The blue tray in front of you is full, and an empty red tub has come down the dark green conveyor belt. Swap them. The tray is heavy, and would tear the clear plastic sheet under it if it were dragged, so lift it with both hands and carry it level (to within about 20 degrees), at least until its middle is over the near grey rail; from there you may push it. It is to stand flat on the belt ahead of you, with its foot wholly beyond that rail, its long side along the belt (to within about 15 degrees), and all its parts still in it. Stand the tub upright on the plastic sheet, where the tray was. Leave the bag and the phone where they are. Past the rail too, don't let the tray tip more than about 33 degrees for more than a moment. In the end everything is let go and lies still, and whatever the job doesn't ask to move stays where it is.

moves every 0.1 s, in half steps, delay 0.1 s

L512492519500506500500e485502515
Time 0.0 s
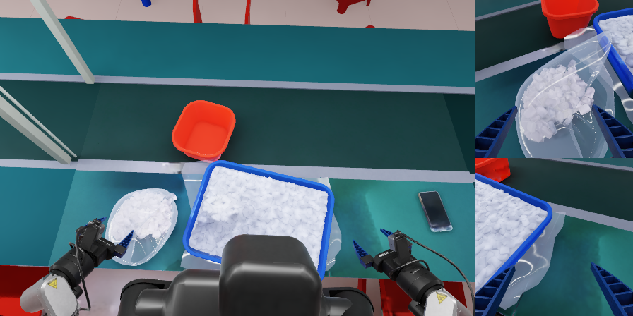C563 R604748302471560574594503534102e594700192 L400749311532560574591502458102e412723210

L545468566502520500500e451504557
L581438615504536502500e416500607
L601414633505544508500e399484642
L596406619504540516500e408464650
L573414589504530520500e430452629
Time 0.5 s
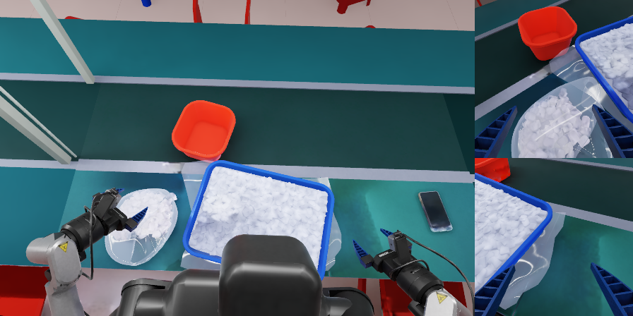C563 R604748302471560574594503534102e594700192 L416735333547560564578505438102e398722229

L543442552504518516500e460462582
L516476521501508508500e483482536
L502496504
hold
hold
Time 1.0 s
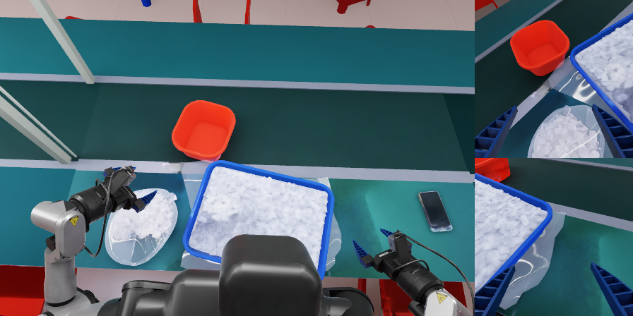C563 R604748302471560574594503534102e594700192 L423726342549563560570512430102e389716246

hold
L502502504e500502504
L509508513500504500500e504504516
L519518526500508500500e507510529
L530530539500512500500e512512545
L543538548500516502500e516514559
L556544555498522504500e521512572
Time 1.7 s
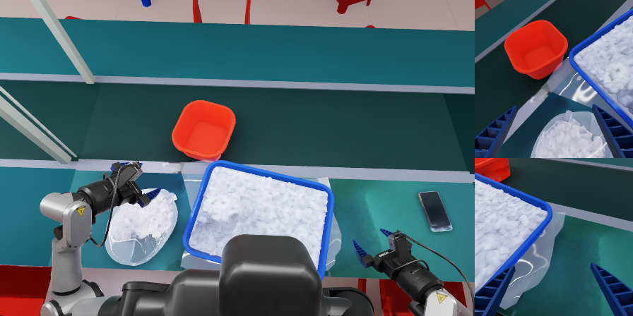C563 R604748302471560574594503534102e594700192 L428731348552564556565513425102e391717253

L568548560499526508500e526508584
L578554561497530512500e531502589
L584558558498532518500e535496593
L586560554498534524500e541488594
L583558550501538530500e545480594
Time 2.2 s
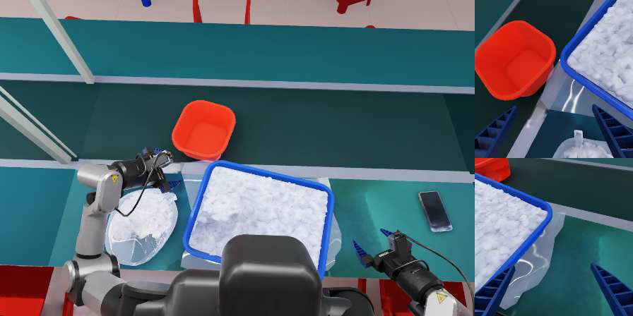C563 R604748302471560574594503534102e594700192 L445745363556572541542518411102e398717274

L573554547501538534500e547470592
L559548545502538538500e549462588
L542540544504536542500e550456580
L524530542506534546500e549454570
L506520542506530546500e546452560
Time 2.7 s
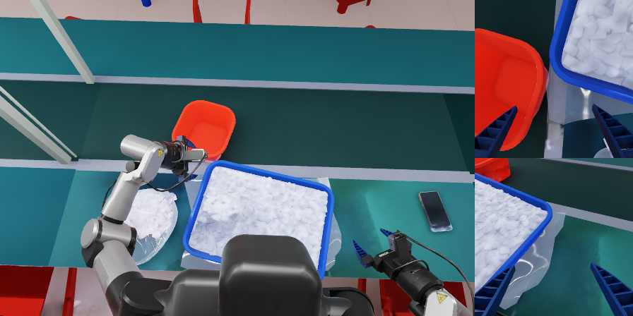C563 R604748302471560574594503534102e594700192 L458758375538588527503528404102e410709296

L494508541508526541500e541454550
L486498540508522537500e536458541
L485494536507516531500e531464531
L487490527504510524500e524472522
L491494515503506514500e515484513
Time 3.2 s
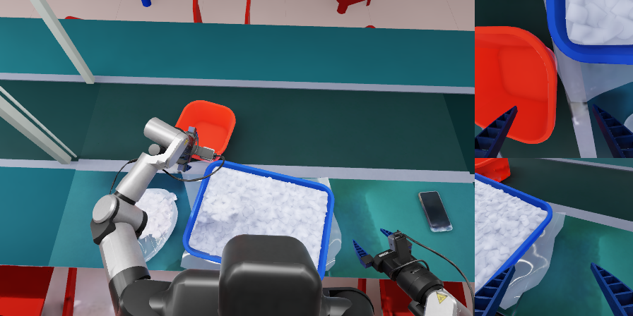C563 R604748302471560574594503534102e594700192 L455760384512596527474529408102e419699306

L499496506503504506500e504494504
hold
hold
hold
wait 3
L500506502498500500488
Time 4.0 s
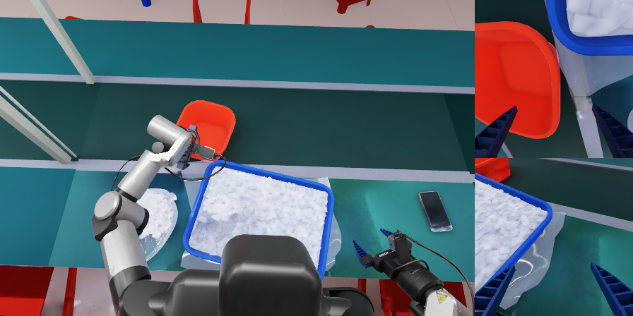C563 R604748302471560574594503534102e594700192 L455759386508596528471529409102e420697308

L498512502498502500488
L500518502498502500473
L500524502498502500479e502490504
L500528502496502500474e505488506
L493526507498502500484
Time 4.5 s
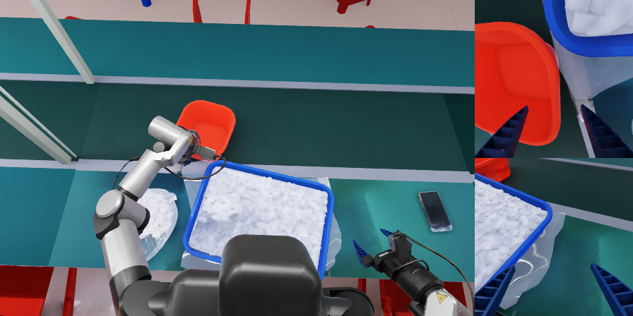C563 R604748302471560574594503534102e594700192 L454763387509596527469528409068e421697308

L499528506498500500484
L504532504498500500491
L507530505500500500488
L505528506500500500492
L504532504498500500488
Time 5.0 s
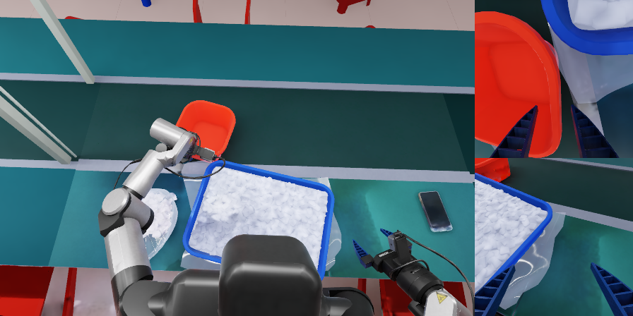C563 R604748302471560574594503534102e594700192 L454769389509596527468528409043e424697309

L504532504498500498491
L504518502500500498495e508496503
L504514500500498500495e506494503
L500514504500500502495
L502512502498500500469
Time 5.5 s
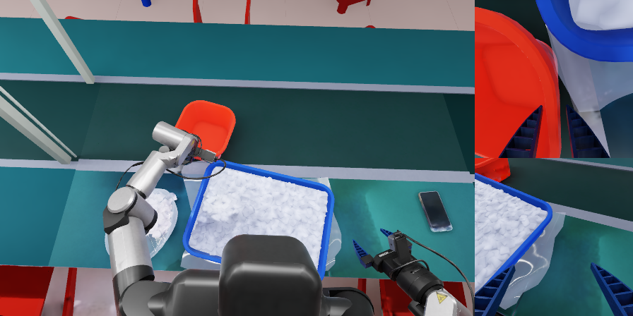C563 R604748302471560574594503534102e594700192 L454775390509596527468528409030e427698310

L504506498498500498471
L504500498500500498486
L502500498
hold
hold
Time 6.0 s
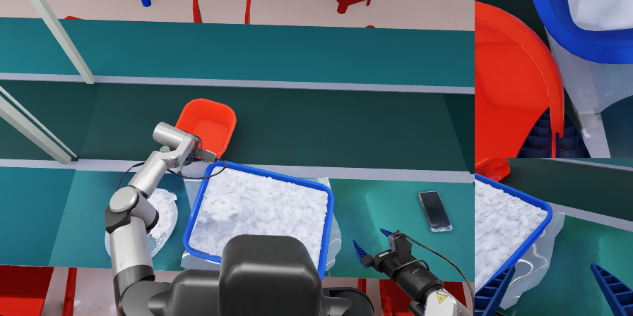C563 R604748302471560574594503534102e594700192 L455776390509596526468528409004e428698310

L500496500
L500490500
L500480500
L502472502
L502470504
L502472504
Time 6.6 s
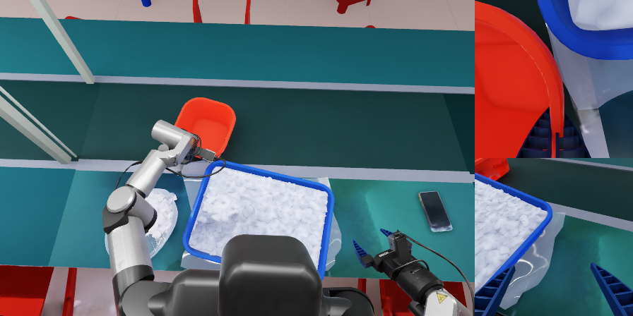C563 R604748302471560574594503534102e594700192 L454772390509596526468527409004e427697310

L502472504
L502470502
L502474502
L502480502
L502488502e498484504
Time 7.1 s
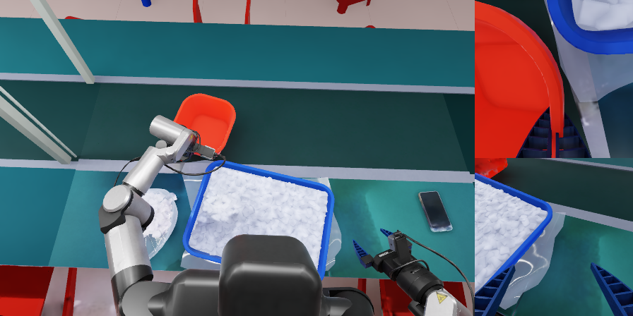C563 R604748302471560574594503534102e594700192 L454766390509596526468527409004e425694311

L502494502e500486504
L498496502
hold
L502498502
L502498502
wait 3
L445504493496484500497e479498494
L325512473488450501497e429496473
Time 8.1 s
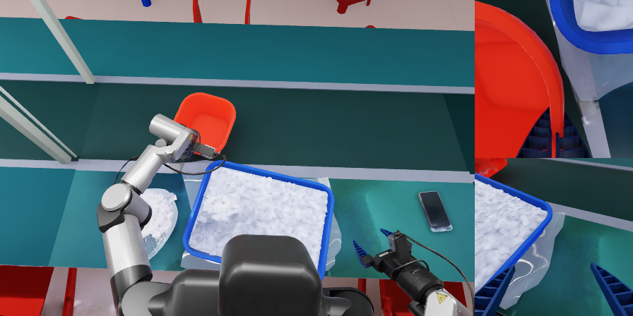C563 R604748302471560574594503534102e594700192 L454765390509596526470527409004e423692310

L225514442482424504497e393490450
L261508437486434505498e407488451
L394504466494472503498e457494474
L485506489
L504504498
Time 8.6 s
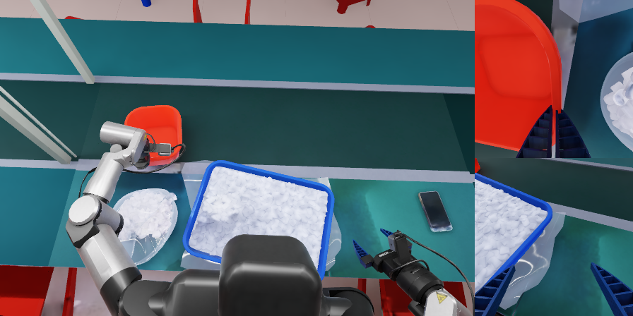C563 R604748302471560574594503534102e594700192 L411766381498598519510519402004e407690303

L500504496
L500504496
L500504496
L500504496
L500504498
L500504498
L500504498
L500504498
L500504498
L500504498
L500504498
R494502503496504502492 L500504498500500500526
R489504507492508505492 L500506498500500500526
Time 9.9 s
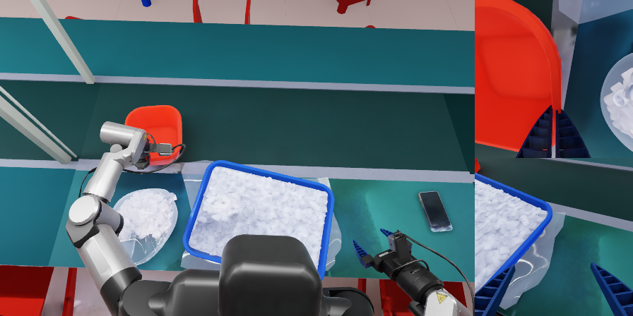C563 R605748302472561574594503533101e594700192 L411766381498598519510519402007e407690303

R479508510490512505482 L500504498498500500518
R477510512488514505486
R473510513487514507480 L500492502
R473508513487514507486 L500490500
R471508513487514507480 L498482498e488478497
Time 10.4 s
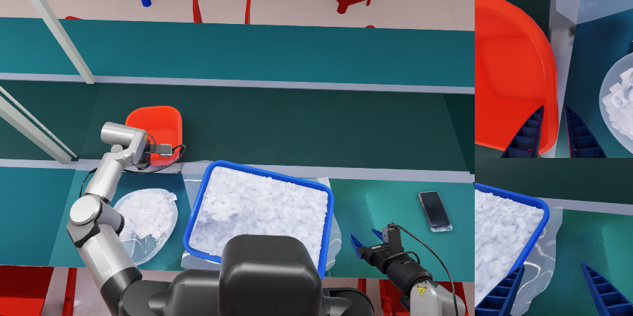C563 R601750305478567571597512519073e597697193 L411767380498598518509518402028e407690303

R471510513487514507486 L498476498e485474495
R471508515487514507479 L494472499
R471506515487514507485 L498476498
R471508515489512507480 L500476498
R471508515488512505487 L500474498
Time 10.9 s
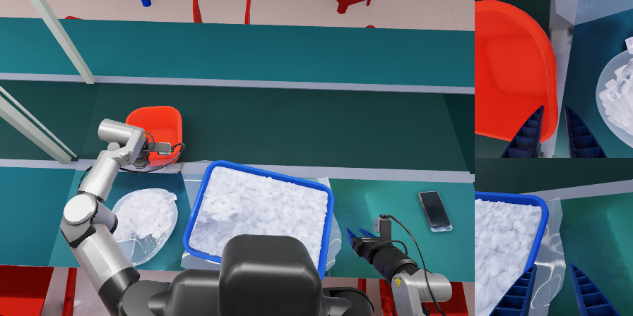C563 R595752308484574565598520501041e602696197 L411762379498598518509518402028e405686302

R475506512488512505486 L502474498502496500500
R477504512490508505492 L504476498
R483504510494506505500 L508478497500494500500e494474499
R487502507496504502500 L512480497500490500500e496470500
R490502503496504502500 L512482497502490502500
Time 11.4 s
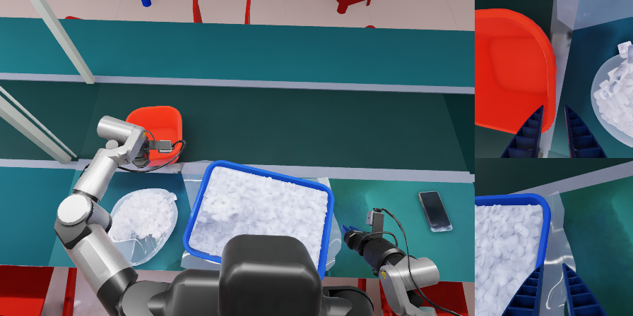C563 R590754310486579560596524490025e607698204 L413757378498598518514518403028e403683301

R490502505496504502500 L516488496502490502500
R490502505496504502500 L516488496500488502500
R488502505496504502500 L516488496500486500500
R490502505496504502500 L518490496500488500500
R490502505496502502500 L518492496500490500500e505478506
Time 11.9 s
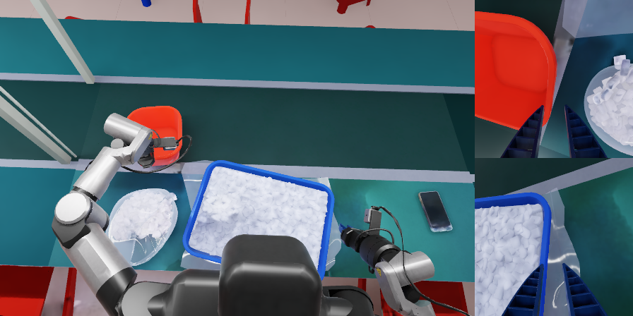C563 R588755311487581558595526484025e608700207 L417754377495598518526519405028e403680302

R492502505 L514494499500494500500e504476504
R494502503498502500500 L506492499500494502500
R494502503496504500500 L508492499500492502500
R492500503496502502500 L510492499500492502500
R494500503 L510494499
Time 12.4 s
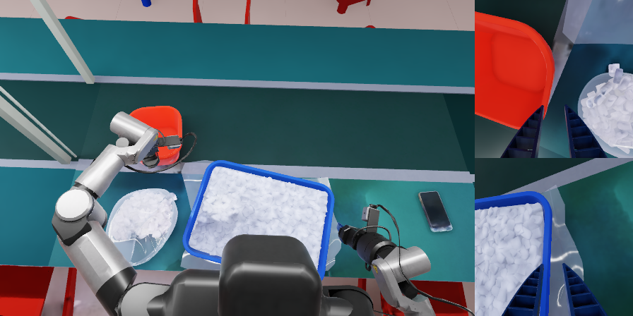C563 R587755312488582556594527481025e610701210 L421753376494598517533519408028e404676302

R498502502498502500500 L508496499500496500500
R498502502 L508496499500494500500e502480502
R496502502498502500500 L508494499500494500500e504476504
R496502500 L504492502
R494500503498502502500 L502494502502496500500
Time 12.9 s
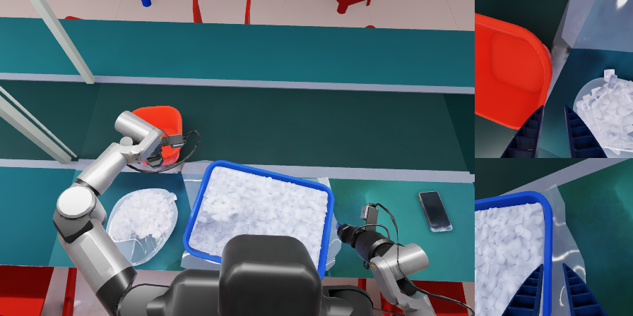C563 R586756313488583554594527478025e611701212 L423752375493598517538518409028e405674303

R496500502 L506494499
R496500502e509488505 L504494500500496500500
R496502500498502500500e511486505 L504494502500494502500
R498504498 L504496502e506482503
R496502500 L506496499500496500500e506480501
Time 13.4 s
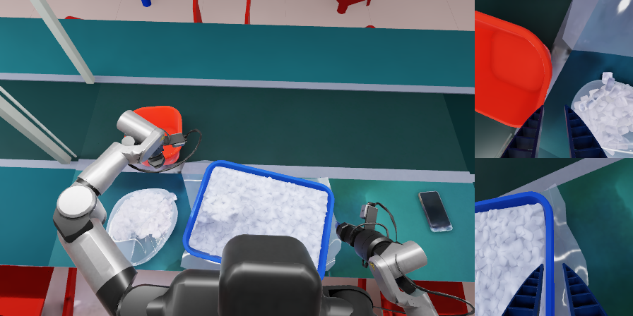C563 R586756313489584554593528476025e612700213 L425752374492598517541518411028e406673303

R496500500498502500500 L502492500
L502494502
R496500502 L502496502502496500500
R496502502498500502500 L504496500
R496502502 L504494500500496502500
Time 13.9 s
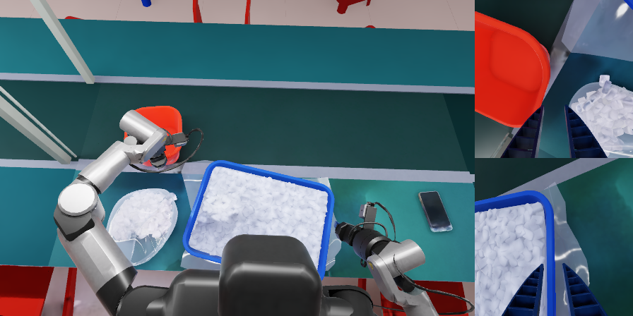C563 R585756313489584553593528475025e613700214 L426751374492598516544518412028e407671304

R500502502498504500500 L502494502e506482503
Re507490505 L502496504e506484501
Re506490501 L496496504
L498498504
hold
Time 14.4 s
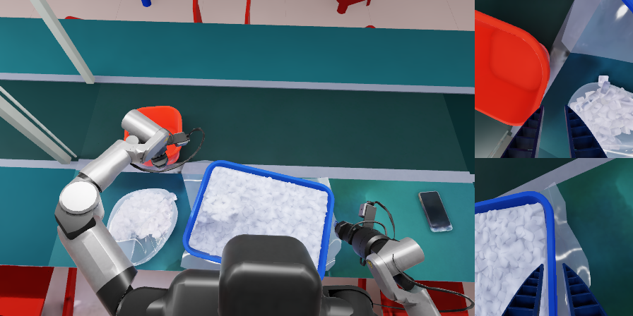C563 R585756314489584553592528474025e614699216 L427751374491598516546519413028e407669304

hold
hold
hold
hold
hold
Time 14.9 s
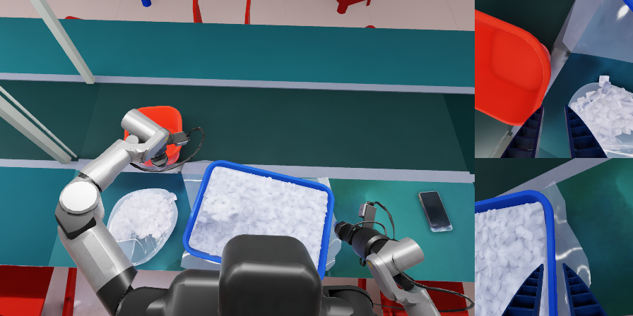C563 R585756314489585552592528474025e614699216 L427750374491598516546519413028e407669304

L506504495500498498500e496504496
L520520482499496494500e487514493
L539538464499494488500e479528488
L551548449496490482500e470540481
L562550438498486478500e465548473
L568542429500482476500e458554464
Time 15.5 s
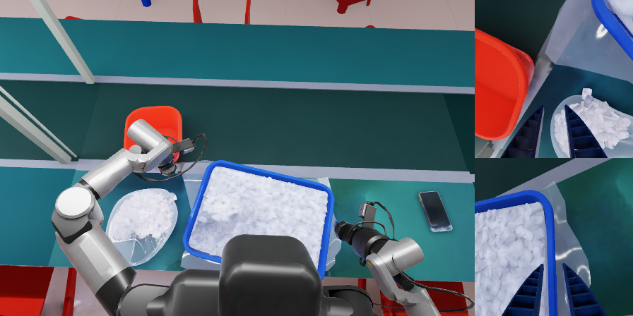C563 R585756314489585552592528474025e614699216 L436758367500599516553513416028e403675301

L569528427501480472500e455554454
L564512430505476471500e453552446
L554496435509474471500e454546440
L546480439509472473500e456540436
L533468445510472475500e462530435
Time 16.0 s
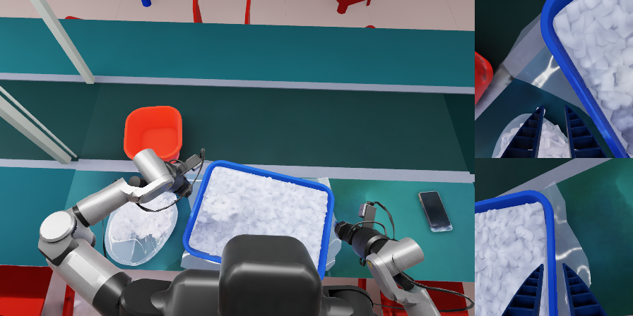C563 R585756314489585552592528474025e614699216 L453761350520595523572501431028e393687290

L525462451512474477500e464522435
L516462458512476481500e468514441
L511466465511482485500e477508450
L505472473507488489500e482504462
L500482484503492494500e490500477
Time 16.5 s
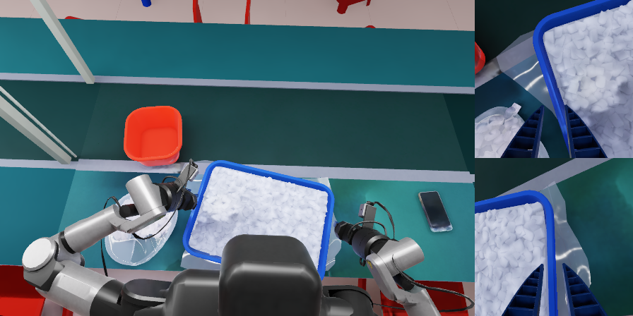C563 R585756314489585552592528474025e614699216 L459752339531588537584492447028e385692276

L497492494e495498490
hold
hold
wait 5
R498502500 L500506498500498500500
R496506500 L500514496500494500500
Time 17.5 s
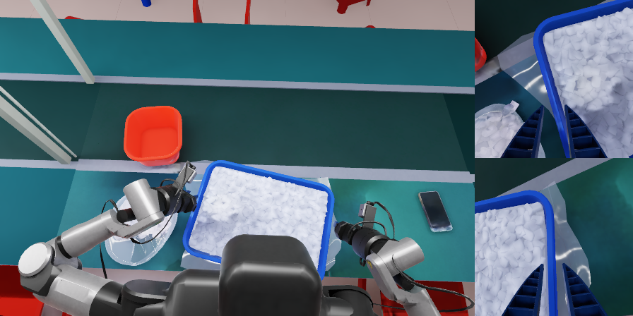C563 R585756314489585552592528474025e614699216 L459750338532586539586491449028e384693274

R494512501 L501522490500492500500
R492516501 L503528486500492500500
R492518501 L500530484498492500500
R492520501 L500530484498492500500e502508496
R492520501 L501528486498490500500e502510496
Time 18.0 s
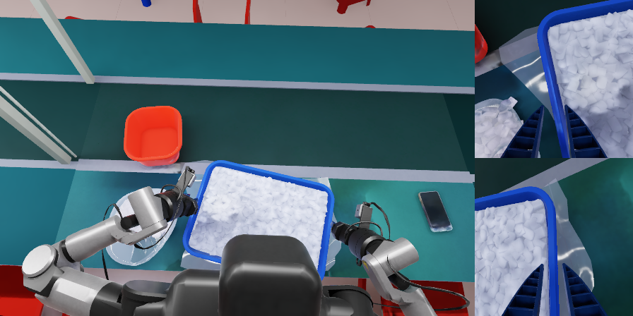C563 R583759314489584552592528474025e613701216 L459756336528586542590492456028e385696272

R492520501498500500500 L501528486498492500500
R494520501 L503528486498492498500
R494520501 L500530484498490498500
R494520501 L500530484498490500500
R494520501 L502530484498490500500
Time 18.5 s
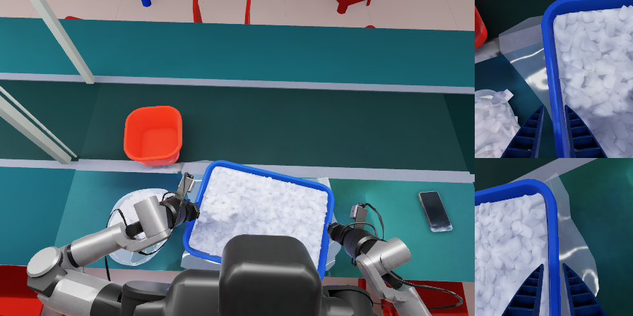C563 R581764314489585552593527474025e612703217 L458762334525586544593491465028e385700270

R494520501e486524503 L503528486498492500500
R494520501e486526501 L503528486498492498500
R494520501 L503528488497494494500e510536475
R496522500 L505530487495496492500e509536469
R496522500 L505530493495496488500
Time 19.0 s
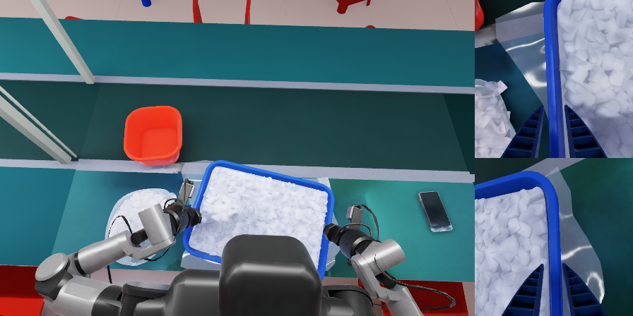C563 R580769315489585552593528474025e609708217 L459769331524586545595489471028e387707266

R496520500 L508528497494498484500
R494518501 L504530496494498484500
R494518501 L502530498495498486500e501514472
R494516501 L504528496495498488500e506518475
R494516501 L510522497495498486500
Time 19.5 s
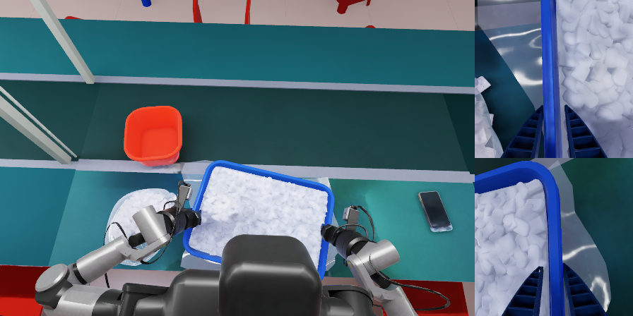C563 R578773315489585552593528474025e608710217 L461775330534584542593476473028e387710260

R494512501e488518503 L508518495497500490500
R496510500e488516503 L508516495497500492500
R498506500498500500475 L507510493497500494472
R500504498498500500475 L507506493496500498472
R502502498498500500488 L504504496498500500486
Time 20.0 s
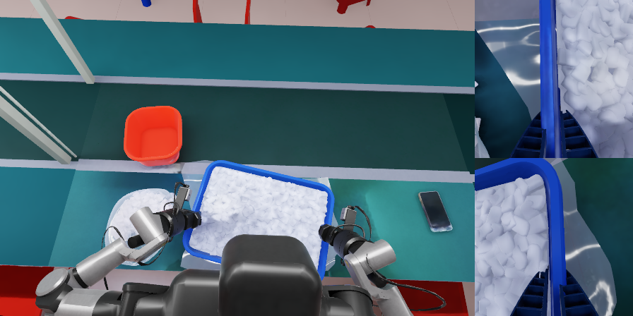C563 R577775315489585552593527474007e606713218 L462778330539582541592469474009e387711258

L504502498
L504502498
L504502498
R500496498 L504496498
R500492500 L504492498
R500484500 L506484497
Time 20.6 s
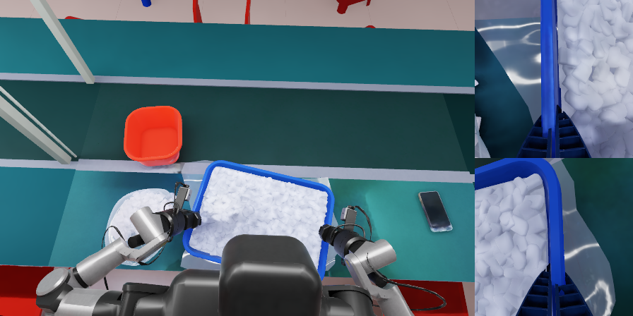C563 R577775315489586551592527474003e606712218 L462778330539583540592469475004e387711258

R500476504 L506476499
R505470510 L510470503
R509470511506500501497 L515464509504502500497
R513470511508500501497 L519460510506502501497
R515472513508500501497 L519460510506502501497
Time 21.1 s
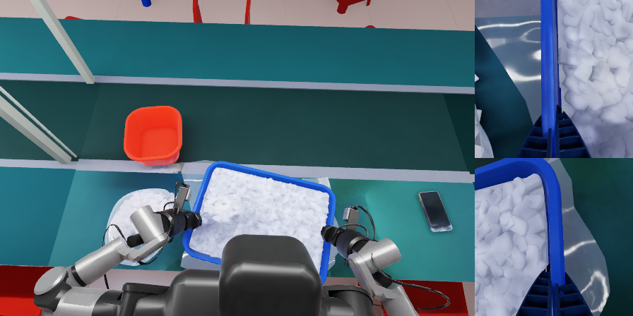C563 R578772313488586549592528473003e608710218 L462775328538584539592470475004e387710259

R513470513506500501497 L519460512506502501497e511516509
R515470513506500501497 L521460512506502501497e515520509
R511478513506500499497 L517472510506502499497
R507482511506500499497 L513476509506502497497
R507482511506500501497 L513474509
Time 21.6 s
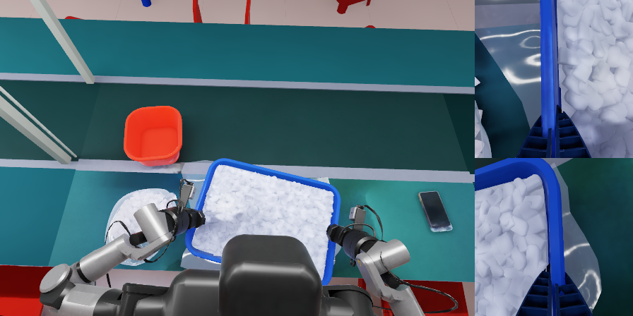C563 R581768313487586550592530473003e609707216 L465769328536584540593472475004e389712261

R505482512506500501497 L511478509
R503486512 L509484509e506510503
R501488512 L507488507e506510501
R501488512 L507490507
R501488512 L507490507
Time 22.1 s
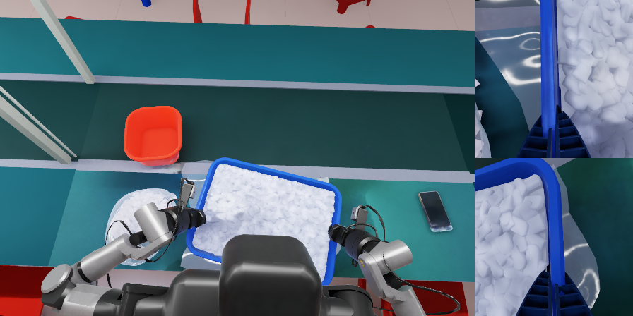C563 R582768313486585550591531473003e609707216 L466767328537584540593472474004e389713261

R501488512 L507490507
R499492510 L505490506
R499494506 L504494504
R498496504 L504496502
R498496502
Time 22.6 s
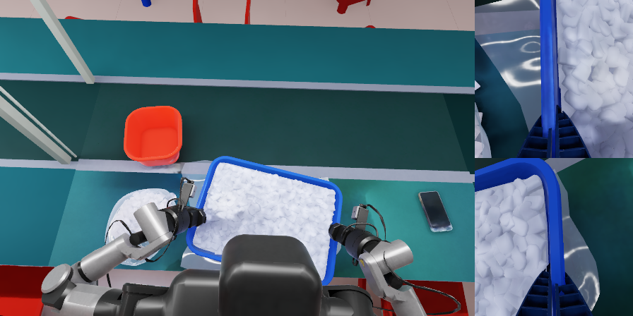C563 R582767315487584552591531473003e610706216 L466766329537583541592472474004e389713262

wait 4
R503500506 L507500505
R507500509 L511500509
R513500515 L515500515
R516502519 L520502518
R514500523 L518500520
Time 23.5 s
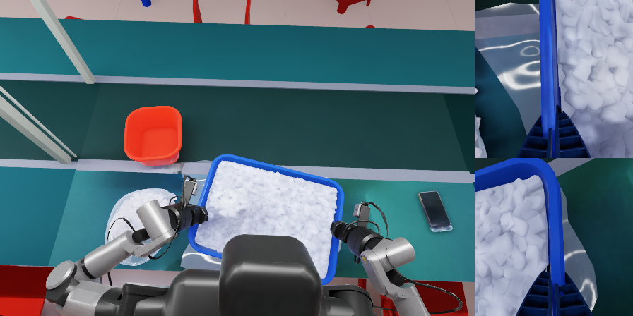C563 R585766317487584552591531474003e611706218 L468766332537583541592472473004e391715264

R512500525 L516500521500498500497
R509502527500498500497 L512502519
R507504527 L510502519
R504502518 L505502512
R502502518498498500497 L505502512498498500497
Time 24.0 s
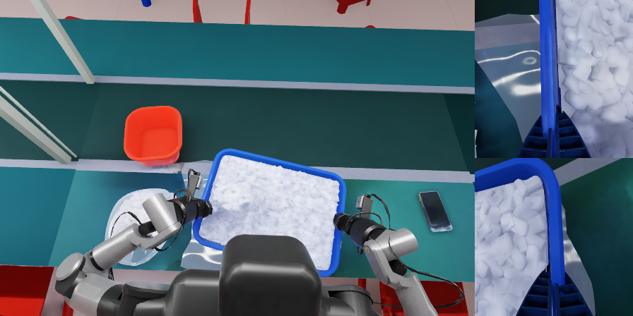C563 R587766324487584553592531474003e613707224 L471766337536583542593473474004e395717269

R502504522 L505504514
R502502520 L505500512
R500502518498498502497 L503500512500498498497
R500502522498496500497 L503502514
R500502518 L503502514
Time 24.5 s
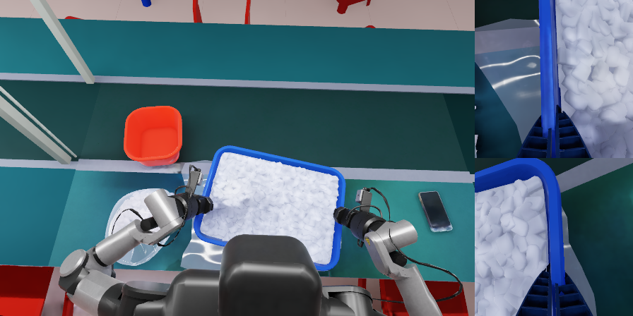C563 R588766329486584552592531476003e614707229 L471766340535584542593473476004e396717272

R500502520 L503500514500498500497
R500504524498498502497 L504500516500496500497
R501502528 L504500520
R501502528500498500497 L504500520500498498497e504492518
R500502520 L504500516e501490514
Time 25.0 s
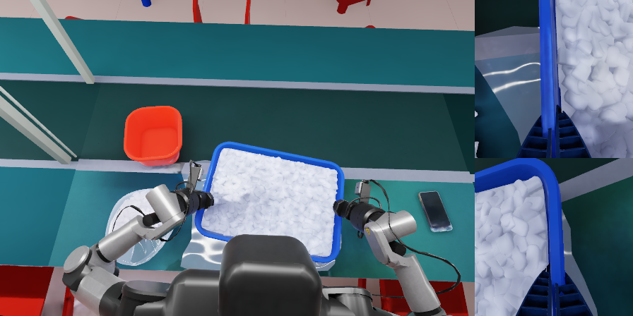C563 R588766335485584552593531477003e615708236 L472766345534583543594473478004e398718274

R500502522498496500497 L504500516498498498497
R501502526 L502500518
R501500528 L502498520500496500497
R499500528500498502497 L502500520
R500502522 L504500516
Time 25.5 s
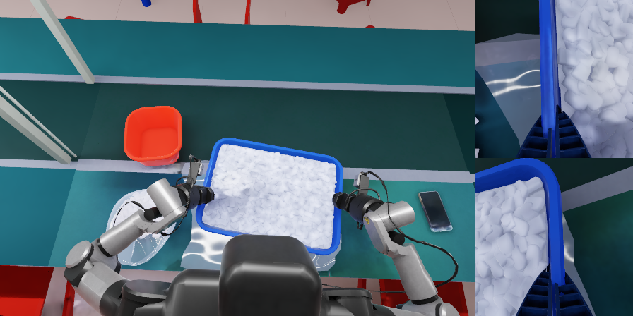C563 R589766342484584552593530480003e615708243 L472766349534584544594473480004e399717278

R498502522 L502500516
R499500526498498500497 L502500518500498498497
R498500520 L501502514
R500500520500498502497 L504500516500498500497
R500502524 L502498520
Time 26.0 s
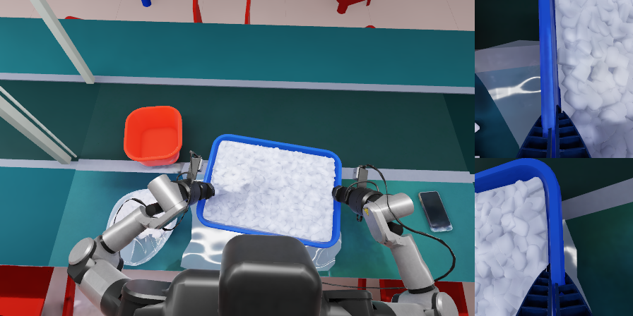C563 R589766348483584551593530481003e614709249 L472766353533583544594473481004e401717280

R498500520 L502498516
R496500520500498500497 L500500516500496498497
R497500526 L500502520
R496500520 L500500516e499490512
R498500520 L500496518e499488514
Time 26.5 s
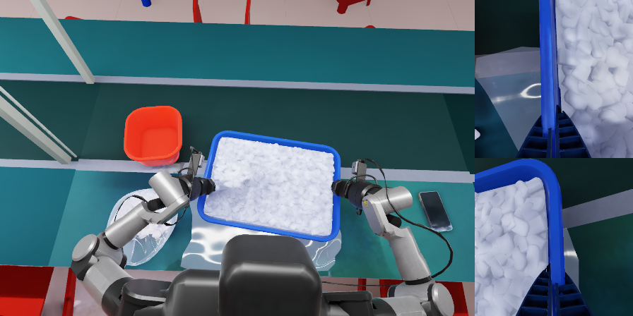C563 R589766353483584552594530482003e614709254 L472766357533583544595473482004e402717282

R498502522498498502497e498492524 L500498520500498500497
R498500518e502492518 L502498516
R498500520 L502498518
R496502524 L500500522
R498500518 L500498516
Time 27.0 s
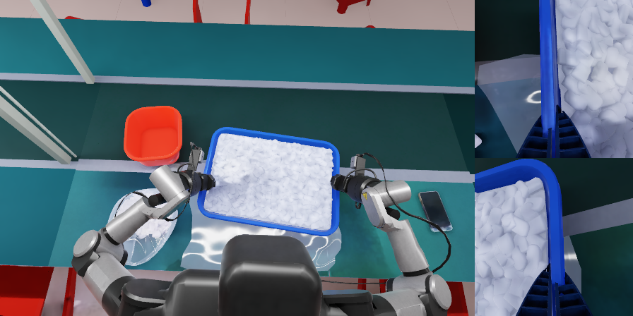C563 R588766358482584551594530483003e613708259 L472765361532583545595473483004e403715285

R498500518500498502497 L502498516502498500497
R496502522 L500500520
R496500518 L500498518
R496498518 L498498520
R496500524 L498498524e504486516
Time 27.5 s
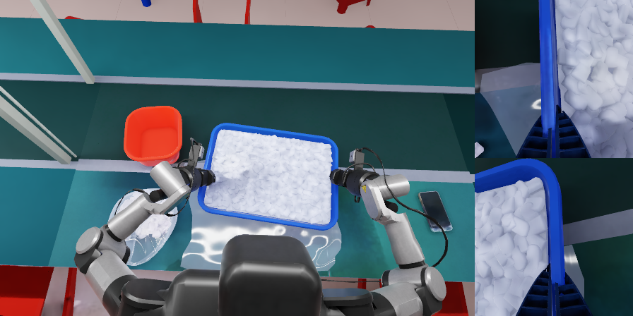C563 R588766363481584551594531484003e611708264 L471765365531583546595473483004e405715287

R495500531 L499498528e504484518
R493500529502500502497 L497496528
R493500529 L497496530502498500497
R495500531 L497498530
R495498531 L497498532502500500497
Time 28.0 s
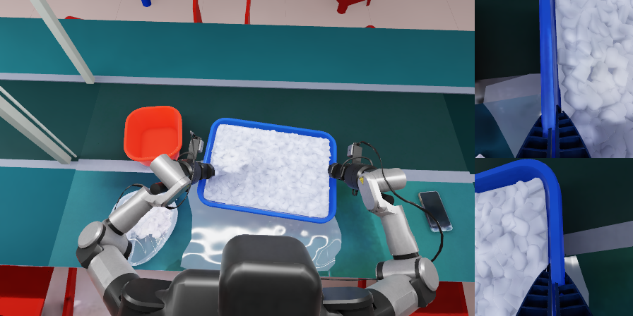C563 R588766370481583552594531484003e608709269 L471765371531583546595473484004e407712291

R495500529 L497496528
R495500527502500502497 L497496528
R495500527 L497496530502500502497
R495498529 L497496532
R493498529 L497496530
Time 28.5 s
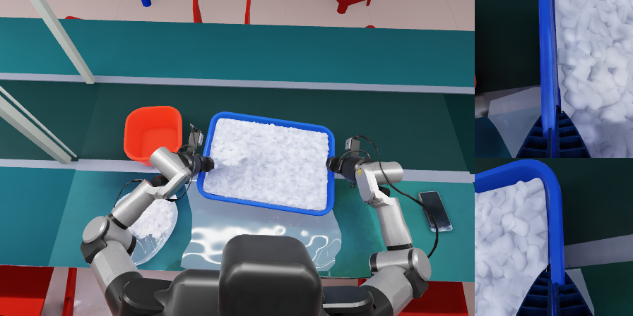C563 R587767377481583553594532485003e605709275 L470764378531583547595475483004e409711294

R493498529502500502497 L495496531
R493500529 L495496531502500500497
R493500529 L495496531
R493498529502500502497 L495496531
R495498527 L497496530502498500497
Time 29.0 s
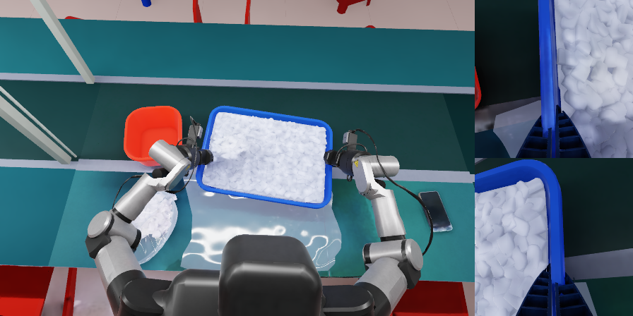C563 R585767384480582554593533485003e601708281 L469764386530582548595475482004e413710297

R493498527 L497496530
R493504527 L495502529
R492508525500500502497 L495504527502500500497
R494514519 L496512520
R495518513 L498518516
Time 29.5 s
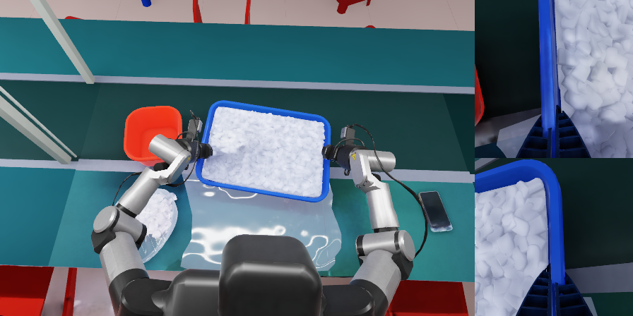C563 R585768390480581555593533485003e597707287 L468765392530582549595476482004e417709300

R497524508 L499522512
R497526506 L499524510
R497528506 L499526508
R496518504 L499518506
R496514502 L498514504
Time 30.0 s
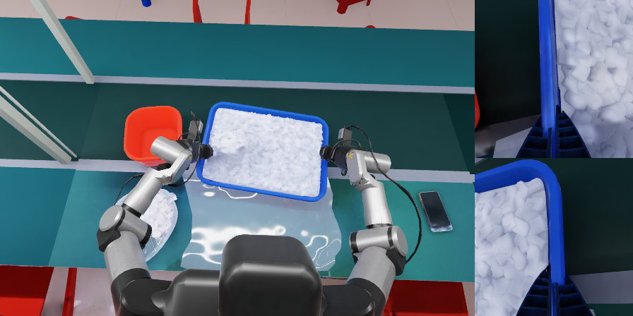C563 R585775392480581555593533485003e593708289 L468771394530582549595476482004e420710301

R496514502 L498516504
R496514500 L498516502
R496512500 L500512500
R496504500500500502521 L498506502500498500521
R496500500500500502521 L498502502500498500521
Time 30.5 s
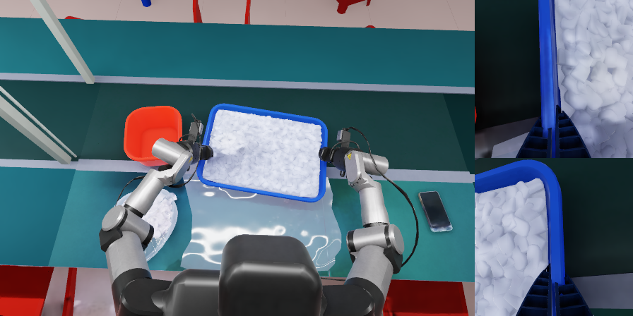C563 R585777393480581555593534485006e592708290 L468774395530582549595476482007e421711301

R497506494498500500515 L500504498500500500514
R505518485 L491514493
R504518483 L489516491
R504520483494500499500 L489514491
R505518485 L491512493
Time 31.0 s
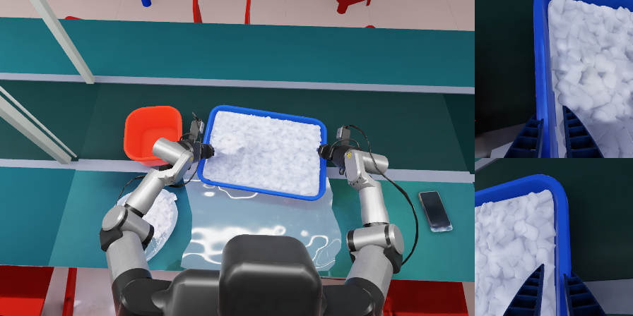C563 R583775395479579557593535486023e592708290 L469772396531581550595476481023e421711301

R506510483 L493502495
R506502483 L493494495
R507486489 L491484495
R508468497 L491478495
R510466495 L489476495
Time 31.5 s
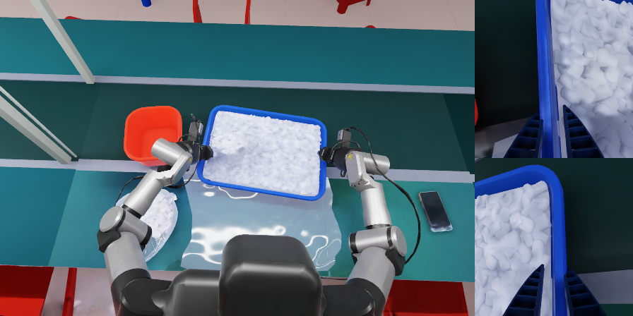C563 R584775391479581555593534485023e594708289 L468772394530582549595476481023e419711300

R508470497 L491478495
R506470497 L491478495
R506470497 L491476495
R508466497 L491476495
R508466497 L491476493
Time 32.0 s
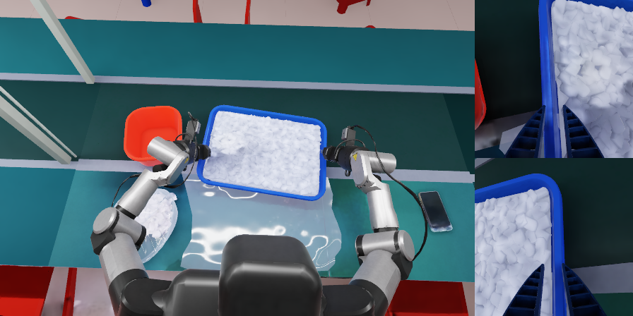C563 R586769389480581555593534485023e597707286 L466767392530582549595476481023e415709299

R508464497 L491474493
R508468497 L489476495
R506474497 L492482497
R504478498 L494486499
R502484502 L496492500
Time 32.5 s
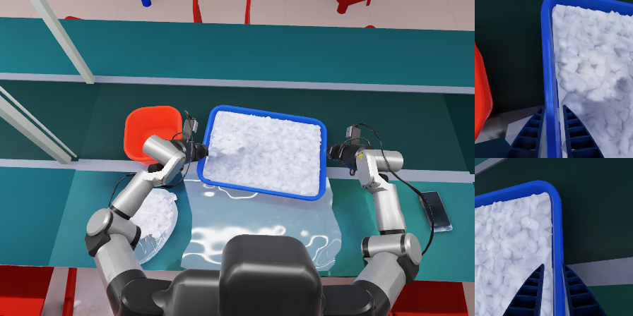C563 R588763387480581555593534485023e600705284 L464762390530582549595476481023e413708299

R502490504 L498494500
R500492504 L498496502
R500492504 L498496502
R500492504 L496496502
R500492504 L498496502
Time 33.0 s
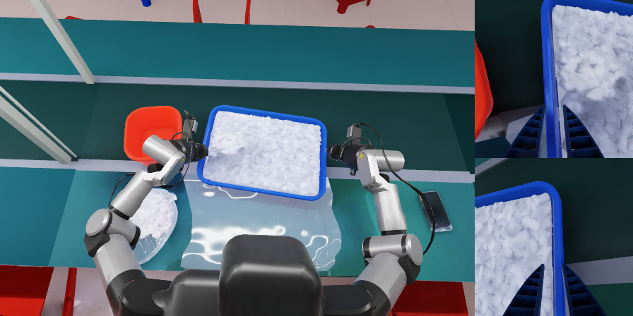C563 R588762387480581555593534485023e601705284 L464761390530582549595476481023e412708298

R500494504
R500496502
hold
hold
hold
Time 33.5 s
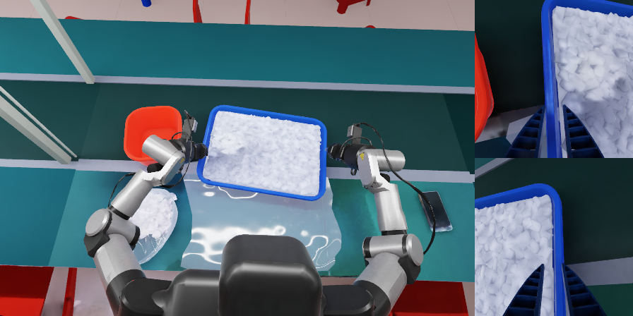C563 R588761387480581555593534485023e601705284 L464761390530581550595476481023e412708298

hold
R497500494 L502500496
R495500488 L503500492498498498500
R494502478500498500500 L505502485
R493502473 L506500481
R491502469498498498500 L508502479500498498500
R491504471 L508502481
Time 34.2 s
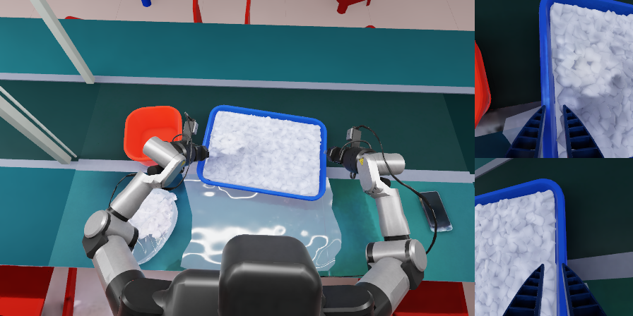C563 R586761383479580555593534486023e603706280 L465761387531581549595475483023e411708297

R491504471500496498500 L508502479
R493504469 L508500479500498498500
R491502469 L508502479
R491502471 L506502481
R491504473 L506502481500498498500
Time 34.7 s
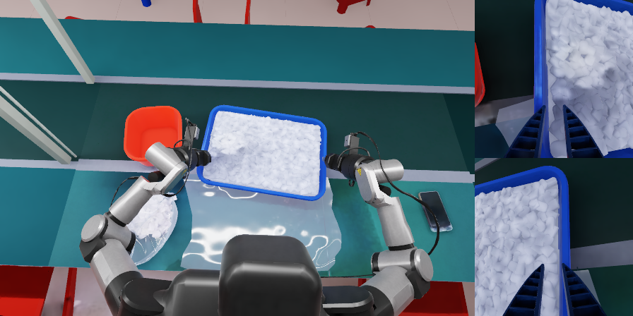C563 R583760377478581555593534487023e606708274 L468760382531581550595473484023e409710295

R493504471500498498500 L508502479
R491502469 L508502477
R493502471500498500500 L508500481498498498500
R493502471500496500500 L506502481
R493502471 L508502481
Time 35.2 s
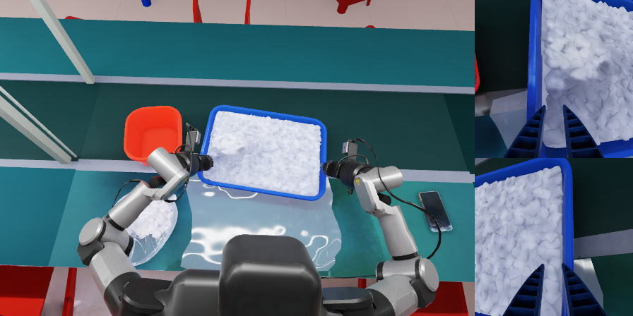C563 R581760370478580555594534489023e609709268 L470760377531581550595472486023e407711292

R489502471 L508502479500498498500
R491502473500498498500 L508502479
R491502473 L506502479
R493502471 L508500481500498498500
R491504469498498498500 L508502479
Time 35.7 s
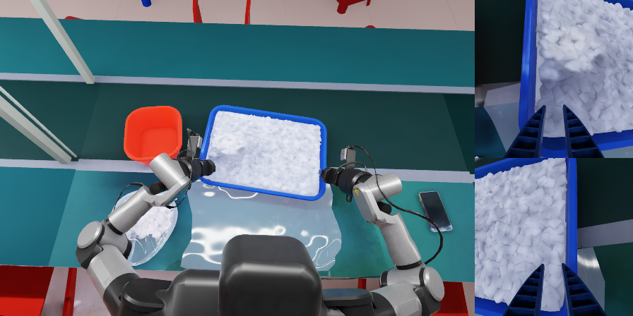C563 R578760363477580555594533490023e611709262 L472760373532580551595470488023e406712290

R493504471 L508502479500498498500
R491502473 L506502481
R491502471500498498500 L508502479498498498500
R491502471 L508502479
R493502473 L508500481
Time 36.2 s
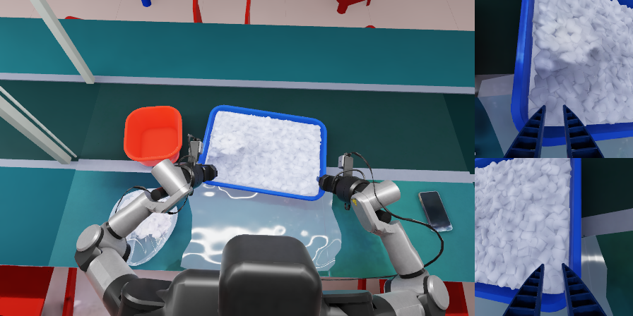C563 R575760356477581555594533492023e612709257 L474760368532580551594469490023e405714288

R493502473500498498500 L508500481500498498500e507522485
R491502471 L508502479e508526483
R491502469 L514502477
R491502469500498500500 L512500479500498496500
R493504471 L512500479
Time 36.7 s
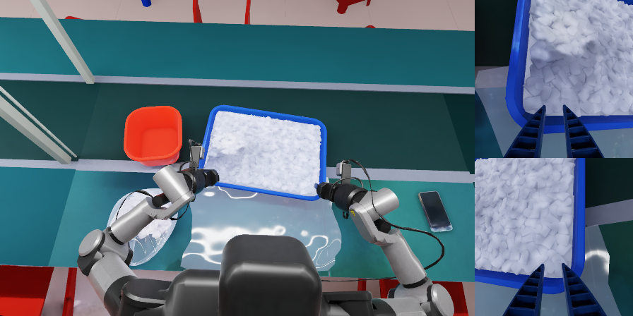C563 R572760349477581555594532493023e614709252 L475760363532580551594468491023e406718285

R493502473500498498500 L510502481
R491500473e508490481 L512502481498500498500e513522487
R491502473 L512504477498498496500e515526485
R491504471500496498500 L514502477
R491502471 L510502479
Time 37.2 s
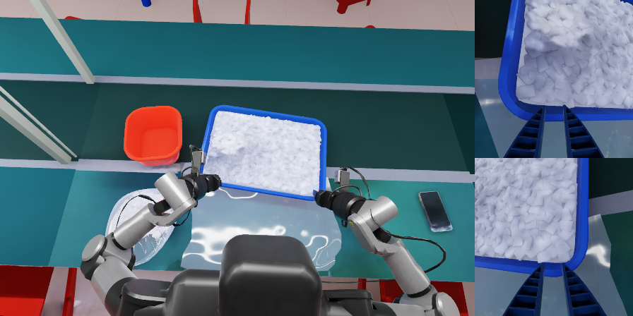C563 R570760343477581554595531494023e615708246 L477760358533579551594466493023e407721282

R491500473 L512500481500498498500
R491502473 L512502479e515522485
R491506473500498500500 L514502477e516524482
R491510473 L512502479498498496500
R492518479 L510502481
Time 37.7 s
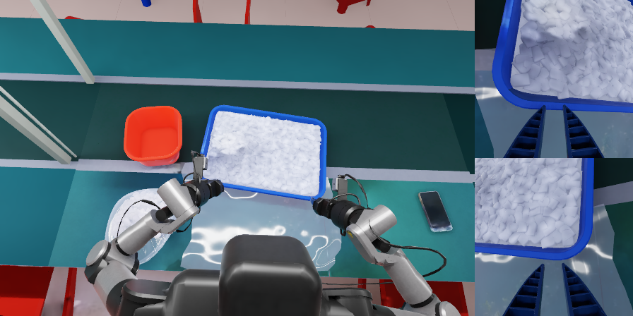C563 R568760336476581554595531496023e615708241 L480760353533579552593465494023e409725279

R492524485 L510502479
R493530491 L512506479500500496500
R496532496 L514512479e520528474
R500532500 L510520483498498498500e526532473
R500532504 L511522487
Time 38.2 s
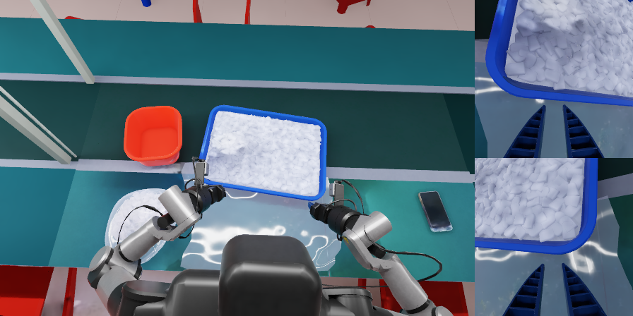C563 R566766334476580555595531496023e614710238 L482761349533578552593463496023e411728275

R501528510 L505524493
R500524516 L506528495
R500520520 L504530500e518520478
R500516524 L504530502e522522478
R501512526 L503526506
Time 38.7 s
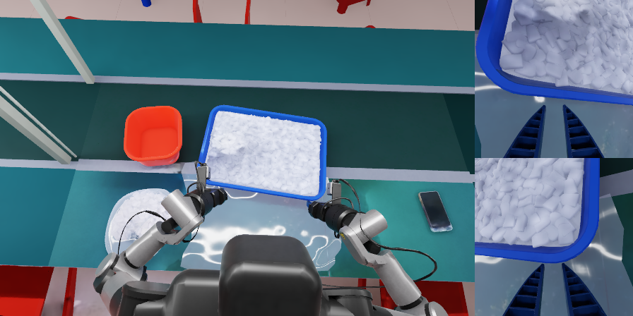C563 R567771338476581554595531496023e612713241 L482767348533579552593463496023e414732271

R499510528 L501524512
R499510526 L502522516
R499510526 L504520518
R501508532 L506514520e518508504
R504504538 L506512522e519508506
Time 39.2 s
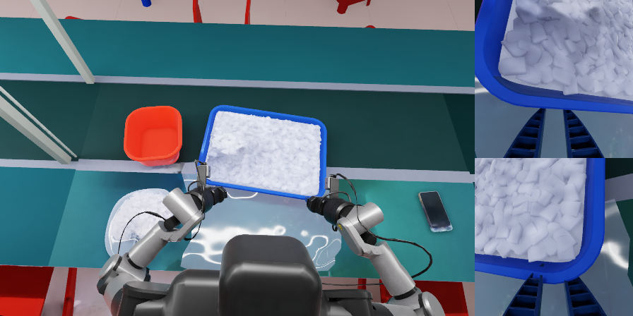C563 R566775343475581553595531496023e610715247 L482772352533579552593463497023e416734271

R504502540 L504512524
R501504536 L504512526
R500502538 L506510525
R499500536 L504510522
R499500536 L504508524
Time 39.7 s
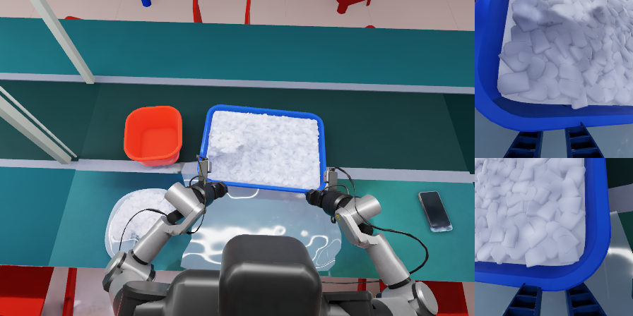C563 R567777351476581553595531495023e608717253 L482775358533579552593463497023e419734273

R501504534 L504508526
R499504536 L505506528
R499504534e482512526 L505506528
R499504532e482512524 L505506528
R501504532 L505504528
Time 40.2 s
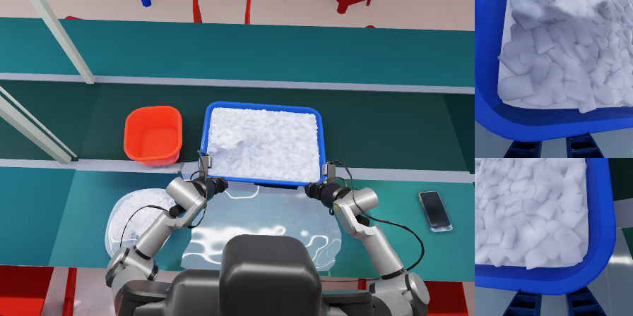C563 R567779358476581553595531496023e605718259 L483778364533579551593463497023e421733277

R503502536 L505502530
R501502534 L505502532
R499502534 L505502532
R499502532 L505500530
R499502532 L505500530
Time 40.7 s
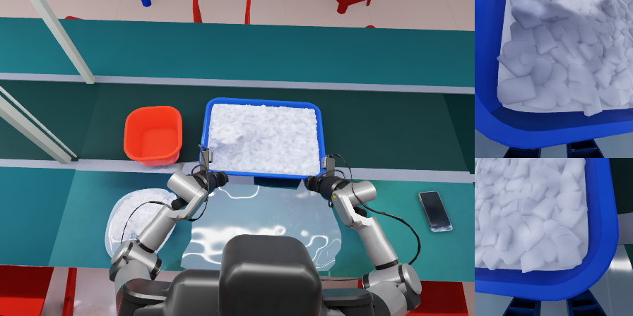C563 R568780365476581554595531496023e602719265 L483780370533579551593463497023e424732281

R499502532 L505498530
R499500534 L505498532
R499500532 L505498532
R497498534 L503494534
R499498534 L505494532
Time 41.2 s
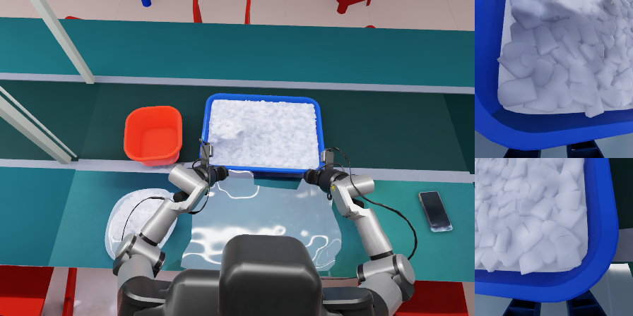C563 R568781372476581553595531496023e599718271 L483781377533579551593463497023e426730285

R497496536 L507498529
R497496534 L507496529
R497496534 L505492534
R497496536 L505490536
R498492540 L506488538
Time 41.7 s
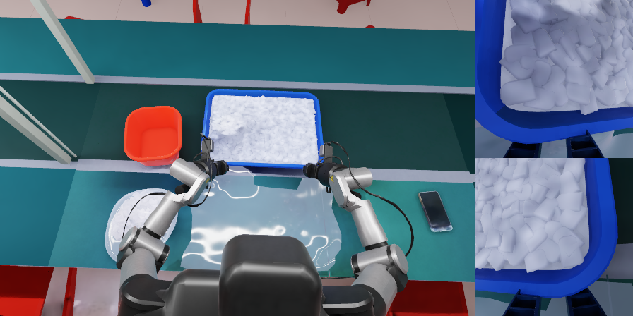C563 R569782379476582553595531495023e596717278 L483782382533580550593463497023e429727290

R498490540 L506488538
R498492538 L505490536
R498492538 L506486538
R497490534 L507486531
R497490530 L507486529
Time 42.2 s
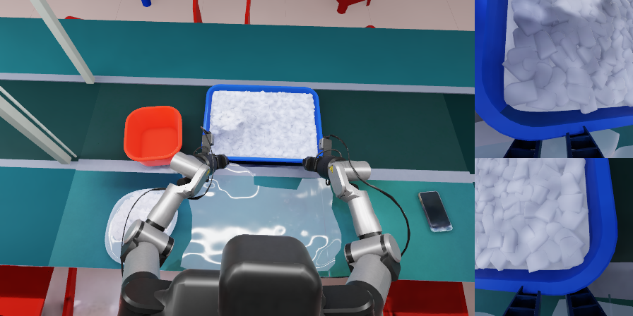C563 R569783386476582552595531495023e592715284 L483783389533580550593464497023e433724295

R496484518 L506480518
R495478509 L505474508
R496470500504498500509 L504468500504500498521
R499466494504498500509 L502466496504500498521
R499466492502498500505 L503466492504500498512
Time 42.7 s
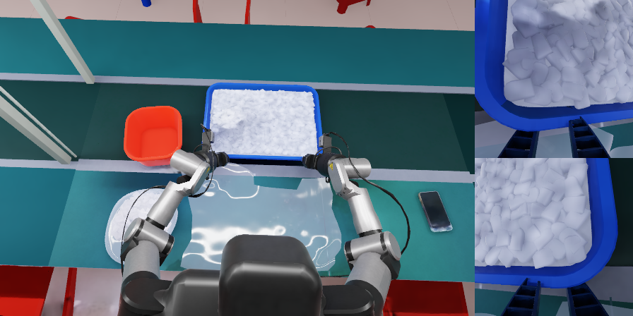C563 R568780386476581553595531496029e592714285 L484780389533580550593463497037e432723295

R499470490 L503466492
R501472488 L501470490
R501474486 L499474488
R500476484e510506483 L498478484
R501486486e505508487 L499484488
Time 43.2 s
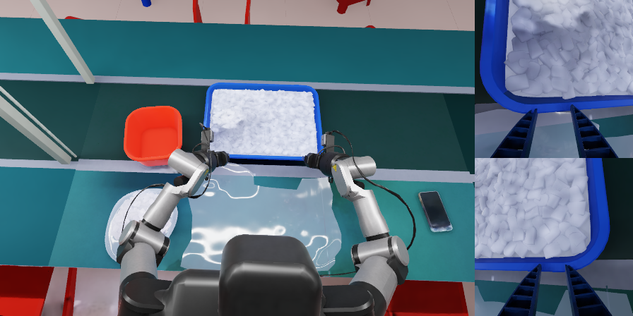C563 R568772384475581554595531497031e596713282 L484772386534578552592462496044e429724294

R499484486500502500507 L499482488500500500513
R498482482500500500507 L498480484500500500513
R502478484 L498476484500500500508
R502478482 L498478484e478490502
R500478482 L501476486e476486502
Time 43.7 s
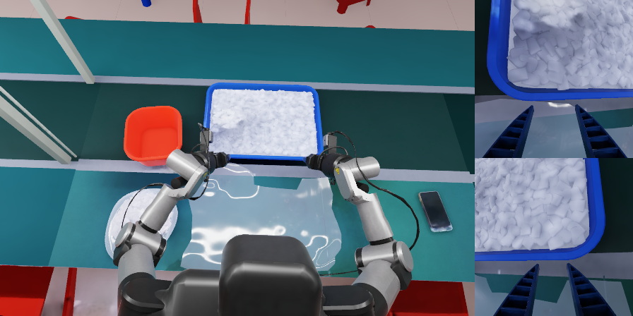C563 R568766380475581554595531497037e598713279 L484766383534579552592462497057e427724293

R501484486 L501482488
R501488490 L503484490
R501488490 L501488490
R501494492 L501494494
R502500496
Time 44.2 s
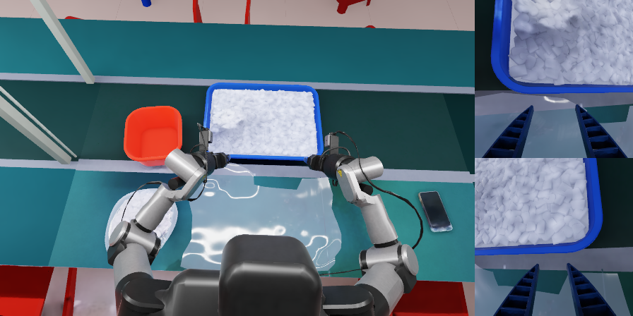C563 R568762378475580554595531497037e600712278 L484762380534578552593462496057e423722293

R502504498
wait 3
L494500501502502504500e496500498
L474500504505506512500e486496497
L446496507510514521500e469490495
L421492510515520531500e455484490
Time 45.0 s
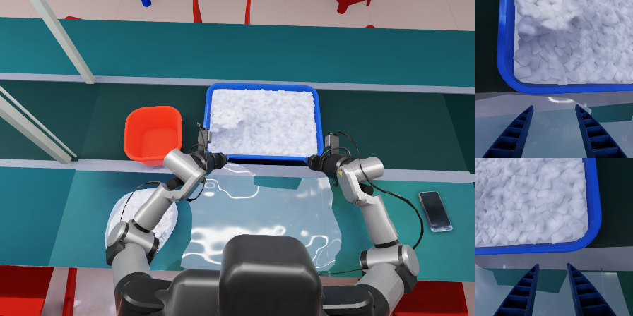C563 R568762377475581554595531497037e601712277 L480761381531579553594468492057e421721293

L400488510518524540500e445478487
L388484507519530548500e440470484
L382480503517534553500e436464482
L375476500516534557500e436460478
L377470494514536561500e437456476
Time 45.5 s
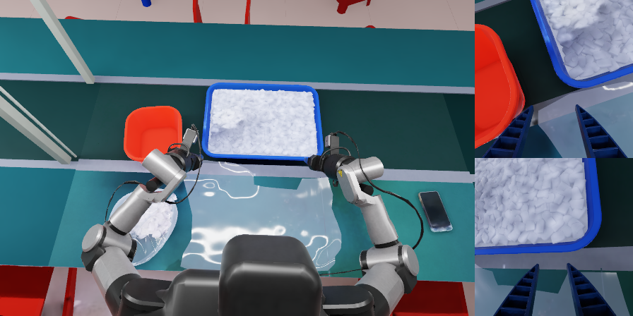C563 R568762377475581554595531497037e601712277 L453757383514579559593511464057e407714289

L382468489510536561500e439452476
L390466486506534558500e447450475
L402466485501532556500e454452476
L416468486501528550500e462456480
L434472486500524540500e470462481
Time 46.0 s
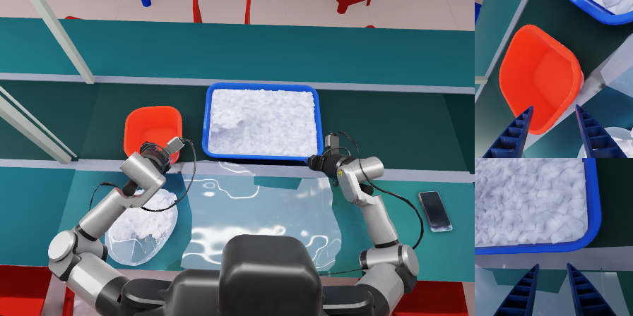C563 R568762377475581554595531497037e601712277 L425748380492577564558556441057e393702283

L451480489499518530500e478472484
L473488493498510518500e489482491
L492496497499504506500e496492498
hold
hold
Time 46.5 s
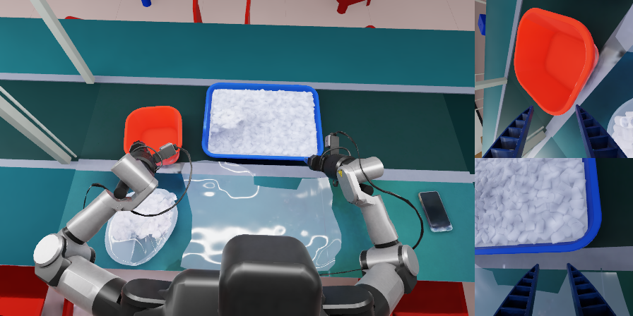C563 R568762377475581554595531497037e601712277 L416745378484575564540564435057e389697281

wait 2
L500506502494506501500
L500514504488508501500
L497520506482510502500
L501526506478514500500
L499528506478514500500e511478527
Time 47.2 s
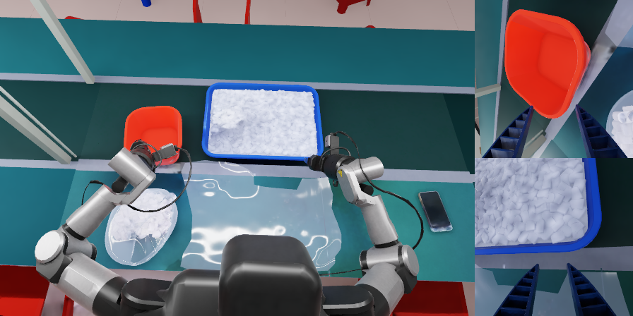C563 R568762377475581554595531497037e601712277 L416748378488581557534557425057e390695283

L501528506478514500500e513476531
L497526506476514502500
L499526508476514500500
L503528506478514498500
L501526506478512500500
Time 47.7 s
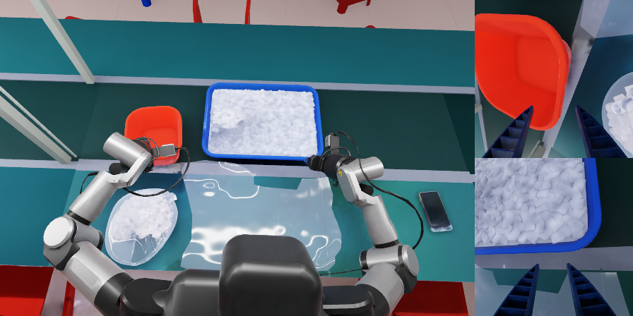C563 R568762377475581554595531497037e601712277 L415756379495592539521539411057e395692291

L500528504476512500500e538486543
L505526506478514500500e542482544
L499524508484510502495
L503528508488506499495
L503528506494502499490
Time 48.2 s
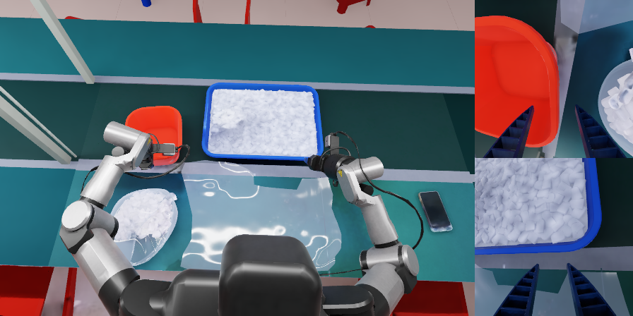C563 R568762377475581554595531497037e601712277 L415763380498597522510523403055e404691300

L503528506498500500493
L501530506500500500489
L500530504500500500492e513500509
L500532504498500500489e513498509
L496528504498500502493
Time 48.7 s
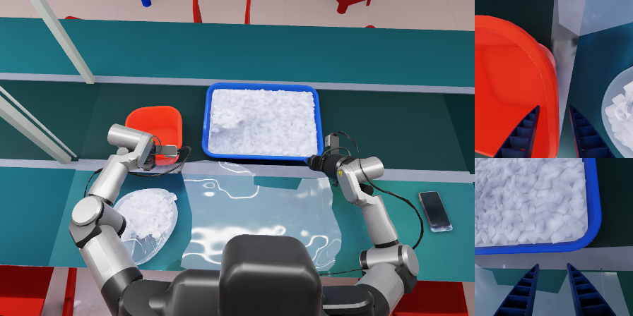C563 R568762377475581554595531497037e601712277 L415770382498598521510521403038e408693303

L501522506500500500492
L502520504500500500495
L500512502500498500469
L502506500500500500471
L500504498500500500486
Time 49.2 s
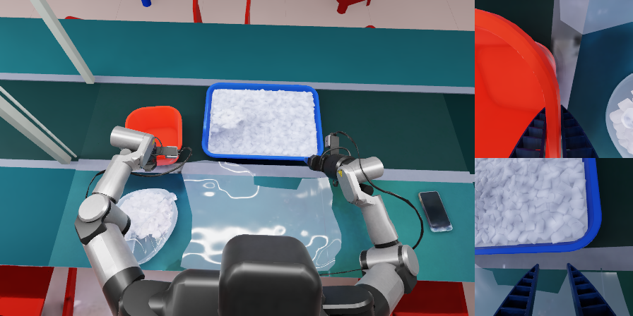C563 R568762377475581554595531497037e601712277 L415774383498598521510521403009e411694304

hold
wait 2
L500494500
L500488500
L500478500
L500470502
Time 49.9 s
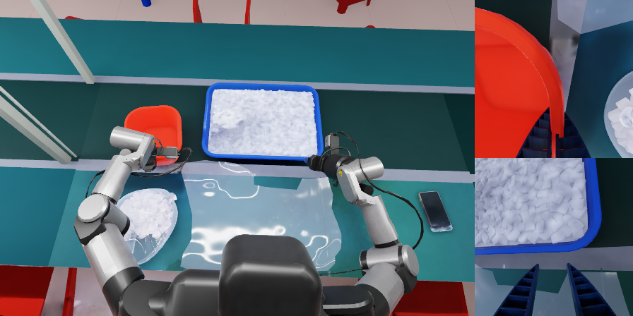C563 R568762377475581554595531497037e601712277 L415774382498598520510520403004e410693304

L500466504
L500466502
L502466500
L502466500
L502466500e490472499
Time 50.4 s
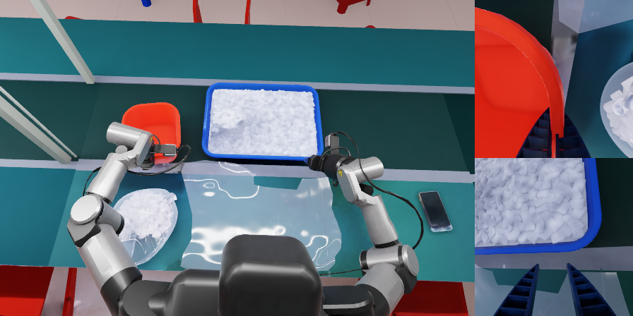C563 R568762377475581554595531497037e601712277 L415767381498598520510520403004e407690303

L502466500e490470499
L498466500
L498468498
L500468498
L500468500
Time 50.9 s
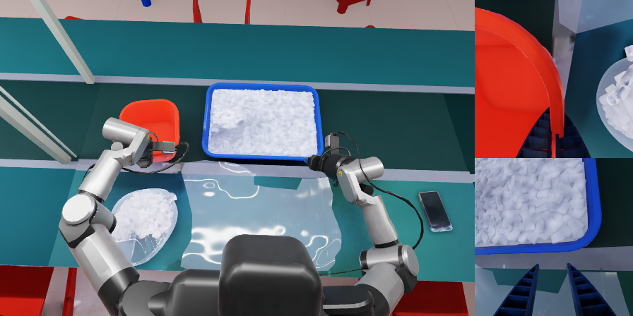C563 R568762377475581554595531497037e601712277 L415760380498598520510520403004e405685302

L502466500
L502466498e494470499
L502466500e494466499
L498466500
L500472500
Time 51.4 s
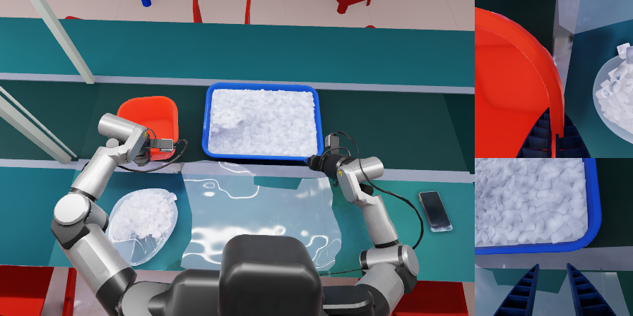C563 R568762377475581554595531497037e601712277 L415753379498598520510520403004e403680301

L500478498
L500486500
L500490504
L502492504
L502494504
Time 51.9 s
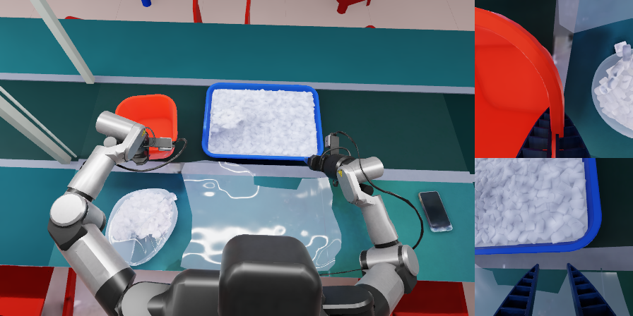C563 R568762377475581554595531497037e601712277 L415750378498598520510520403004e402678301

L502494502
L502494502
L500496502
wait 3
L508498503500502500497e504498504
L535494507502510502497e509496507
L575492509506522501497e513492511
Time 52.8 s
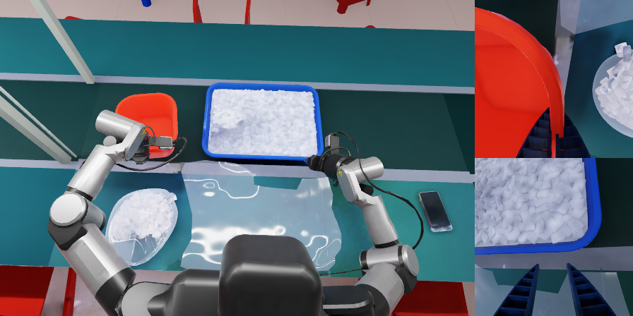C563 R568762377475581554595531497037e601712277 L416749379498598521509521403004e402677301

L615488507508534501497e517488514
L642486498510544501497e524482518
L667486482510550501497e528478519
L677490457508554503498e532474521
L678496431506560503498e534470521
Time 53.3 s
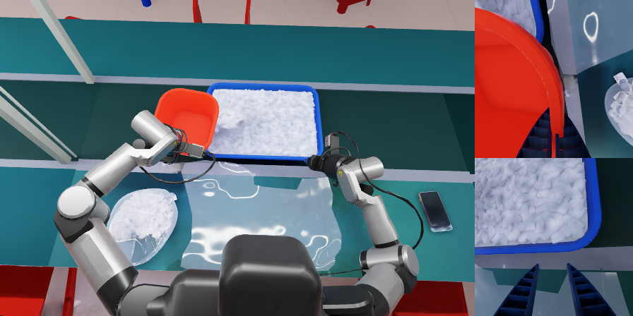C563 R568762377475581554595531497037e601712277 L449745377506596528476529407004e407673305

L669504403504562504498e534468519
L651512379502560502498e536464515
L629518357498560504498e535462513
L596524346495556507497e535464511
L569528343491552507497e535466509
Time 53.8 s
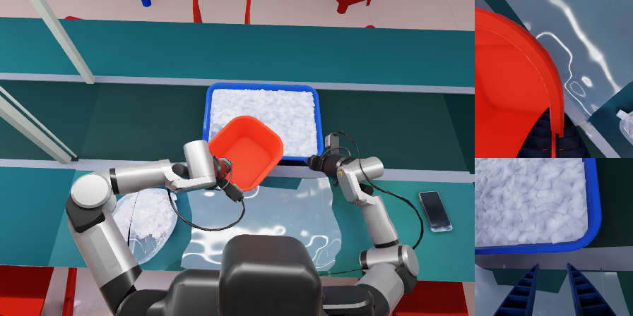C563 R568762377475581554595531497037e601712277 L488747349518595524432530433004e416664309

L540528349491546509497e531468505
L517526366491538509498e526470503
L501522387491530507497e520474502
L494518414492522505497e514480501
L493512448494514505497e510490501
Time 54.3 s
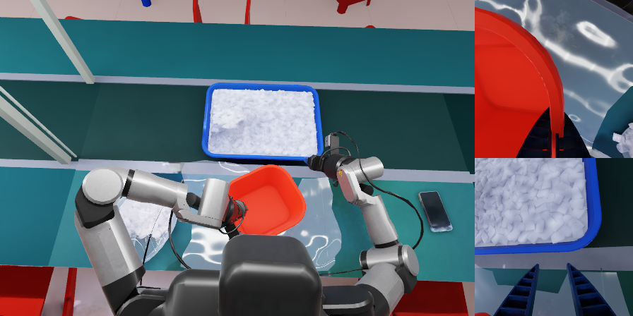C563 R568762377475581554595531497037e601712277 L495753315518598510411521459004e422657310

L496506480498506502497e506498501
L499502494
L500502496
hold
hold
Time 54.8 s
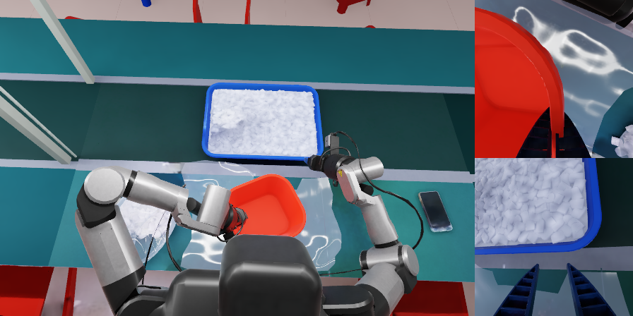C563 R568762377475581554595531497037e601712277 L495754311518598508410519462004e424656310

hold
L500510498
L500516498
L500524496
L500528498
L500532498
L500532498
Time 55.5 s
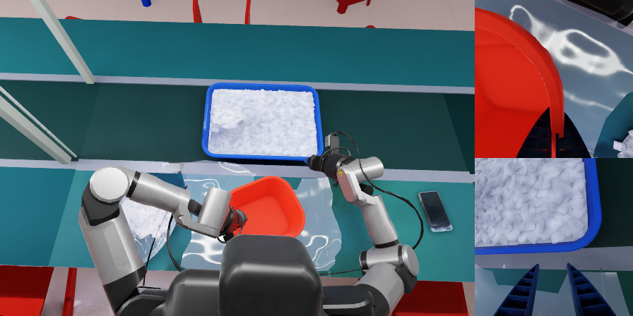C563 R568762377475581554595531497037e601712277 L495758311518598508409520463004e424659311

L500532498
L500530498e499538506
L498530498e497542506
L500530498
L502530500
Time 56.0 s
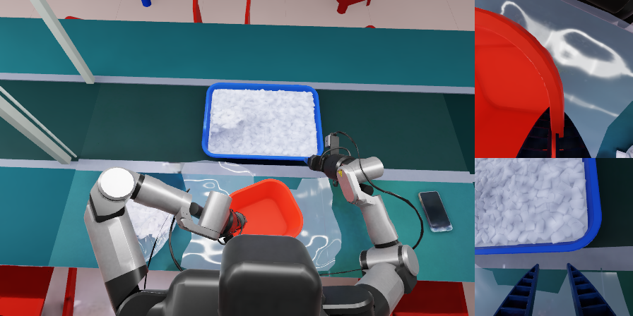C563 R568762377475581554595531497037e601712277 L495766311518598508409519462004e425666312

L500532498
L500530498
L500530498
L500522498e496534500
L498514496e492530499
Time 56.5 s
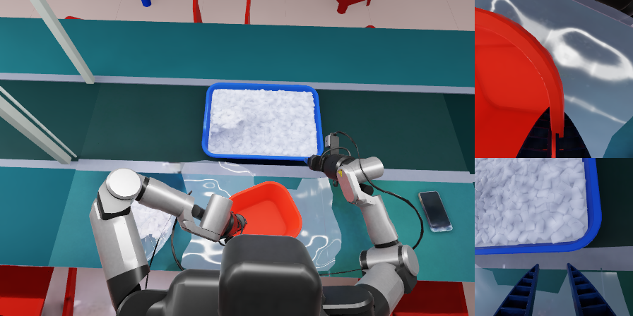C563 R568762377475581554595531497037e601712277 L495773311518598508409519463004e426671313

L502506498498498500531
L498504498498498500531
L498504498498500500522
L498502498500500500505
hold
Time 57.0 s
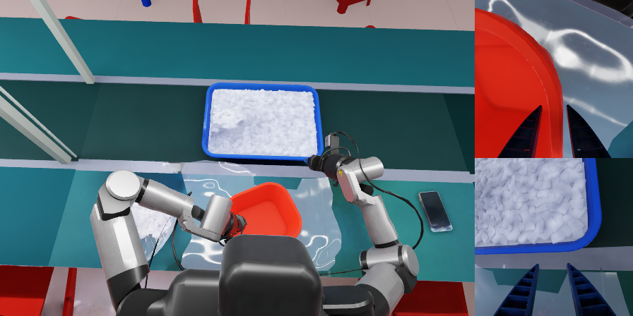C563 R568762377475581554595531497037e601712277 L495774311518598508410519462033e425674313

hold
hold
L498494500500500502505
L498486498500500500505
L500476500500502500511
L496472500500500500508
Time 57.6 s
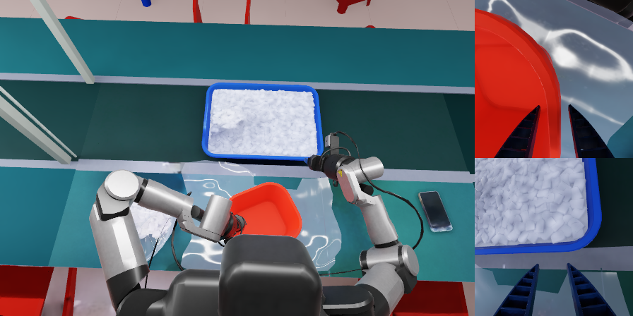C563 R568762377475581554595531497037e601712277 L494772310517598507410518462040e424673313

L498470502502500500512
L496470500502500500508
L498468500502500500513
L496470500500500500509
L496470500500502498513
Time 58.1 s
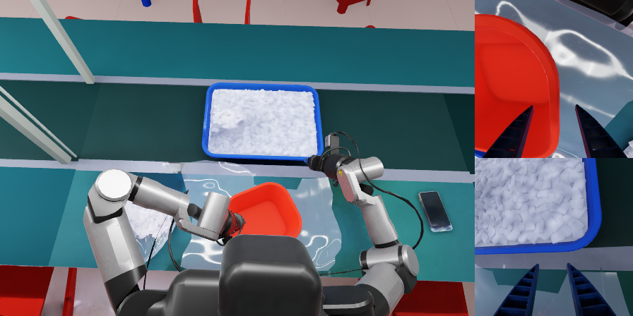C563 R568762377475581554595531497037e601712277 L493765310517598507410518461059e422668312

L496470500502502498509
L498470500502500500512
L498470500502500500508
L498470500502500500512
L496470500500500500509
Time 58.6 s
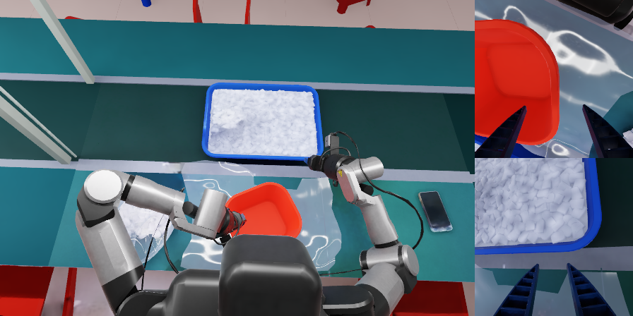C563 R568762377475581554595531497037e601712277 L492758309517598507410519461078e420663310

L498474500502502500510
L498478502502500500506
L498488500
L500494502
hold
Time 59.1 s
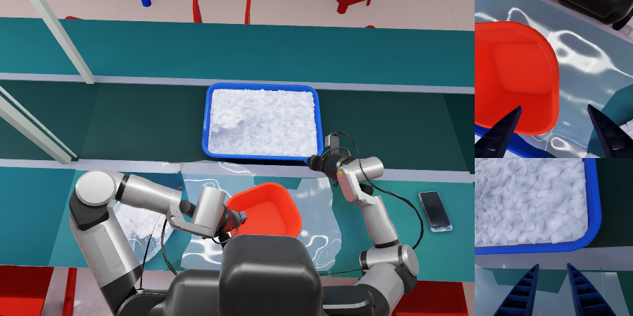C563 R568762377475581554595531497037e601712277 L491753309517598507410519461090e418660309

hold
hold
hold
hold
hold
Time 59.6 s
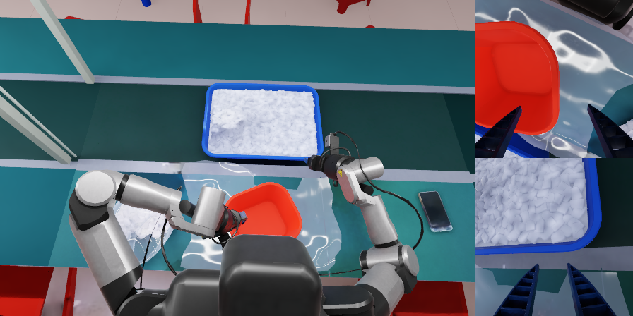C563 R568762377475581554595531497037e601712277 L491753309517598507410519462090e418660309

hold
hold
hold
hold
hold
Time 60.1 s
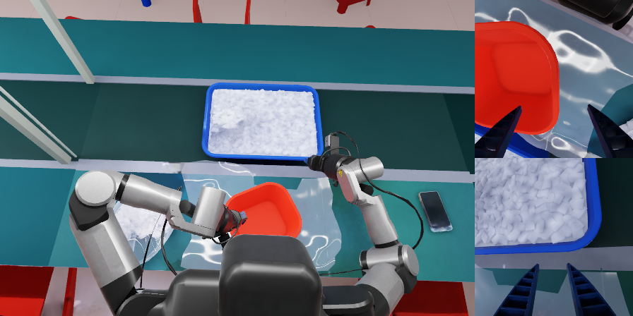C563 R568762377475581554595531497037e601712277 L491753309517598507410519462090e418660309

hold
hold
hold
hold
hold
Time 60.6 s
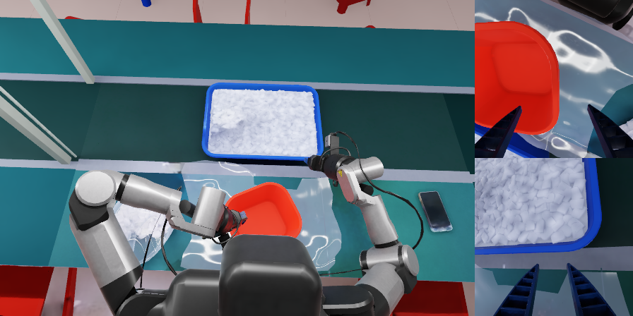C563 R568762377475581554595531497037e601712277 L491753309517598507410519462090e418660309

done
